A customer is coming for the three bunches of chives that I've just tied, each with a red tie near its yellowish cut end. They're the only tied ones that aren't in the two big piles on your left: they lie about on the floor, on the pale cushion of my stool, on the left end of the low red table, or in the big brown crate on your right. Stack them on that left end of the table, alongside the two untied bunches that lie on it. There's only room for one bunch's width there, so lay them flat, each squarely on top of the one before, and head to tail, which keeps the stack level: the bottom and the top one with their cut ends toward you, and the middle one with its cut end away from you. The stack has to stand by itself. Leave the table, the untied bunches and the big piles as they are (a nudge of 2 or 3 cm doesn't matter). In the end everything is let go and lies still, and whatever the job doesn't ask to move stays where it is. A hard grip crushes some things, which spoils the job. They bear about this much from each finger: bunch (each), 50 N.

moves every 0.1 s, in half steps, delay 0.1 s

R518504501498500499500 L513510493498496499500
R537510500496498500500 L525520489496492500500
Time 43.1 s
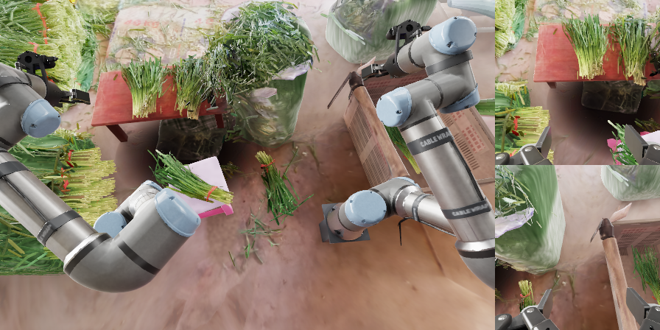C565 R605667406497588548600499508087 L360668385498589546600498509087

R580520501491498500500 L555542476491484500500
R615528502487496499500 L581560465489476499500
R656538504482496499500 L611582449485468498500
R687544506478494499500 L633598441483460497500
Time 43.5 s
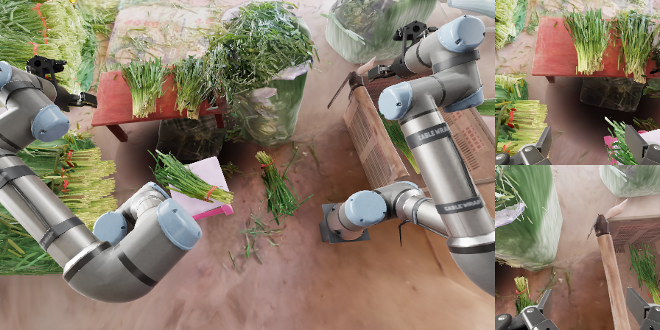C565 R615669407497590544600499509087 L367674382495590542599498516087

R706550505476494498500 L647610433480456496500
R717552504476494498500 L656616429480454496500
R725556504476494498500 L660620427480452496500
R727558503476494498500 L661620425481452494500
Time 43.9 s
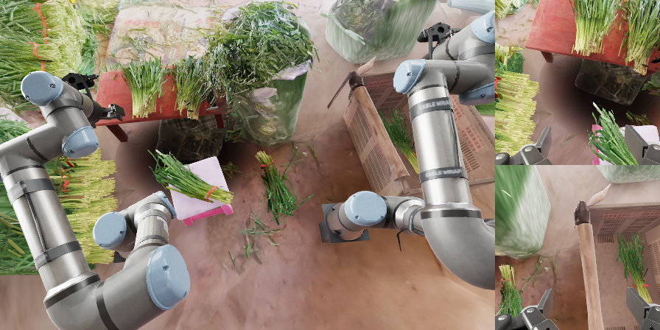C565 R636675407497593536599499511087 L383685375491594534595498531087

R725566504474494497500 L662620423479452493500
R724572505474494497500 L664622424480452491500
R718584507473494499500 L665622422480452491500
R715594508473494499500 L665622422481452489500
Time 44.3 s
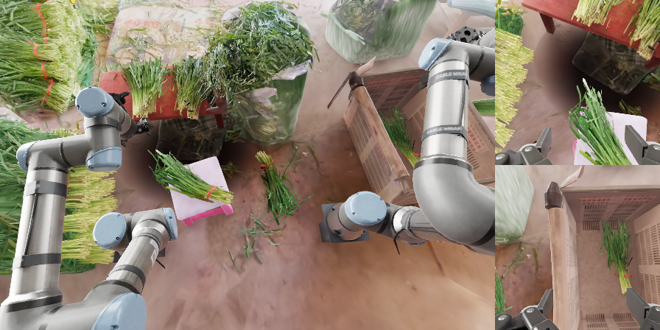C565 R663682408497597526599499514087 L402700366489596524587498550087

R707608510471492498500 L665622422481452489500
R704620513472492496500 L665624422482452488500
R691630515472492496500 L666624423482452488500
R683636517473494494500 L666624423483452486500
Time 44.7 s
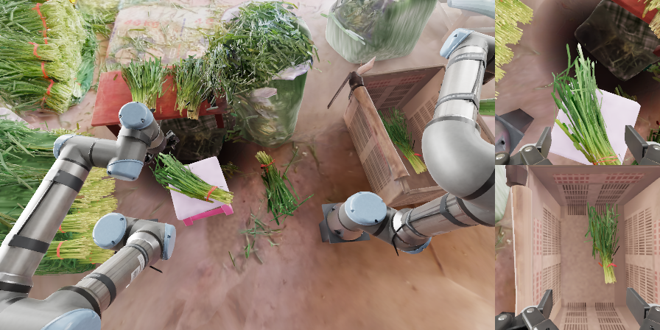C565 R688694410498599514599500517087 L422714358490599514575498566087

R660630516477494496500 L664622424484452484500
R640624516480496496500 L661618425484454484500
R607600514483496497500 L644606431487458486500
R581580511488496498500 L628594439489462487500
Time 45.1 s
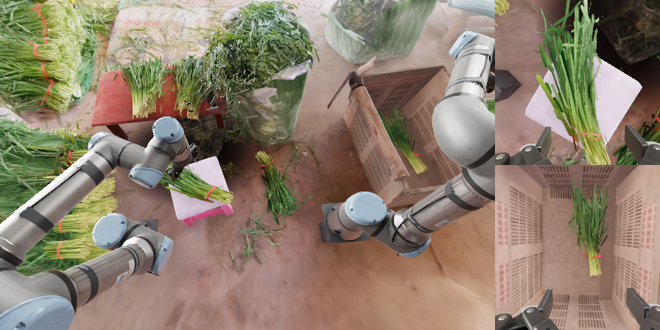C565 R707710412499600504598500519087 L442729349494600505560499580087

R553554507492498498500 L600574453491470491500
R532532504 L576558462493478492500
R518518501 L550538475496486495500
R511508501 L529522484497492496500
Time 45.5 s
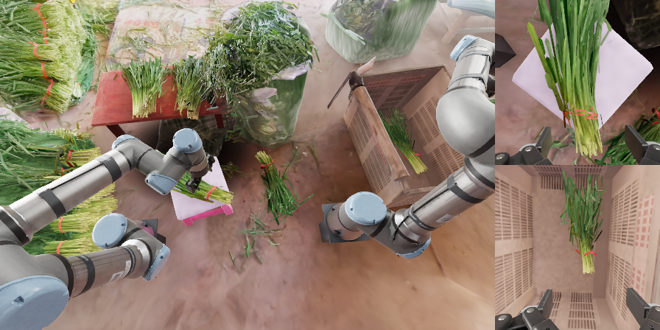C565 R715717413500600500598500520087 L455738343499600501549500587087

R506504501 L517512491
R504502500 L507506495
L504504497
hold
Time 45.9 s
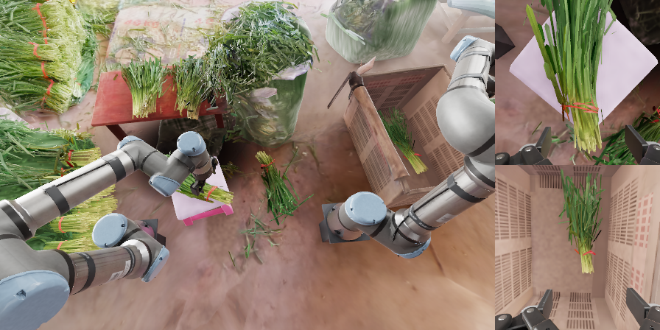C565 R716718413500600500598500520087 L458740342500600500547500589087

hold
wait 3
L492514502
L485530506
L468562512500498500500
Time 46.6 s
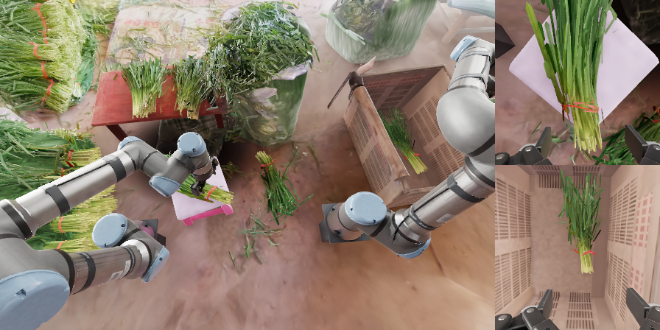C565 R716718413500600500598500520087 L458741341500600500546500589087

L455590516
L451610518
L454618518
L463614514
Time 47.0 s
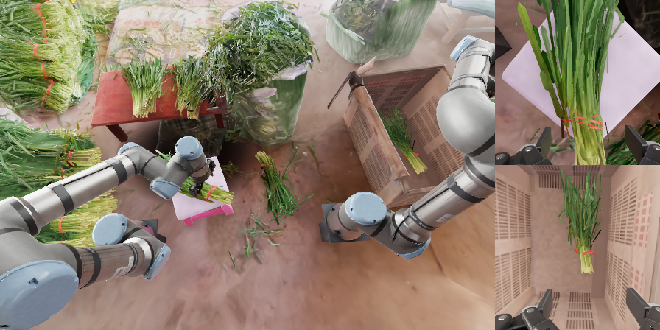C565 R716718413500600500598500520087 L453752343500600500546500589087

L472606509
L476598510
L479592509
L466574516
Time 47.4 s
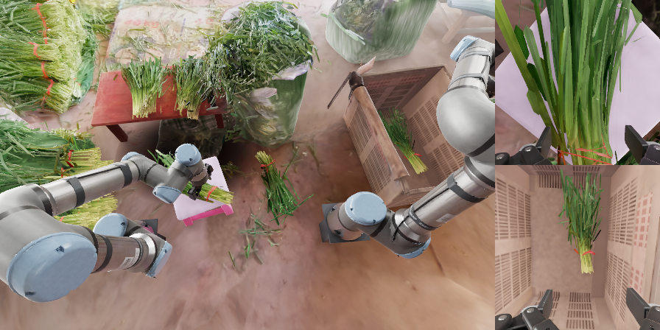C565 R716718413500600500598500520087 L450764345500600500546500589087

L456558521
L451540523
L450526525
L462516518
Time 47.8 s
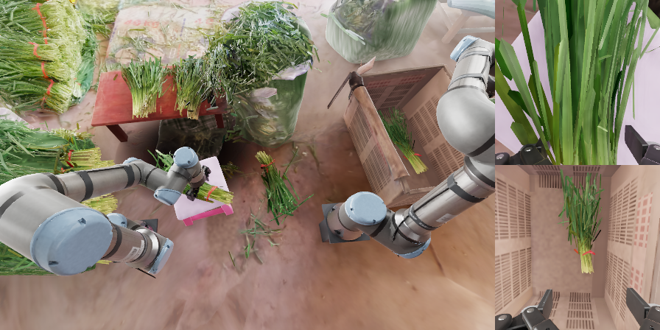C565 R716718413500600500598500520087 L445771347500600500546500589087

L474508513
L486504508
L493502505
L496500503500498500460
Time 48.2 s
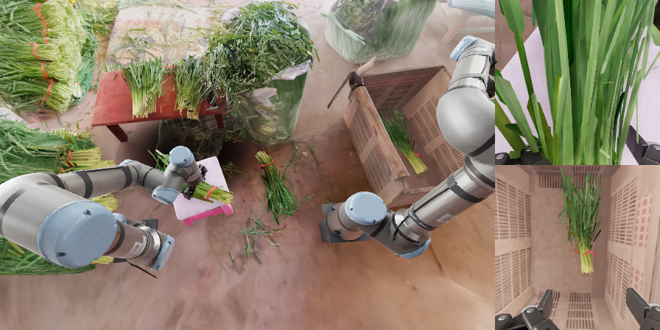C565 R716718413500600500598500520087 L442773348500600500546500589087

L496500503500498500460
L499500502500498500460
hold
L500500500500500500460
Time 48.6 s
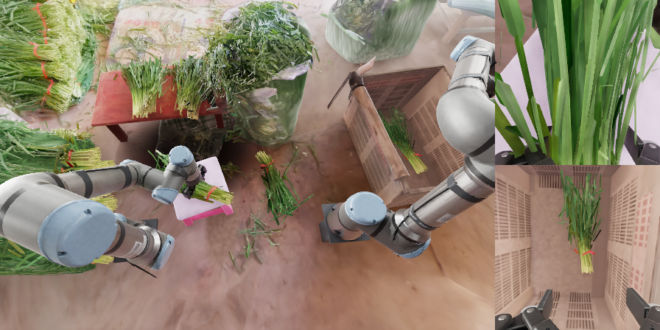C565 R716718413500600500598500520087 L441773349500600500545500589081

L500500500500500500460
L500500500500500500460
L500500500500500500460
hold
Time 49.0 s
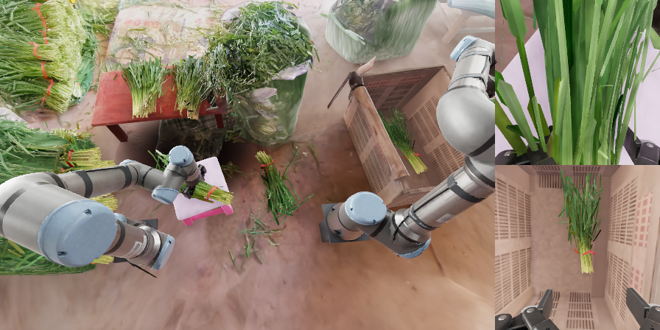C565 R716718413500600500598500520087 L441773349500600500545500589079

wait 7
R502516501 L500480500
R502532501 L500462500
R504570500 L497424501
R506606501500498500500 L497390505
R509646500 L486358517500504500490
R512674500499496502500 L475338528
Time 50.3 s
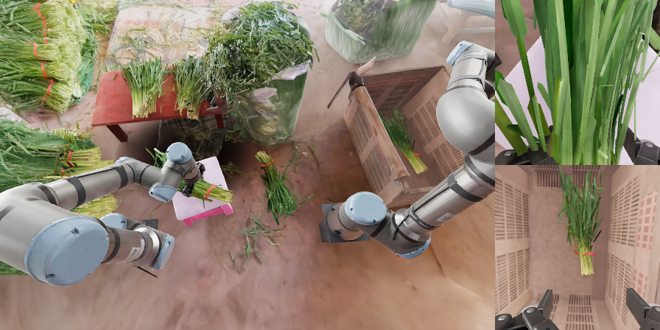C565 R716725413500600500598500520087 L441766349500600500545500589078

R514694499 L449330550500510500490
R514706499 L430328568500514500490
R515712497500496500500 L407340597501520498490
R514716496 L391356618501526498490
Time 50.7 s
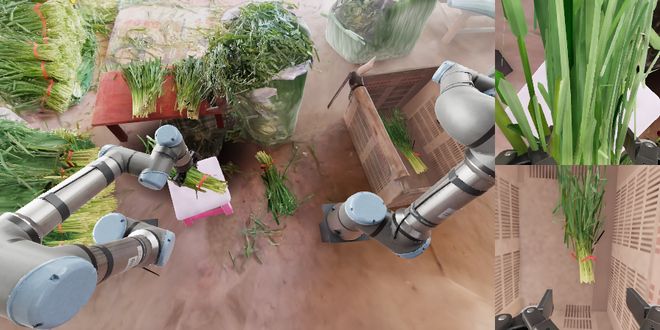C565 R718750414500600500598500522087 L435744355500600499549501587078

R514712496 L382386642503532499490
R514706496500496500500 L377414663502538501490
R511684497 L377442676502542501490
R509664496 L377464688500544500490
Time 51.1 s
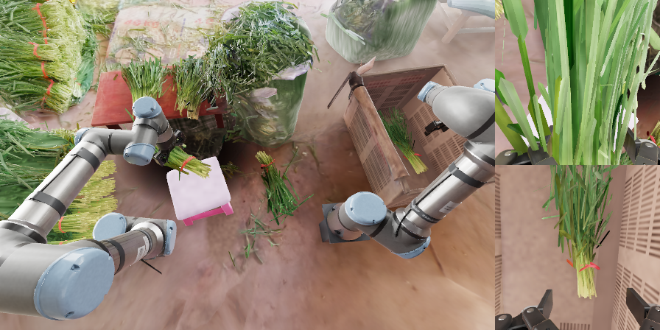C565 R719772414500600500597500523087 L423732370500600500558500581078

R506630497 L376476694500546500490
R506602497 L377484697500546500490
R504568497 L377488700502548501490
R502542497 L379490701502548501490
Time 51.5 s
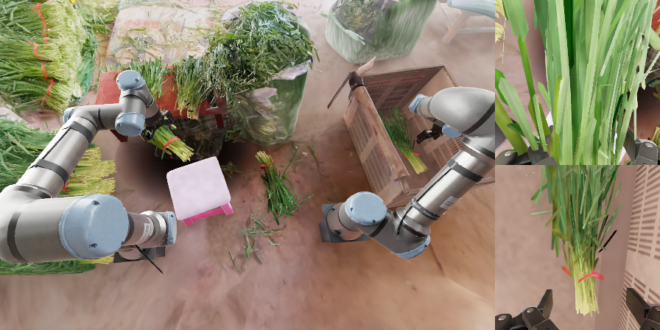C565 R720788414500600500597500524087 L408729393500600499572500569078

R502524497 L379492701502548501490
R502514497 L379492701502548501490
R501508498 L378492702500548500490
R501506498 L379492701500548500490
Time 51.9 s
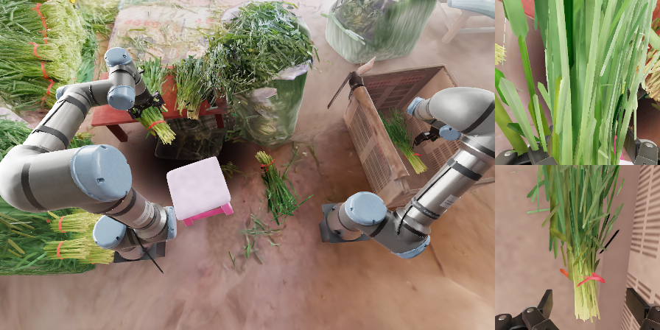C565 R721791414500600500597500524087 L394728417500600500585500553078

R501504498 L379492701500548500490
L379492701500548500490
L381492697500548500490
L383492694500546500490
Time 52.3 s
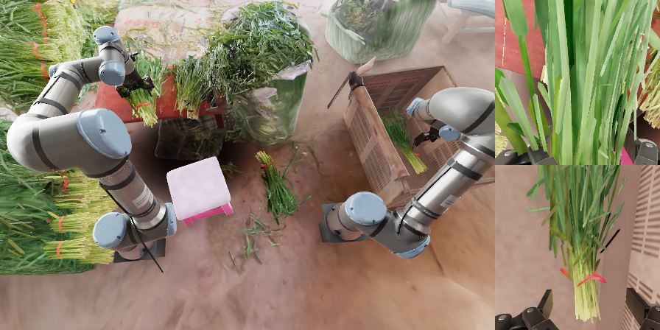C565 R721792413500600500597500524087 L379727441500600499593500536078

L394494674500542500490
L406494656500538500490
L426496624502530501490
L444496597502524501490
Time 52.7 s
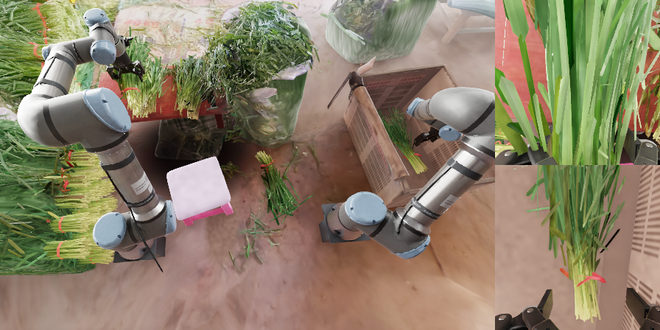C565 R721792413500600500597500524087 L366726462500600499598500519078

L463496562502516501490
L479496538500510500490
L488496521
L496496511
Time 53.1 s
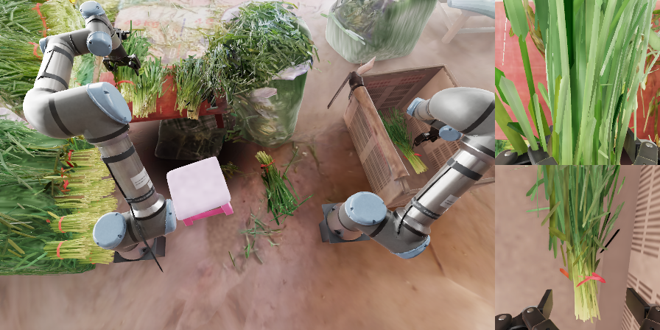C565 R721792413500600500597500524087 L361726471500600500599500511078

L499496506
L500498504
hold
hold
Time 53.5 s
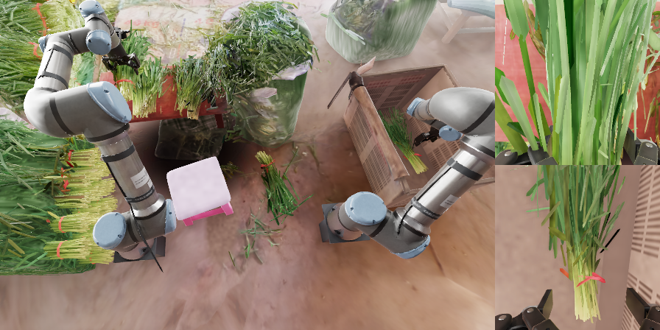C565 R721792413500600500597500524087 L360726472500600499599500510078

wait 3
R497516505 L485500503
R496532511500498500500 L466502504
R493566526 L426504509
R489598535 L389508514
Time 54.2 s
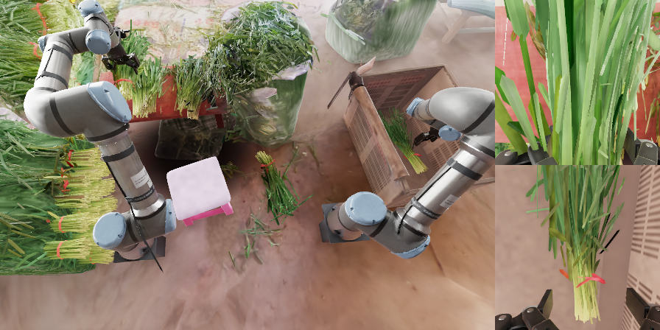C565 R721793414500600500597500524087 L359726472500600499600500510078

R488614539 L354510519
R489624537 L330512522
R491618529 L316516526
R493612521 L307520525
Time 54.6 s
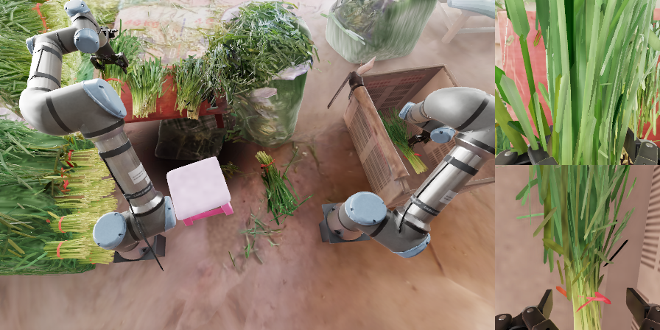C565 R719805418500600500597500525087 L343727475500600499600500510078

R494602519 L322546524
R494596519 L335570520
R490578531 L375604515
R486562545 L410628509
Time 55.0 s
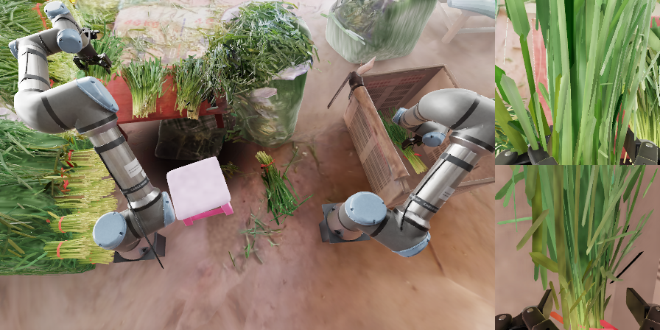C565 R719817421500600500597500525087 L322732478500600499600500510078

R484544549 L444644506
R485532551 L469654503
R488522539 L485648498
R491516525 L492636498
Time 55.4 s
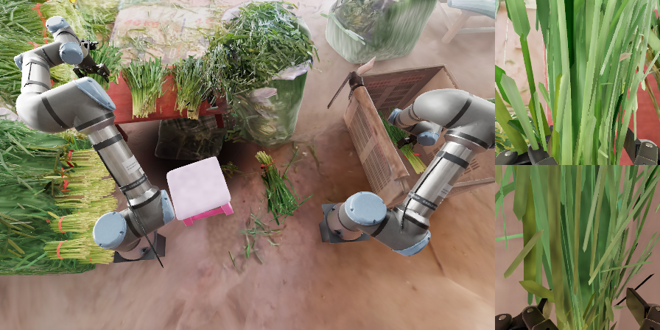C565 R717823427500600500597500525087 L314748479500600500600500510078

R493510512 L495612497
R497508505 L497592498
R499506502499498502460 L497574496
R500504500499498502460 L499560497
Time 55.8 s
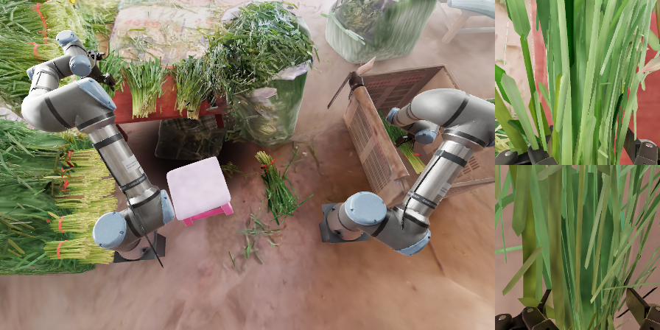C565 R716824429500600500597500525087 L313762479500600500600500510078

R499502497500498500460 L499542497
L499528497
R500500496500500500460 L499516497500498500514
R500500496500500500460 L499512497501498498509
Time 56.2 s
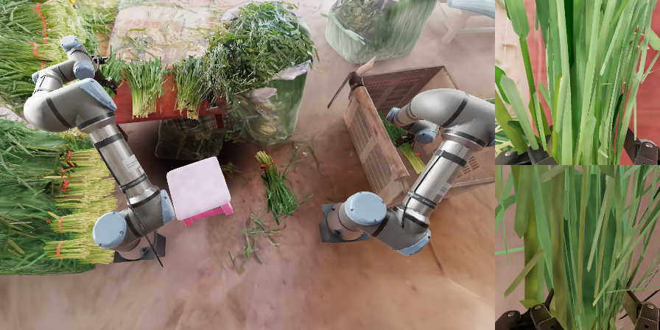C565 R716824430500600500597500525077 L313767479500600500600500510078

R500500496498500499460 L499506497501500498509
R500500496498500499460 L498504499500500500509
R500500496 L498500499500500500509
R501500494
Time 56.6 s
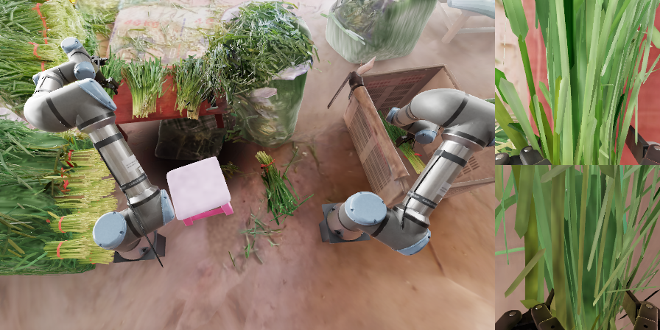C565 R716824430500600500597500525076 L313769479500600500599500510087

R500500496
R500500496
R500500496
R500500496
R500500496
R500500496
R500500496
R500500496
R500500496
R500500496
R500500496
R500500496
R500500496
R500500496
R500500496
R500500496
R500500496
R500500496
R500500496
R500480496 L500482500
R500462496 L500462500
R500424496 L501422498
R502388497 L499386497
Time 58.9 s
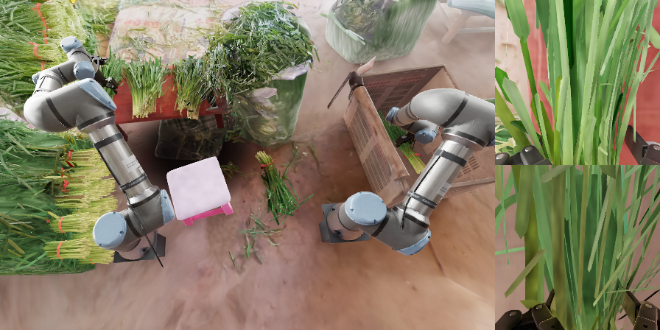C565 R716823429500600499597500526076 L313767479500600500599500510087

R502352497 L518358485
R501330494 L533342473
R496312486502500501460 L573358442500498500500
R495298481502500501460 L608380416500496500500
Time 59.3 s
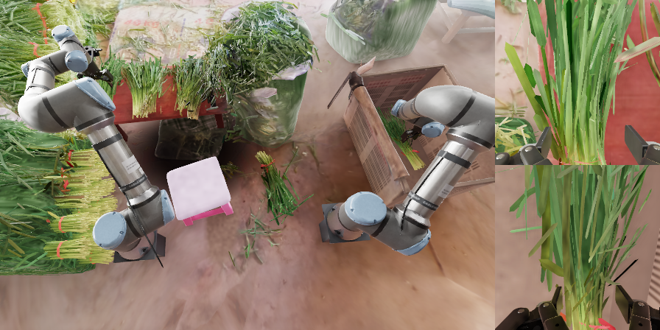C565 R716808429500600499597500526064 L315752478500600500599500510087

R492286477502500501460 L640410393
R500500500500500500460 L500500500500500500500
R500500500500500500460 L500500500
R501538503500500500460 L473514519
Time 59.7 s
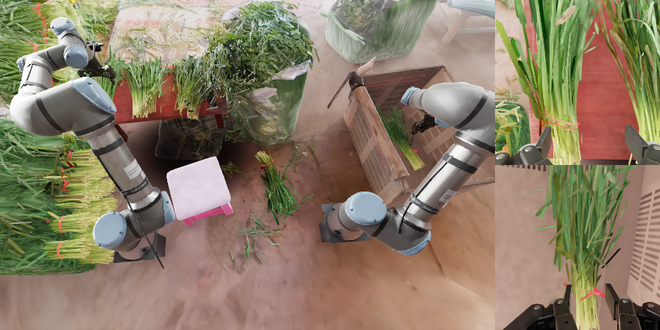C565 R716790428499600500597501526036 L325740470500600500599500511087

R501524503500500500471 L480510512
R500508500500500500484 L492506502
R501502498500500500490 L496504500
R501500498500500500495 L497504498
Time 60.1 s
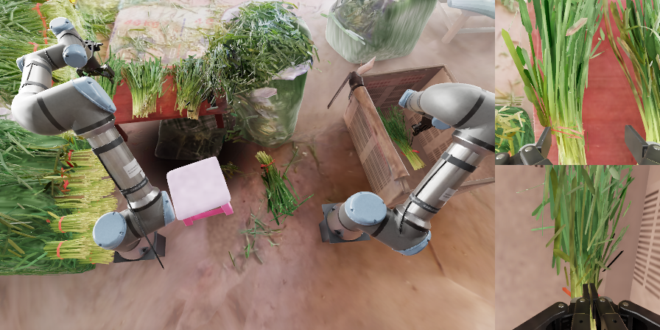C565 R716794429499600499597501526003 L323741472500600501599500510087

L497504498
L497504498
hold
hold
hold
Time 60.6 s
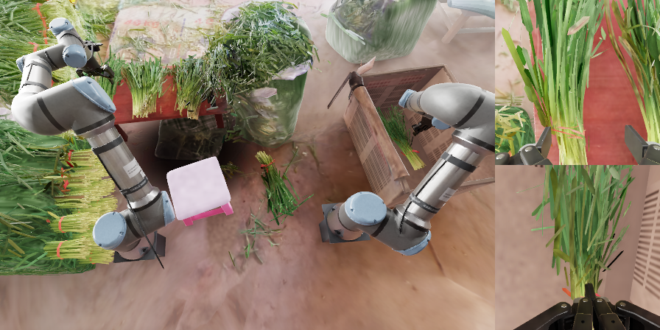C565 R716794429499600499597501526000 L322742472500600500599500510087

hold
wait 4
R507490483501500498540 L516490493
R513484464501498498540 L529482484500498500500
R518478451501498498540 L562464463
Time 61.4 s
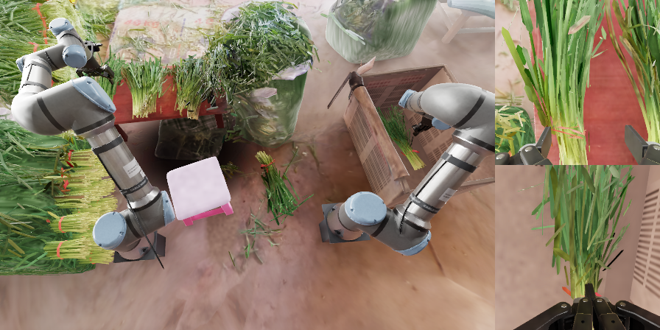C565 R716793428499600500597501526000 L323742472500600500599500510087

R520476443501498498540 L589448447500496500500
R516482454501498498540 L620436425
R510488469501498498540 L644428406500494500500
R507494483500500500540 L659430392500494500500
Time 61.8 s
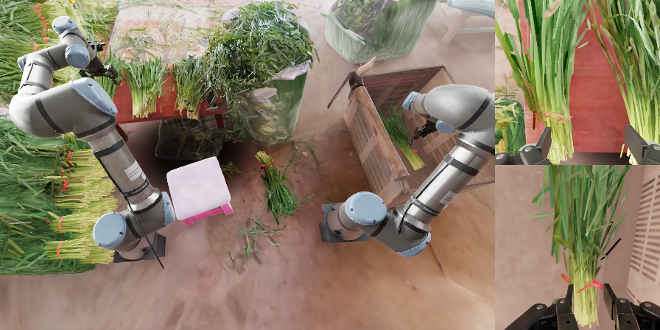C565 R718791422500600500596500527040 L332737466500600500599500512087

R505498491500500500540 L669434381500494500500
R502498497500500500537 L674444373500494500500
R501500498500500500524 L675454366500494500500
R501500498500500500510 L676464360500494500500
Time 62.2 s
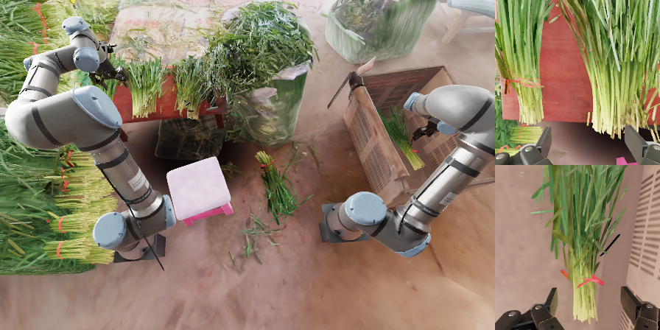C565 R719790420500600500596500527080 L354728451500600500599500515087

R500500500500500500508 L676474357500494500500
L675478355500494500500
L674482352500494500500
L674484352
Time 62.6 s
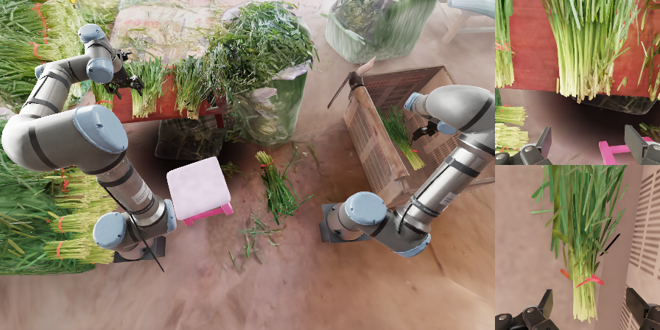C565 R719790420500600500596500527087 L372725436500600500599500517087

L672484351500494500500
L673488354500494500500
L675490355500494500500
L679500359500494500500
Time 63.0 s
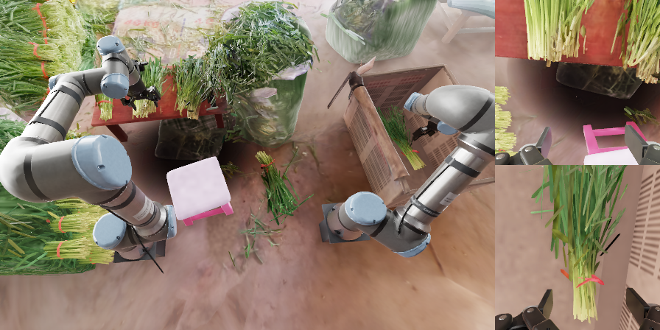C565 R719790420500600500596500527087 L393723419500600500598500519087

L682508366500494500500
L688522376500494500500
L691534387500494500500
L694550402500494500500
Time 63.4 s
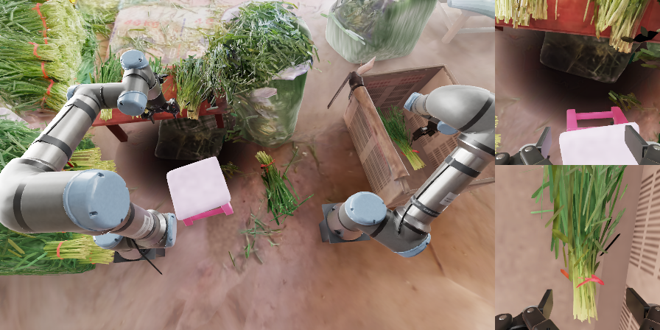C565 R719790420500600500596500527087 L415723403500600500598500522087

L696564415500494500500
L696580431500494500500
L696594444500494500500
L694608459500494500500
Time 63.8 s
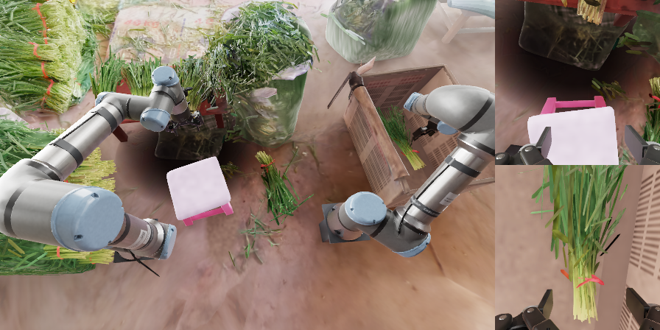C565 R719790420500600500596500527087 L439730393500600500597500524087

L690618471500494500500
L687626481500494500500
L687628490500494500500
L686632491500494500500
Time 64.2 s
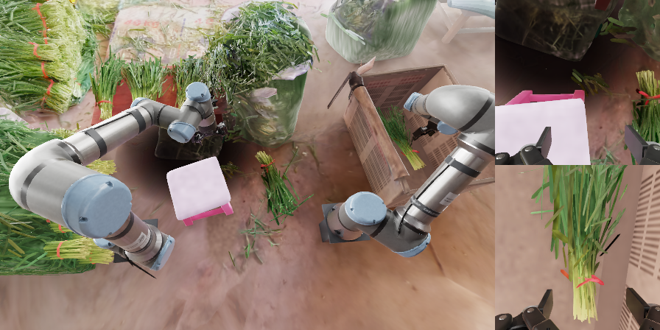C565 R719790420500600500596500527087 L461744389500600499596500527087

L686634494500494500500
L686634496500494500500
L686634496500494500500
L686634496500494500500
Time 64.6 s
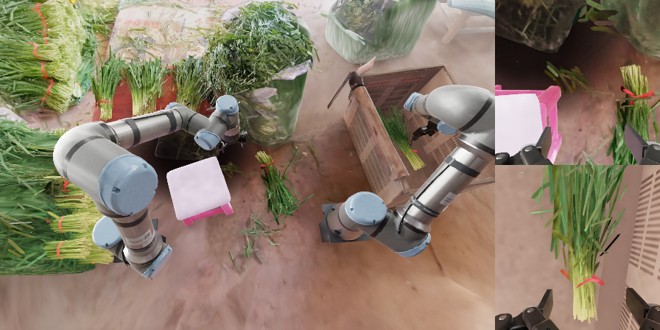C565 R719790420500600500596500527087 L483760389500600499596500529087

L686634496500494500500
L681634496500494500500
L678632496500494500500
L660618496
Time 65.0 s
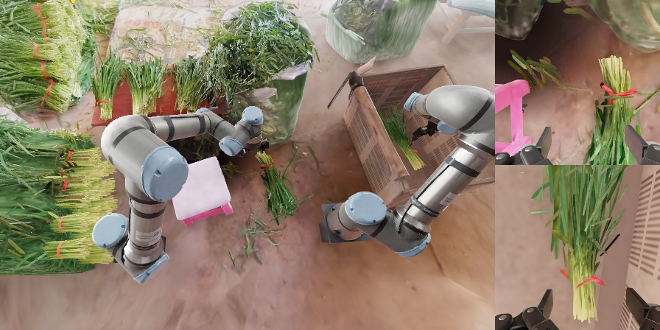C565 R719790420500600500596500527087 L505775389500600499595501531087

L644606496501496498500
L612582496
L587564496
L557542497
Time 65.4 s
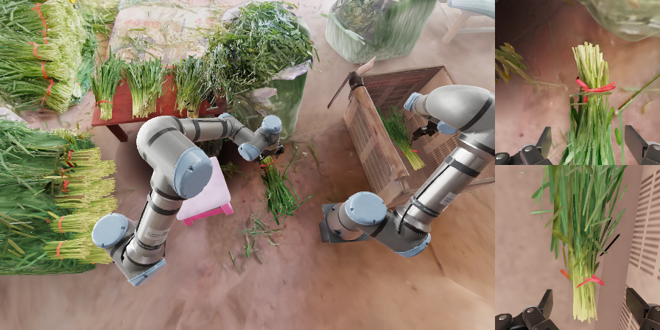C565 R719790420500600500596500527087 L523788389500600500594500533087

L536526497
L520514497
L510508499
L505504498
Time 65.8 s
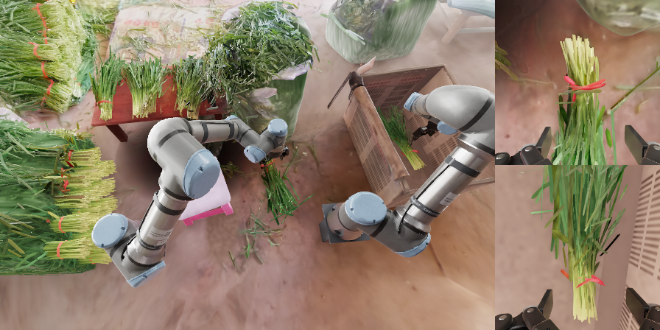C565 R719790420500600500596500527087 L528792388500600500594500533087

hold
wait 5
R498518503 L498516499
R498534508500502500500 L497534496
R496570519500504500500 L498570492499502502500
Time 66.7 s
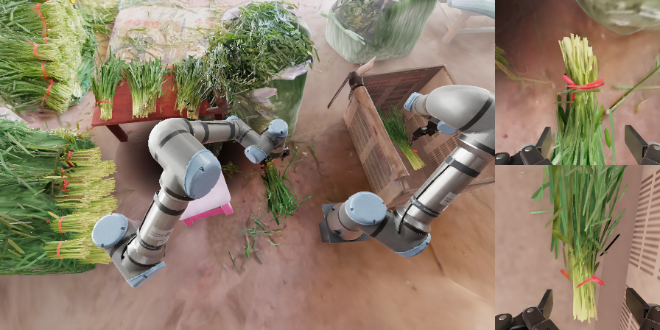C565 R719791420500600500596500527087 L529793388501600500594500533087

R493602528500506500500 L497604489
R493620533500508500500 L497622485499504502500
R493630533500508500500 L497630485
R494622527 L499622486
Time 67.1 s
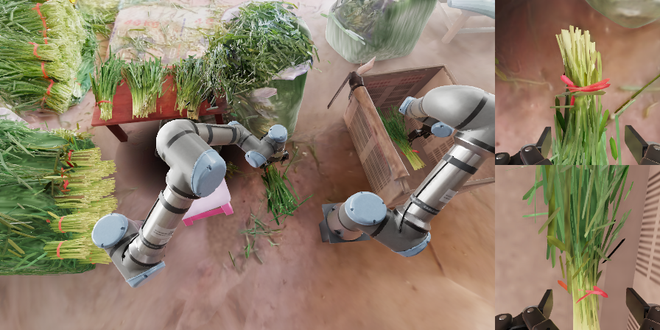C565 R718801423500600500597500525087 L529803387500600499595500533087

R496614520 L501612487
R496604520 L502602485
R496596520 L504592484
R490578534 L509574468
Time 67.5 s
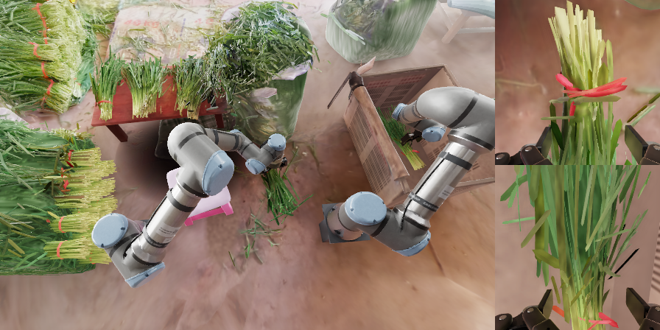C565 R718815426500600500597500523087 L529817385500600499595500532087

R488562546 L513560457
R487544552 L517540450
R486530554 L515528449
R489518540 L511518460
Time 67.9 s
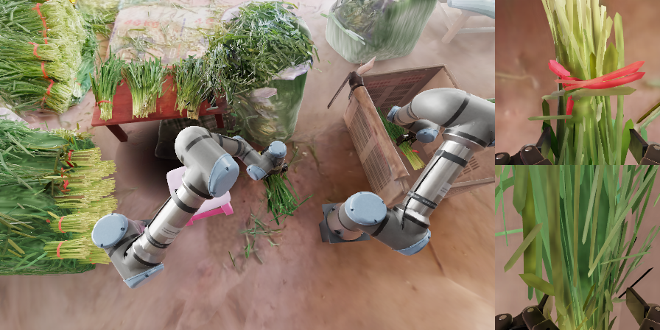C565 R717823431500600500597500522087 L531825380500600500595500532087

R493510526 L506510473
R496506516 L503506483
R498504508 L500504491
R499502506500500500460 L498502495500500500460
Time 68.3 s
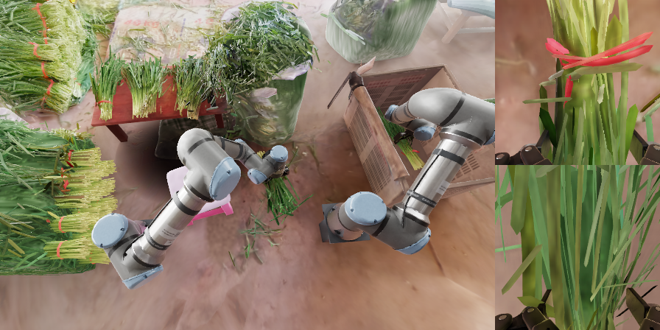C565 R716824434500600500597500522087 L532826377500600500595500532087

R499502502500500500460 L497502496500500500460
R499502502500500500460 L498502499500500500460
hold
R499498497500500500460 L500500500500500500460
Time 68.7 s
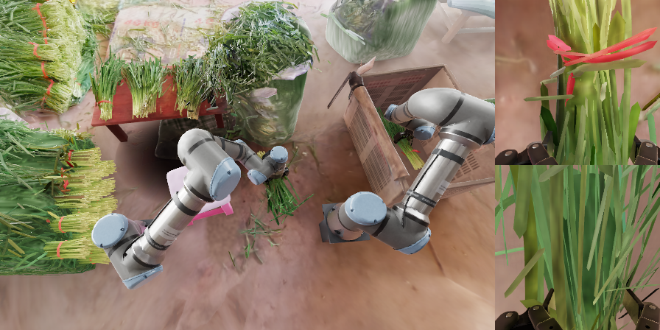C565 R716824435500600500597500522079 L531826377500600500595500532077

R500498496500500500460 L498498499500500500460
R500498496500500500460 L498498499500500500460
R500498496500500500460 L498498499500500500460
R500498496500500500460 L498498499500500500460
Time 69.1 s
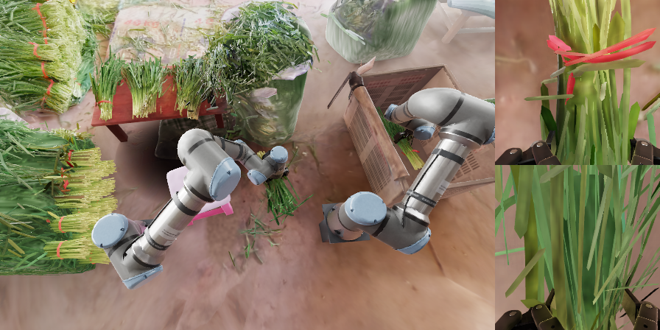C565 R716824435500600500597500522076 L531826377500600500595500532072

R500498496 L500500500
R500498496
R500498496
R500498496
R500498496
R500498496
R500498496
R500498496
R500498496
R500498496
R500498496
R500498496
R500498496
R500498496
R500498496
R500498496
R500498496
R499480490 L498482499
R500462484 L498462499
R498428474 L497424501
R500400468 L497388501
R500370463 L490356501
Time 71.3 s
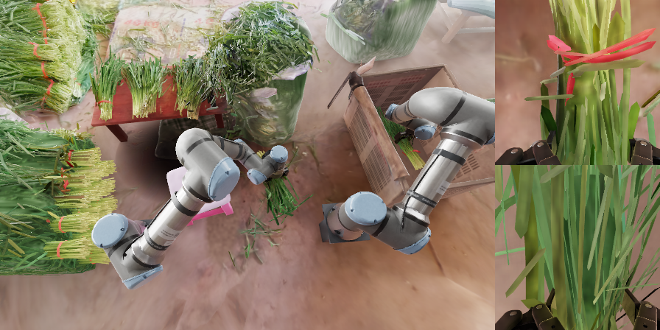C565 R715819433500600500597500522076 L531822376500600499595500532071

R500352459 L478336499
R498330458 L455320495
R497316460 L435312494
R495296463 L414306491
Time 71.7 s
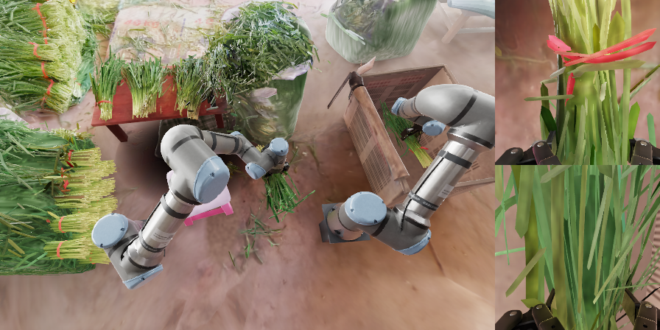C565 R715804430500600500597500522076 L529805376500600499595500532071

R493284467 L398304486
R492274468 L387306485
R492268468 L378306485
R492266468 L368312486
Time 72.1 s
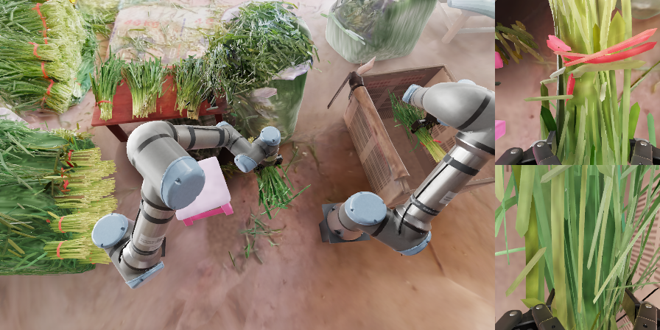C565 R714780426500600500597500522076 L517782374500600500595500532071

R493262471 L361318491500502500490
R484262468500496500490 L349328496
R474264465500494500490 L339336502
R448274457500486500490 L329350508500504500490
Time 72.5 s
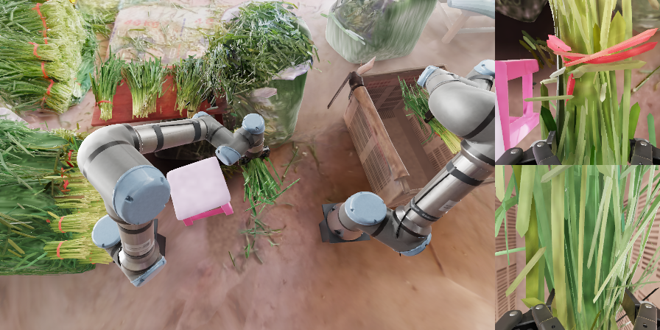C565 R713752423500600500597500523076 L501760373500600499595500531071

R425284449500480500490 L319360513
R389310440501470498490 L310376520500506500490
R360336431501462498490 L303386525500506500490
R331376422501454498490 L296398529501508498490
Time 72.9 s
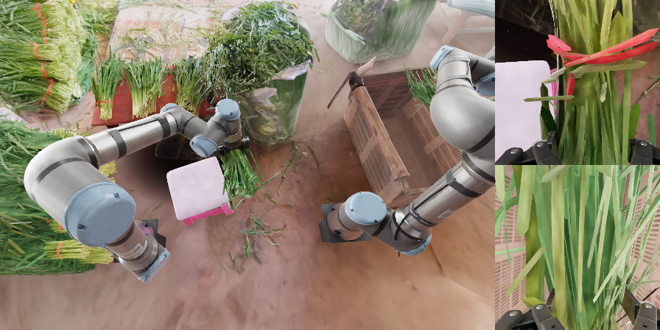C565 R705727418500600500595500530076 L480744375500600499596501530071

R311412415500448500490 L294406532501508498490
R297448412500444500490 L292414537503508499490
R290474413500440500490 L293418543502508501490
R285494413500440500490 L292424556500508500490
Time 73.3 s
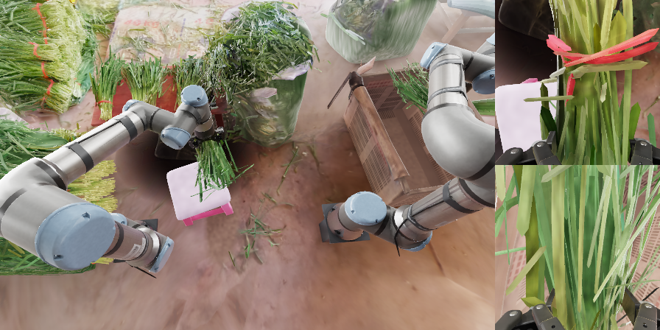C565 R683714409500600500587500549076 L455732379500600499596500526071

R284506414500438500490 L295430569500508500490
R286512415500440500490 L299438585500508500490
R289514415500440500490 L304444601500508500490
R310514422500446500490 L314454621502508501490
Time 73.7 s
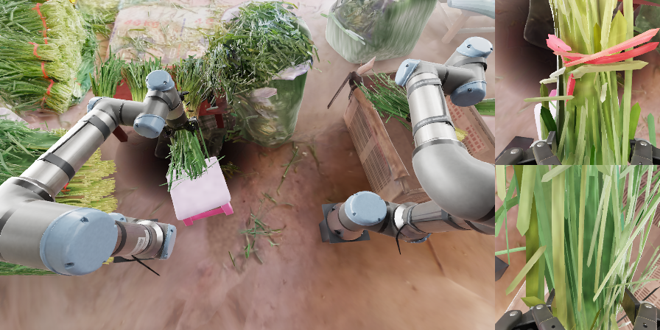C565 R657714399500600500572500569075 L431724387500600499597500523071

R331512429500450500490 L319462635502508501490
R367510442500462500490 L331476651500508500490
R399508455500470500490 L341484663500508500490
R434506470500480500490 L354494675500508500490
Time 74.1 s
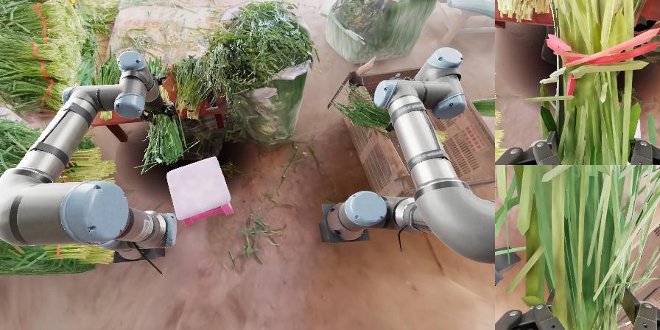C565 R636715391500600500556500583075 L410720402500600499598500520071

R461506480500488500490 L363502685501508498490
R479504488500494500490 L369508690501506498490
R490502492 L374512693503506499490
R497502494 L378514695502506501490
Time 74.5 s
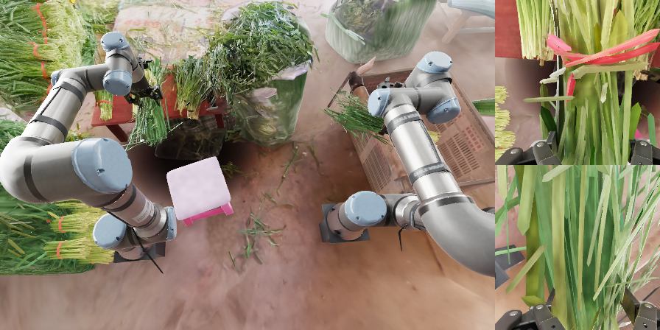C565 R630716389500600500551500586075 L393720424500600499599500517071

R498502495 L378514695502508501490
R500502496 L381514693500508500490
L381514690500508500490
L393512672500506500490
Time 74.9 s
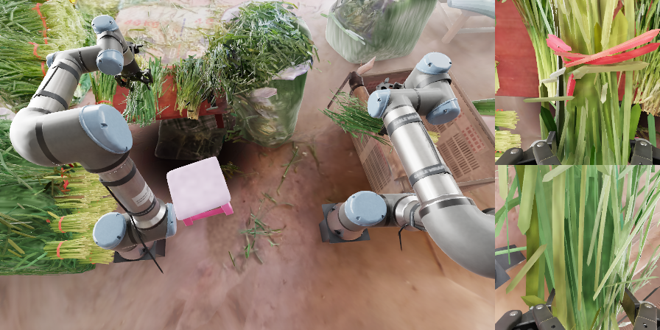C565 R629716388500600500551500586075 L379722447500600500599500514071

L404510652
L424508620500504500490
L441506593
L460502560
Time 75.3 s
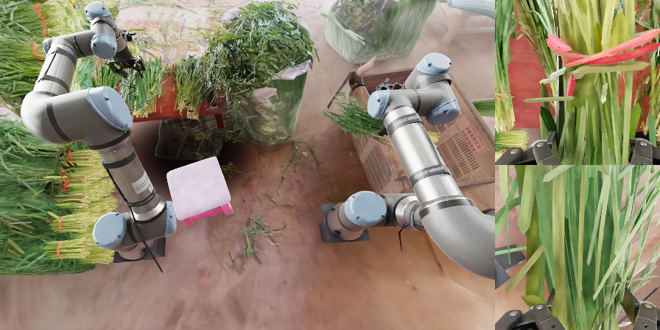C565 R629716388500600500551500586075 L368724466500600499599500512071

L475500536
L485498519
L490496510
L493496505
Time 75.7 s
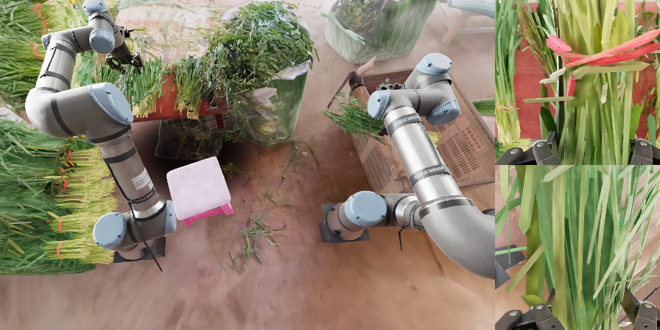C565 R629716388500600500551500586075 L365725471500600499599500511071

L495496502
L497496501
hold
hold
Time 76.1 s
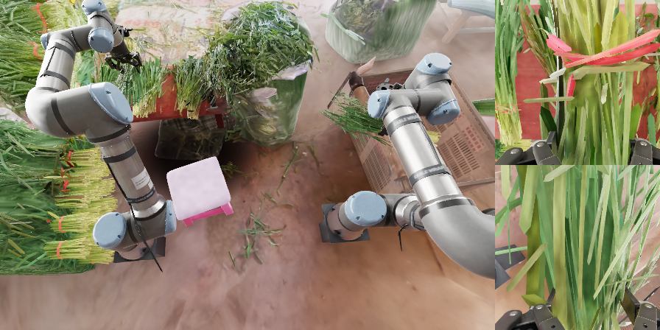C565 R629716388500600500551500586076 L364724472500600499599500511071

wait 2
R483506497 L484500500
R466514495 L466502504
R429530488500496500490 L428504510
R397546479 L392506518
R360562472500492500490 L358512524
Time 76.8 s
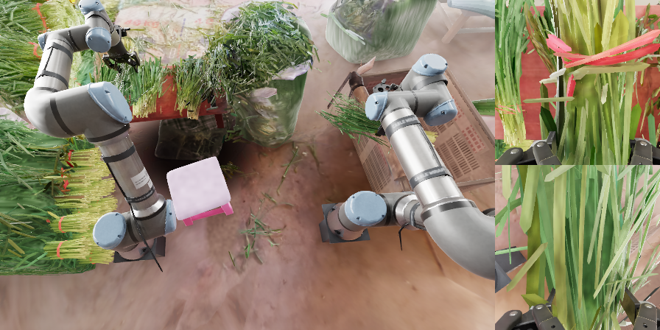C565 R625717388500600500550500586076 L360724472500600499599500511071

R335574468500492500490 L334512527
R319588463500490500490 L319514530
R313598462500490500490 L310514529
R313610462500492500490 L315530528
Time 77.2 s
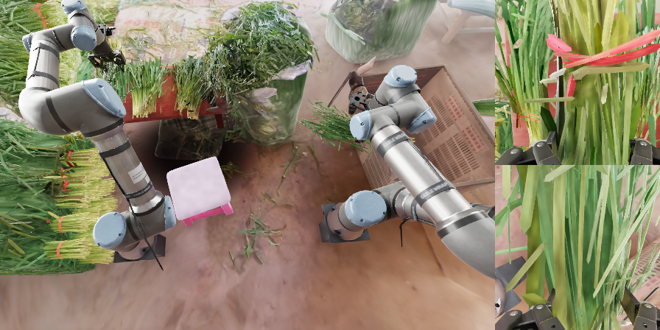C565 R607725385500600500547500588075 L342725476500600499599500511071

R314618465500492500490 L322548527500502500490
R320630466 L366582519
R325638469 L405612514
R335650472 L444622510
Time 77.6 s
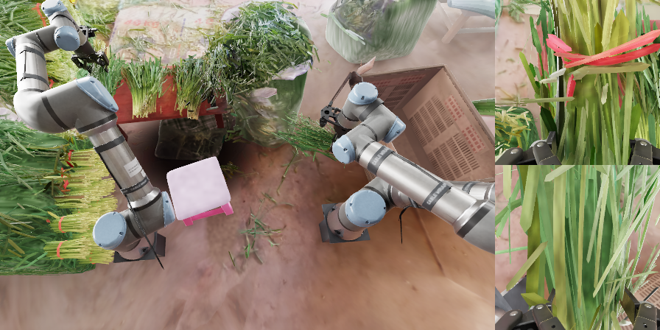C565 R584739381500600500544500590075 L321730479500600499599500511071

R342658476500496500490 L469624506
R350666478 L486608501
R358672480 L493590501
R363678483 L498574499
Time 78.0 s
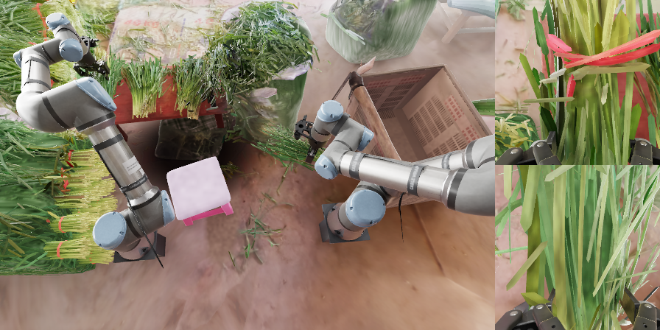C565 R564757379500600500543500590075 L316744480500600500599500510071

R367680483 L500562500
R378684485 L500544500
R386686487 L500530500
R410684489 L500518500500500500516
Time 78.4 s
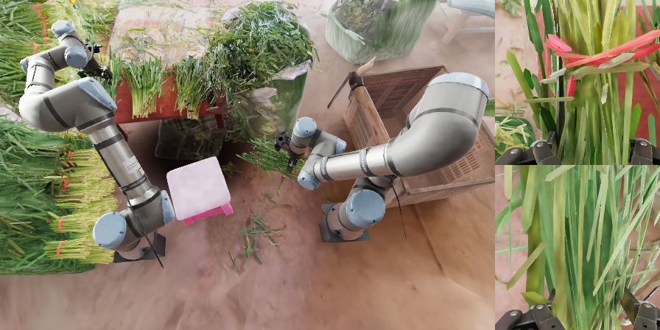C565 R548778378500600500542500591075 L316751480500600500599500510071

R430682491 L501512498500500500516
R456678494 L501510498500500500516
R476672494 L501506498500500500516
R491656495 L501504498500500500515
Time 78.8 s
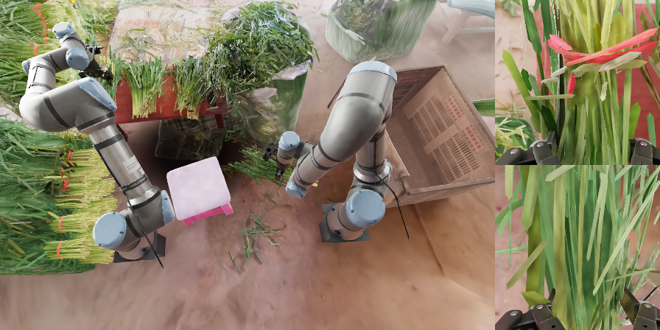C565 R538800377500600500542500591075 L316752480500600500599500510078

R497642496
R502614497
R504592497
R504572497
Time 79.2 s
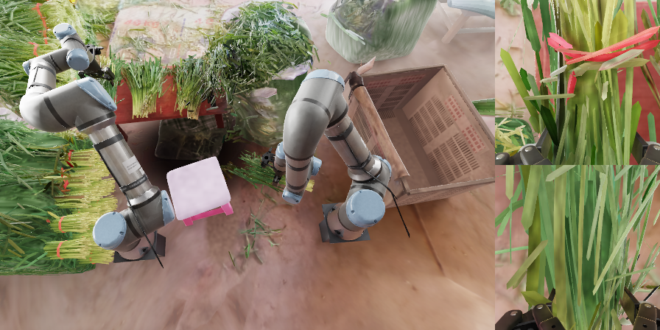C565 R537817377500600500542500591075 L316753479500600500599500510087

R504560497
R503542499
R503526499
R501514498500500500514
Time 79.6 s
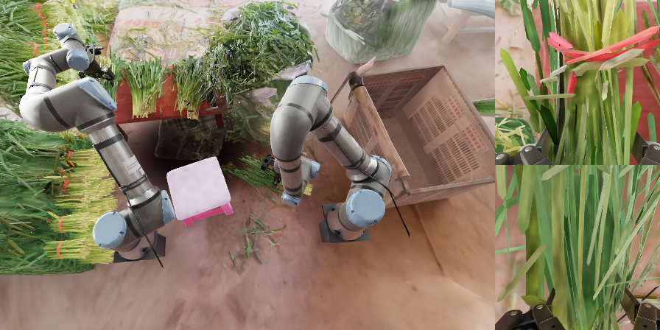C565 R537825377500600500542500591075 L316753479500600500599500510087

R501508498500500500512
R503504499500500500512
R503502499498500499512
R503502499498500499511
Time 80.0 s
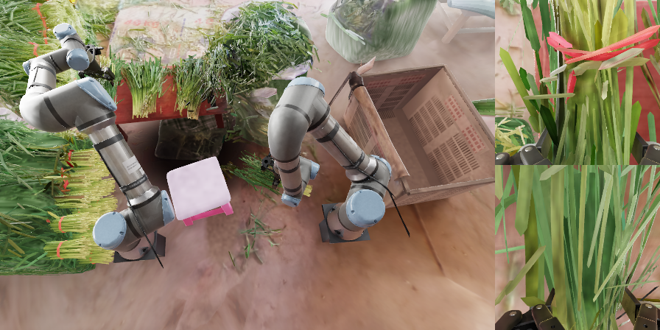C565 R537826377500600501542500591082 L316753479500600500599500510087

R504500497
hold
hold
hold
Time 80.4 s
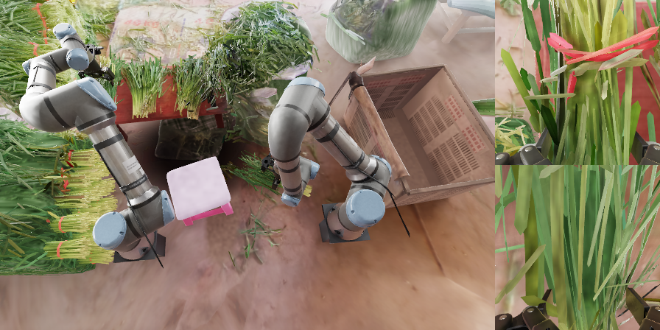C565 R537826377500600500542500591087 L316753479500600500599500510087

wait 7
R499482502 L500482500
R500464500 L500462500
R500424500 L500420500
R500390500 L500384500
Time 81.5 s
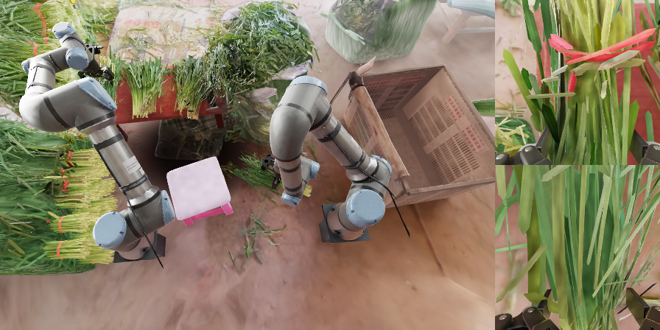C565 R537824377500600500542500591087 L316751479500600500599500510087

R511358501 L522358485500496500500
R520336504 L543344469
R547324510 L585366438500488500500
R572320515 L625394412500484500500
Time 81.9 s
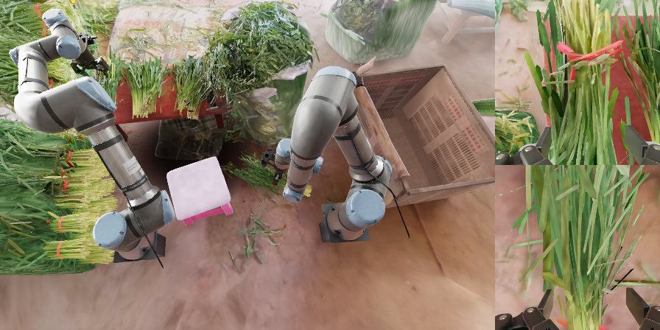C565 R538809377500600500542500591087 L317736478500600500599500511087

R600320521 L655428387500480500500
R621322526 L674454373500478500500
R635324529 L685468365500478500500
R644326530 L690478361500478500500
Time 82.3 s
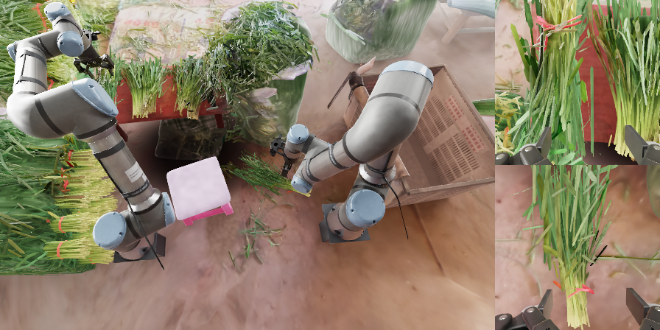C565 R548787380500600500542500591087 L334725466500600500598500519087

R652330532 L693482358500478500500
R655332534 L693484358500476500500
R659336536 L692484357500476500500
R662338538 L692484357498476499500
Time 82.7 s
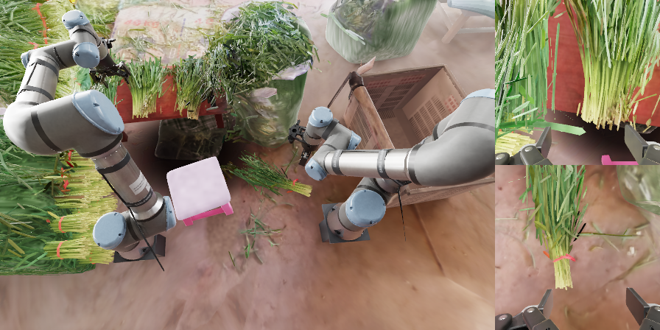C565 R565766384500600500542500591087 L357722450500600500596500528087

R662344538 L692484357498476499500
R662348538 L692484357498476499500
R646362533 L692484357500476500500
R633376528 L692484357500476500500
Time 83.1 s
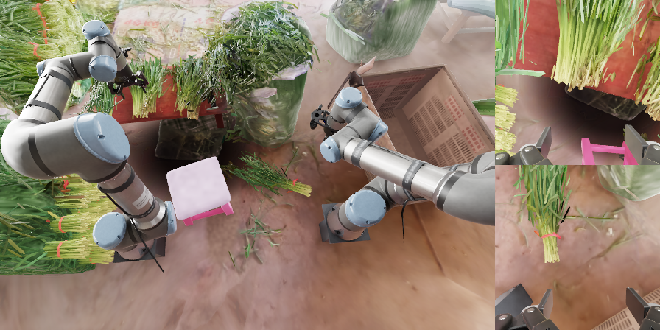C565 R584748389500600500542500591087 L380719433500600500593500537087

R605402522 L692484357500476500500
R582424518 L692484357500476500500
R553450511 L693488358500476500500
R533470507 L694492361500476500500
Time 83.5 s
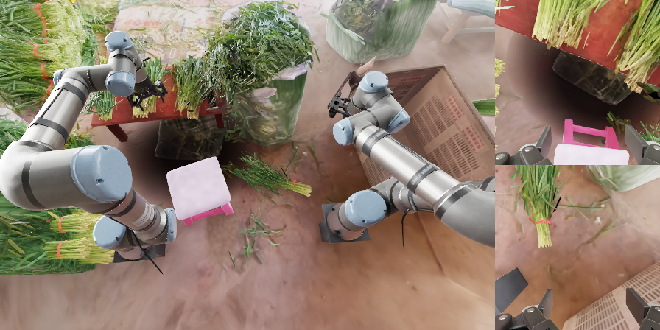C565 R598735392500600500542500591087 L403717417500600500588500547087

R518484505 L698504367500476500500
R508492502 L700514371498476499500
R503496502 L701532381498474499500
L704546389498474499500
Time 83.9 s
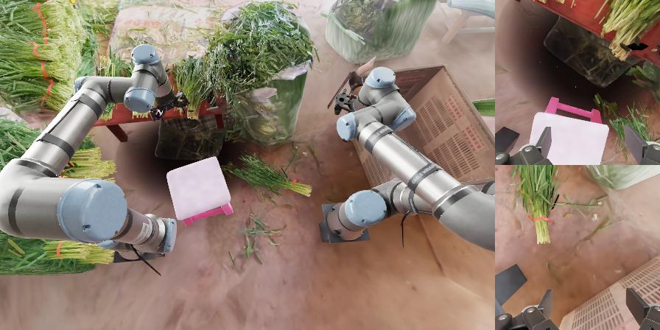C565 R601732392500600500542500591087 L427717401500600500583500555087

L706564402500474500500
L705578411500474500500
L705596424500474500500
L702610434500474500500
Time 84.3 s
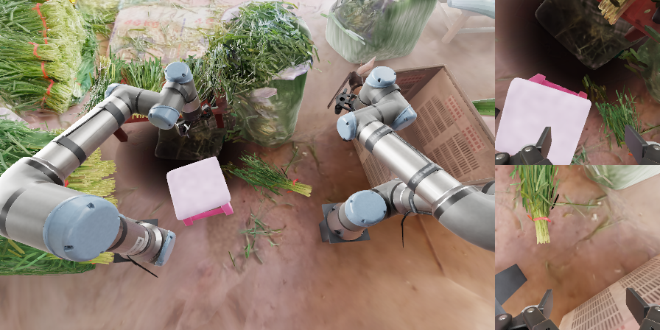C565 R601732393500600500542500591087 L451723389500600500577500564087

L698622445500476500500
L695632453500476500500
L693636461500476500500
L692640463500476500500
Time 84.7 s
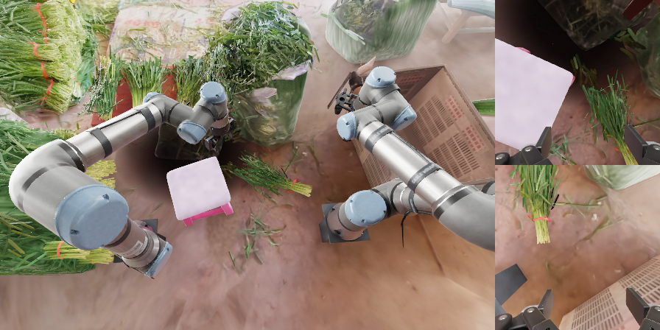C565 R601732393500600500542500591087 L475737383500600500570500572087

L691642465498476499500
L690644466498476499500
L690644466498476499500
L690644466500476500500
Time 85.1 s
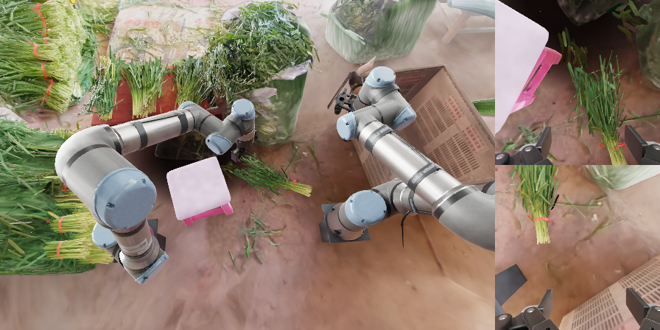C565 R601732393500600500542500591087 L498753379500600500562500578087

L690644466500476500500
L690644466499476502500
L689644465499476502500
L686642466499478502500
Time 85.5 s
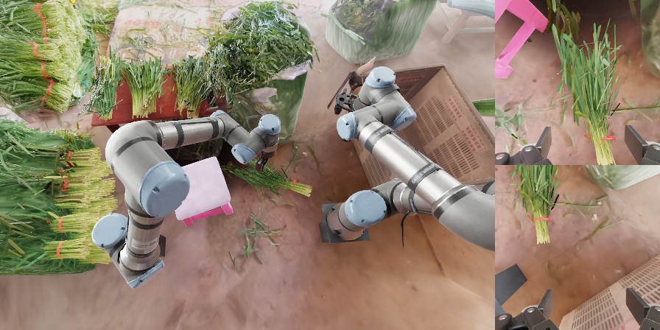C565 R601732392500600500542500591087 L521770376500600500554500584087

L669630468500480500500
L651618472500482500500
L620594478500486500500
L593574481500488500500
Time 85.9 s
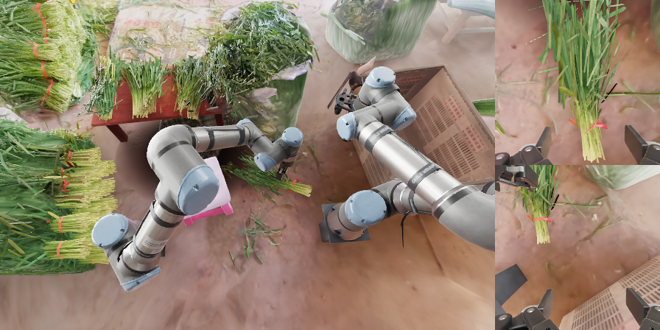C565 R601732392500600500542500591087 L541785372500600500546500589087

L561550486500492500500
L535532490
L517520494
L507512495
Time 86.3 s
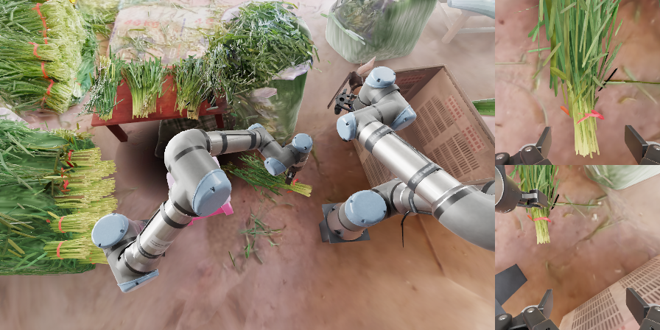C565 R601732392500600500542500591087 L550792371500600500543500590087

L504508497
L502506497
hold
hold
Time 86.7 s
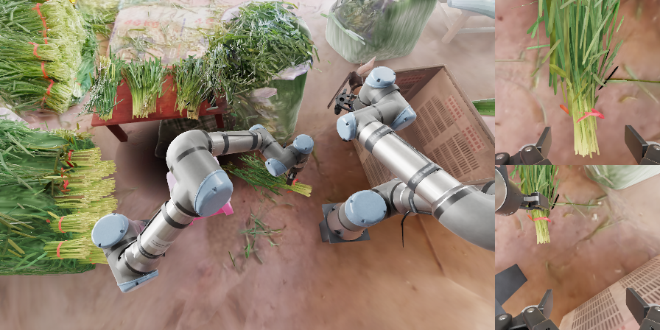C565 R601732392500600500542500591087 L551793371500600500542500591087

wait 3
L494514503
L487530507
L476566514
L466598520
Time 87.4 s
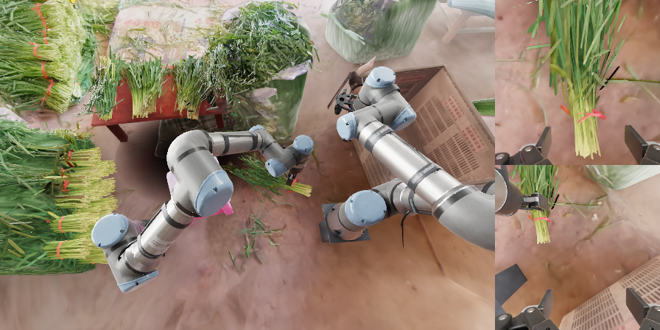C565 R601732392500600500542500591087 L551794370500600500542500591087

L465618522
L465628522
L471622516
L477612512
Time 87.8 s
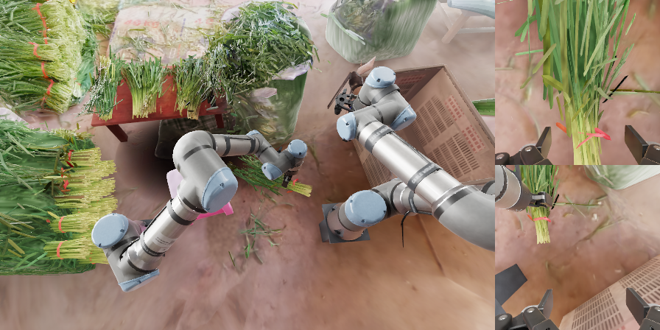C565 R601732392500600500542500591087 L547809373500600500543500591087

L478602511
L478594511
L466578516
L456562521
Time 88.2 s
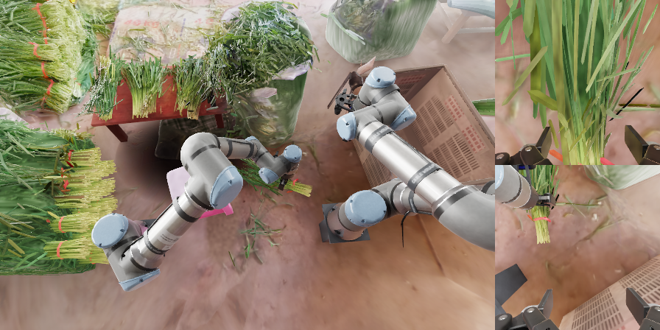C565 R601732392500600500542500591087 L544820374500600500543500591087

L450544525
L450530525
L460518519
L473510512
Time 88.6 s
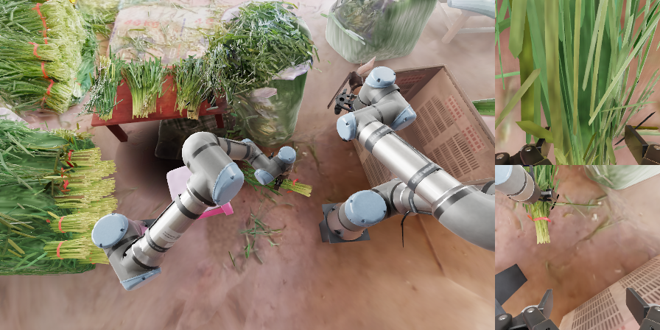C565 R601732392500600500542500591087 L539826376500600500543500591087

L484504507
L493500505
L497498505500498500460
L500498504500498500460
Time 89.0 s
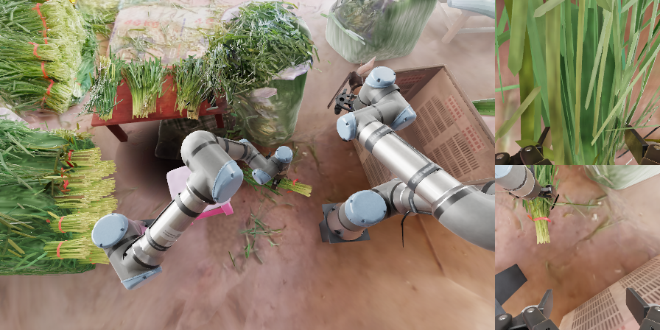C565 R601732392500600500542500591087 L536827377500600500542500591087

L501498503500498500460
hold
L502500501500500500460
L502500501500500500460
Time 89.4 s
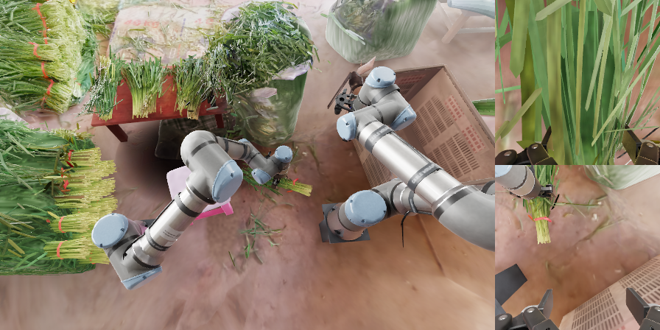C565 R601732392500600500542500591087 L536827378500600500542500591079

L500500500500500500460
L500500500500500500460
hold
hold
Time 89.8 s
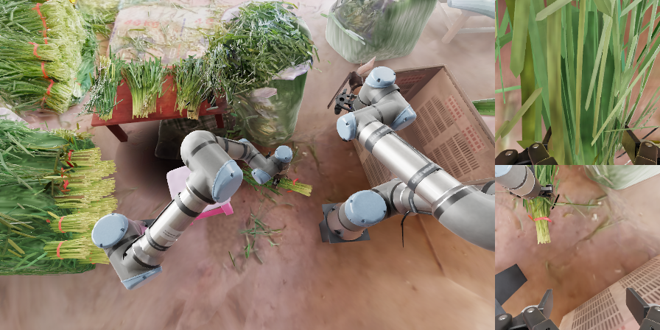C565 R601732392500600500542500591087 L536826378500600500542500591078

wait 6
L502482501
L502464501
L500424500
L501388498
L494356494
L487334490
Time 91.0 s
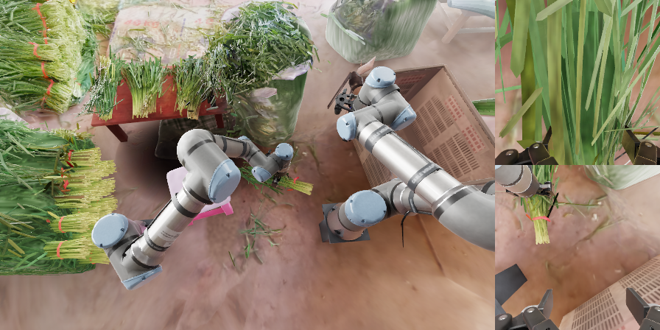C565 R601732392500600500542500591087 L536817378500600500542500591077

L473314483
L462302479
L449292472
L441286467
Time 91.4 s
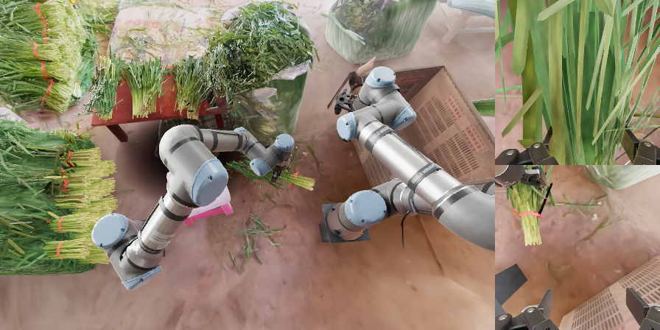C565 R601732392500600500542500591087 L534798376500600500542500591076

L433284465
L426284464
L414288466500504500490
L400294470
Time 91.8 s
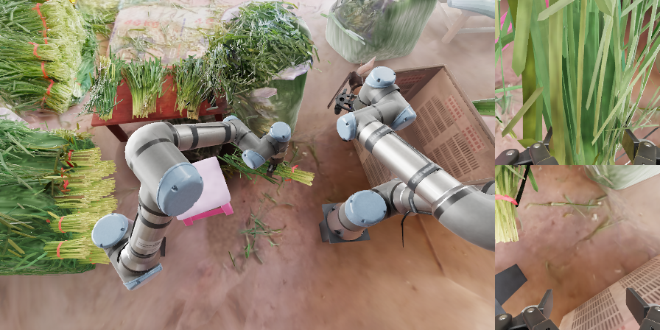C565 R601732392500600500542500591087 L526772373500600500542500591076

L379306479500508500490
L362318485500512500490
L342338497500516500490
L325356506500520500490
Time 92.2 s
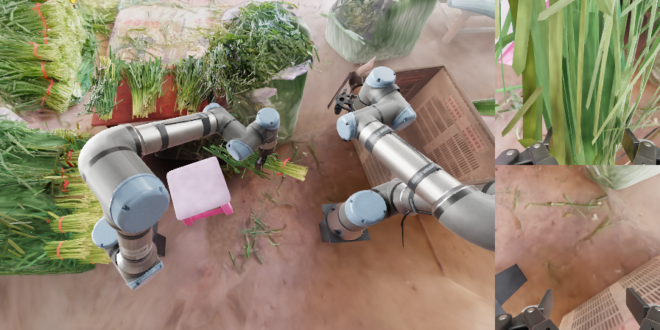C565 R601732392500600500542500591087 L513749370500600500545500590076

L309380515500522500490
L298400522500524500490
L289418529500526500490
L285432533500528500490
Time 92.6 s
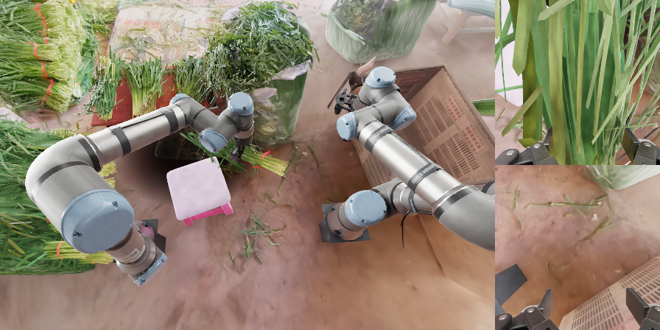C565 R601732392500600500542500591087 L490733372500600500552500585076

L283438537498530499490
L282444539498530499490
L282446541498530499490
L282448546500530500490
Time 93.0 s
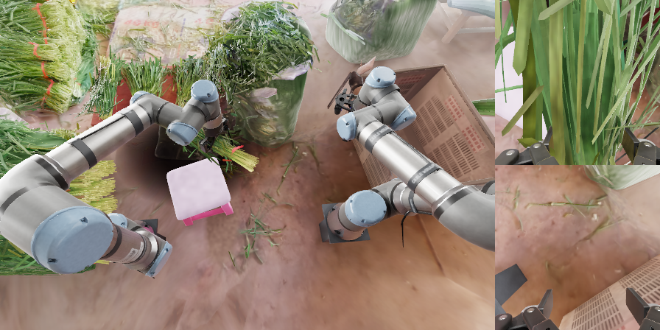C565 R601732392500600500542500591087 L464725377500600500562500578076

L285452557500532500490
L288454568500532500490
L293460584500534500490
L299464598500536500490
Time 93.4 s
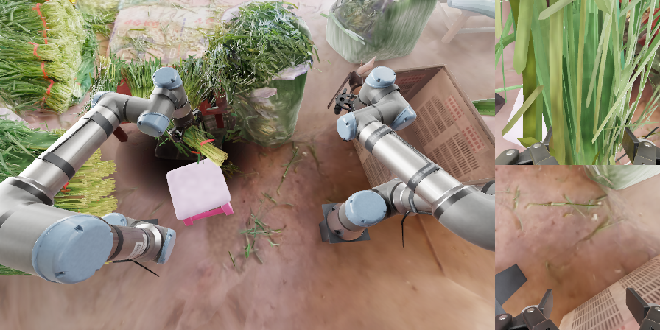C565 R601732392500600500542500591087 L438719384500600500572500570076

L309470618500536500490
L316474633500538500490
L328482649500538500490
L337488661500538500490
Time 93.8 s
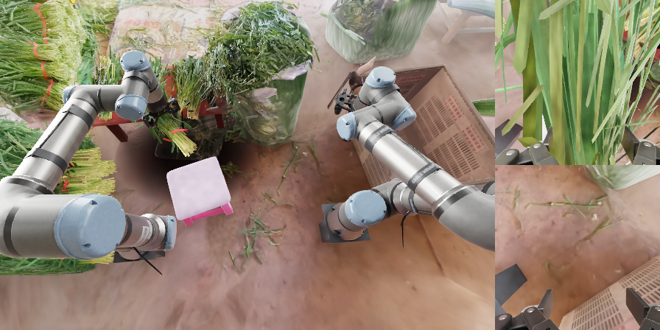C565 R601732392500600500542500591087 L415715398500600500581500558076

L350494675500538500490
L359500683500538500490
L366504691500538500490
L371506694500538500490
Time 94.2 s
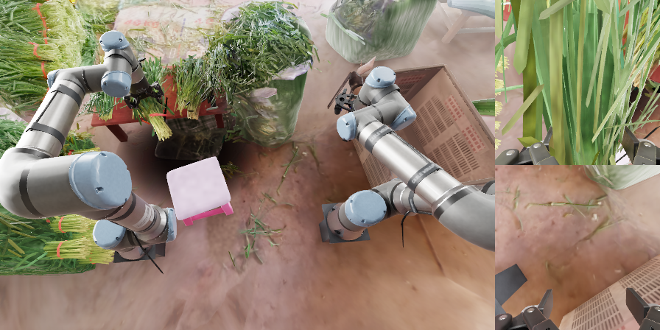C565 R601732392500600500542500591087 L395714421500600500590501543076

L375508696500538500490
L377510697500538500490
L378510695501536498490
L381510693501536498490
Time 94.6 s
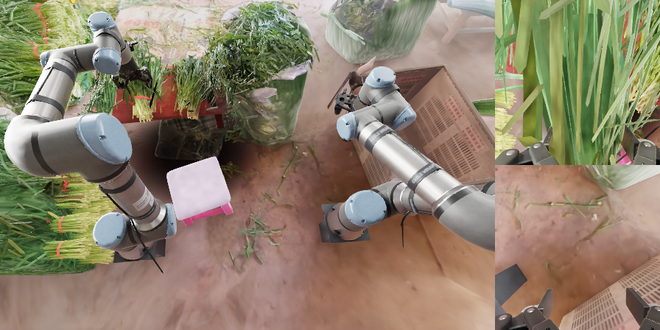C565 R601732392500600500542500591087 L381715441499600500595501530076

L392508673501532498490
L404508655500530500490
L425506623500524500490
L442506596500518500490
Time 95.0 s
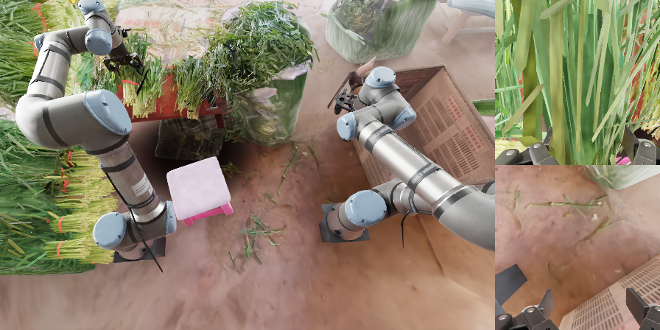C565 R601732392500600500542500591087 L368716462500600500599500517076

L463504562500512500490
L479502538500506500490
L488500521
L494500510
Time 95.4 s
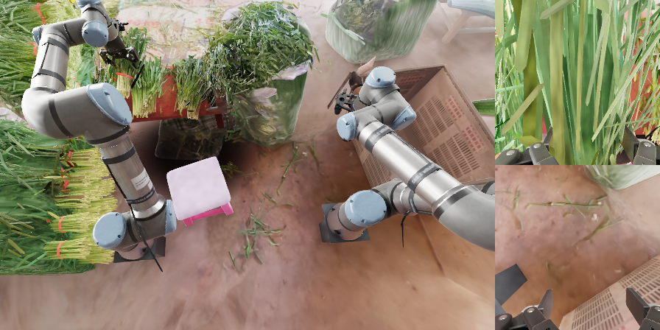C565 R601732392500600500542500591087 L363717471500600500599500511076

L499500506
hold
hold
hold
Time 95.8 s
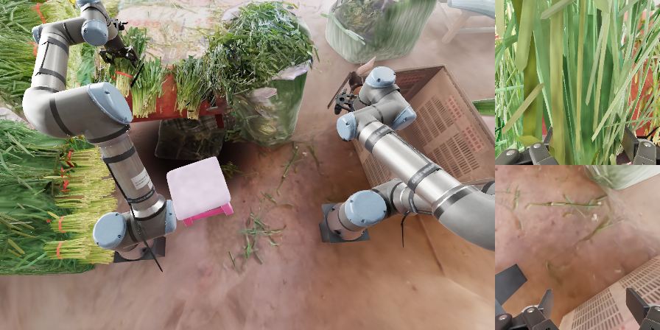C565 R601732392500600500542500591087 L362717472500600500599500511076

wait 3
L483502502
L463502505
L420504513
L380508518
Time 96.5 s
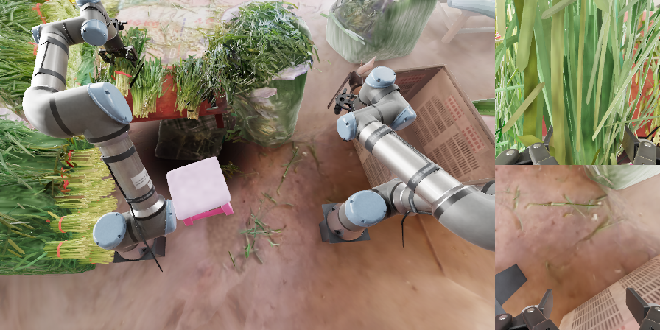C565 R601732392500600500542500591087 L361717473500600500599500511076

L345510524
L321512526
L305512529
L296512529
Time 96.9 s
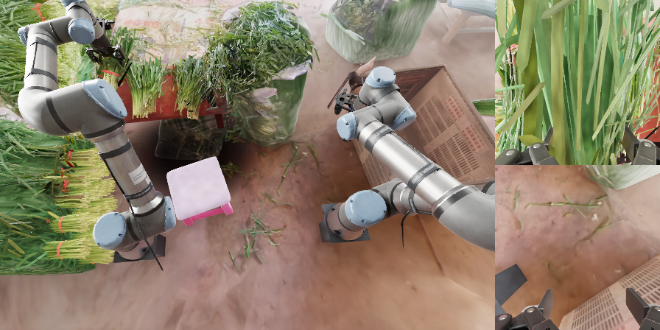C565 R601732392500600500542500591087 L344718476500600500599500511076

L311534527
L327556523
L377582516
L419602510
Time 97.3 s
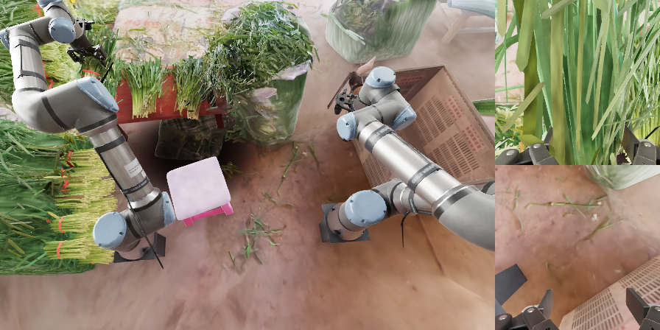C565 R601732392500600500542500591087 L322721479500600500599500511076

L453596506
L476588502
L487574499
L494562499
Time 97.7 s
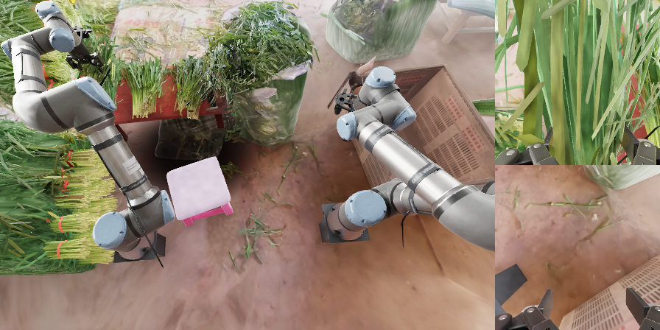C565 R601732392500600500542500591087 L314732480500600500599500511076

L497544498
L497530498
L498520499498502499514
L498512499500502500511
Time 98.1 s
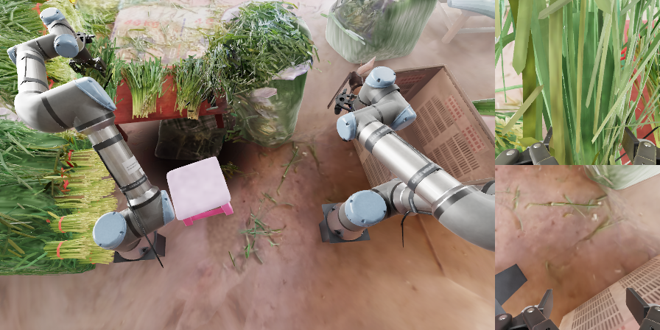C565 R601732392500600500542500591087 L314738480500600500599500511076

L499508497500500500511
L499504497500500500511
L499504497500500500511
hold
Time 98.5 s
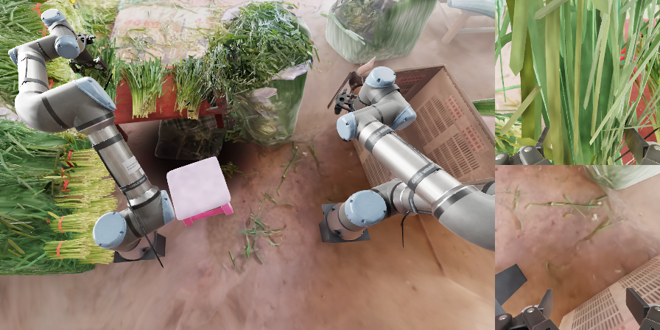C565 R601732392500600500542500591087 L314739480500600500599500510087

hold
hold
hold
L499496502
hold
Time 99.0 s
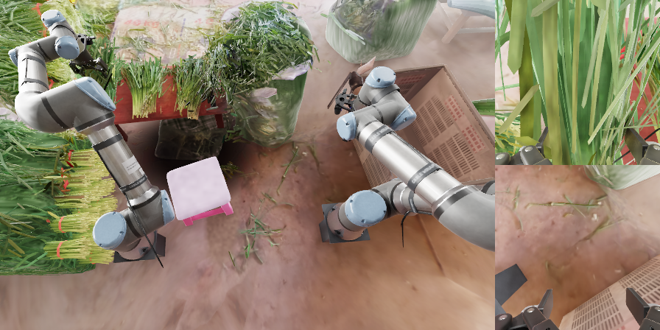C565 R601732392500600500542500591087 L314739480500600500599500510087

hold
hold
hold
hold
hold
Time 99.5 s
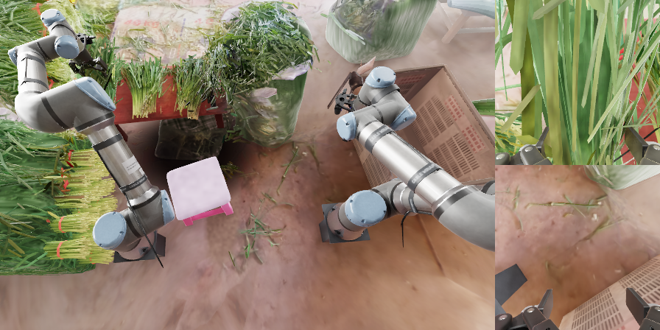C565 R601732392500600500542500591087 L314739480500600500599500510087

hold
hold
L501504498
hold
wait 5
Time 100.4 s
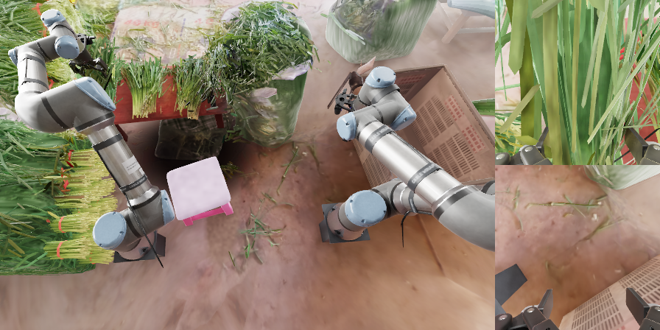C565 R601732392500600500542500591087 L314739480500600500599500510087

L500478500
L500458500
L500416500
L499378502
L507346492
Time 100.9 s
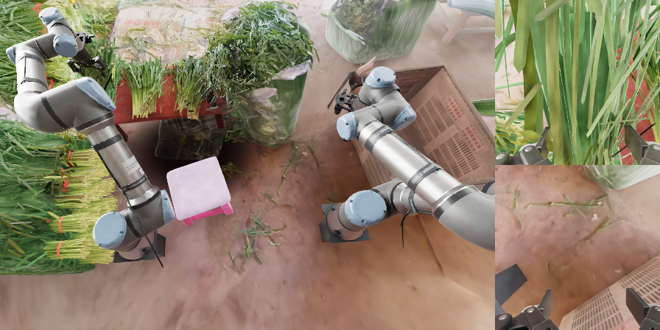C565 R601732392500600500542500591087 L314736480500600500599500510087

L515324481
L532316458
L548312438
L560330426
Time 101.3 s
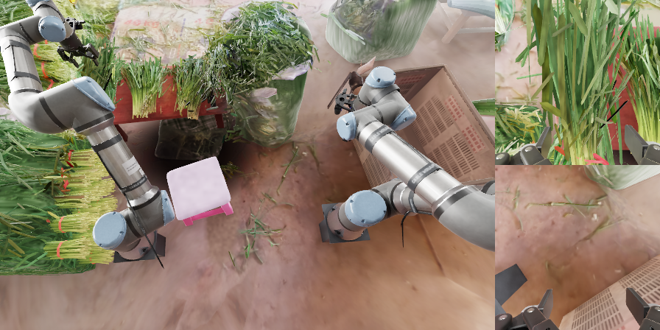C565 R601732392500600500542500591087 L315717478500600500599500510087

L564348421
L557382431
L548412442
L533442461
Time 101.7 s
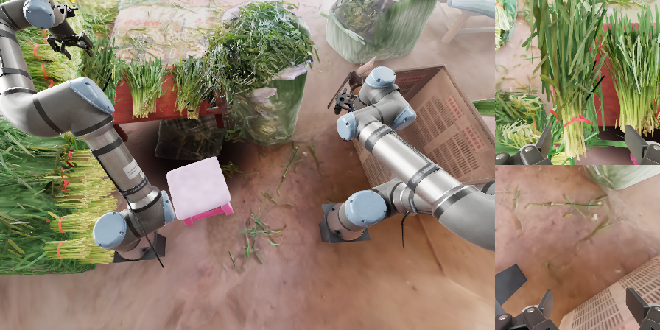C565 R601732392500600500542500591087 L322698469500600500599500510087

L521464475
L512478486
L506488494
L504492497
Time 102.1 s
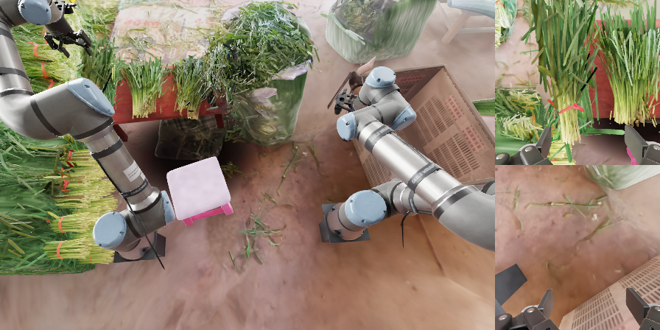C565 R601732392500600500542500591087 L325693466500600500599500510087

L503494499
L503496499
L502496501
hold
hold
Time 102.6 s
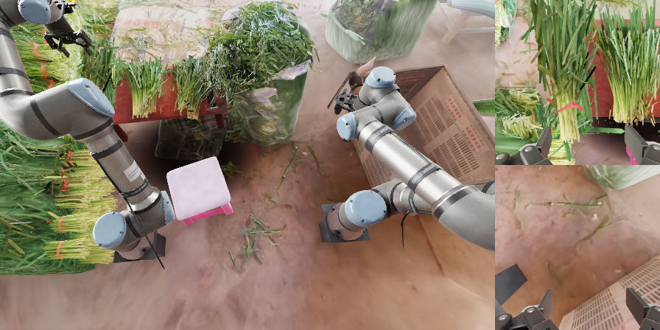C565 R601732392500600500542500591087 L325693465500600500599500510087

hold
hold
hold
hold
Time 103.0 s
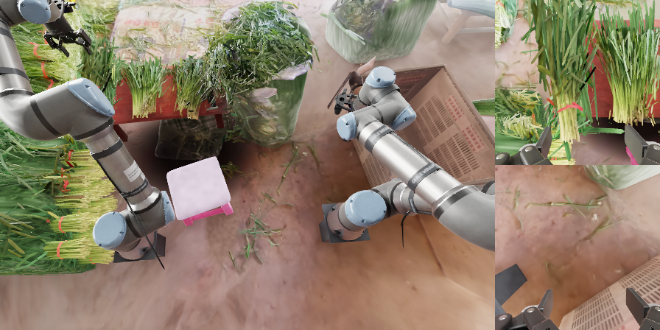C565 R601732392500600500542500591087 L325692465500600500599500510087

hold
hold
hold
hold
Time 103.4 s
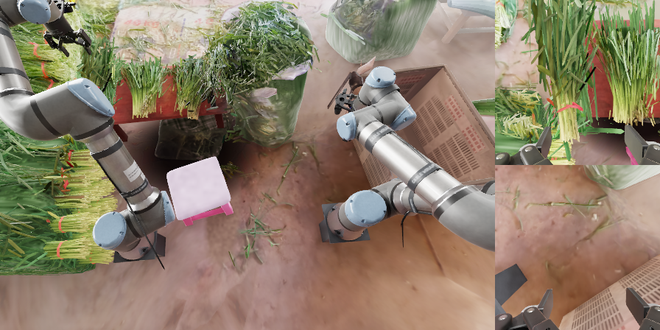C565 R601732392500600500542500591087 L325692465500600500599500510087

hold
hold
hold
hold
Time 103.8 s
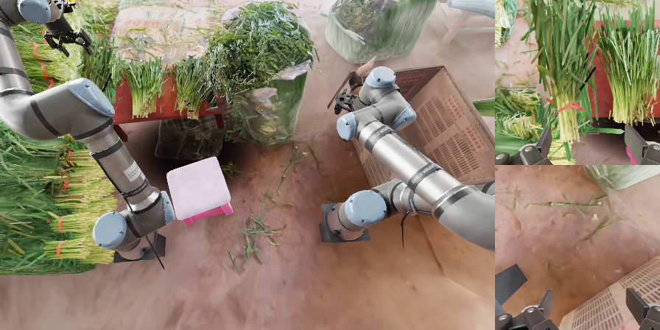C565 R601732392500600500542500591087 L325692465500600500599500510087

hold
hold
hold
hold
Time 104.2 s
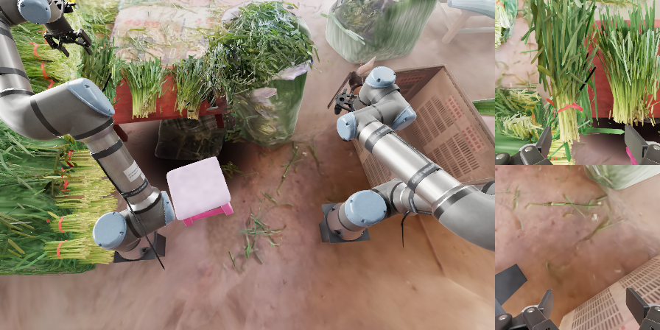C565 R601732392500600500542500591087 L325692465500600500599500510087

done
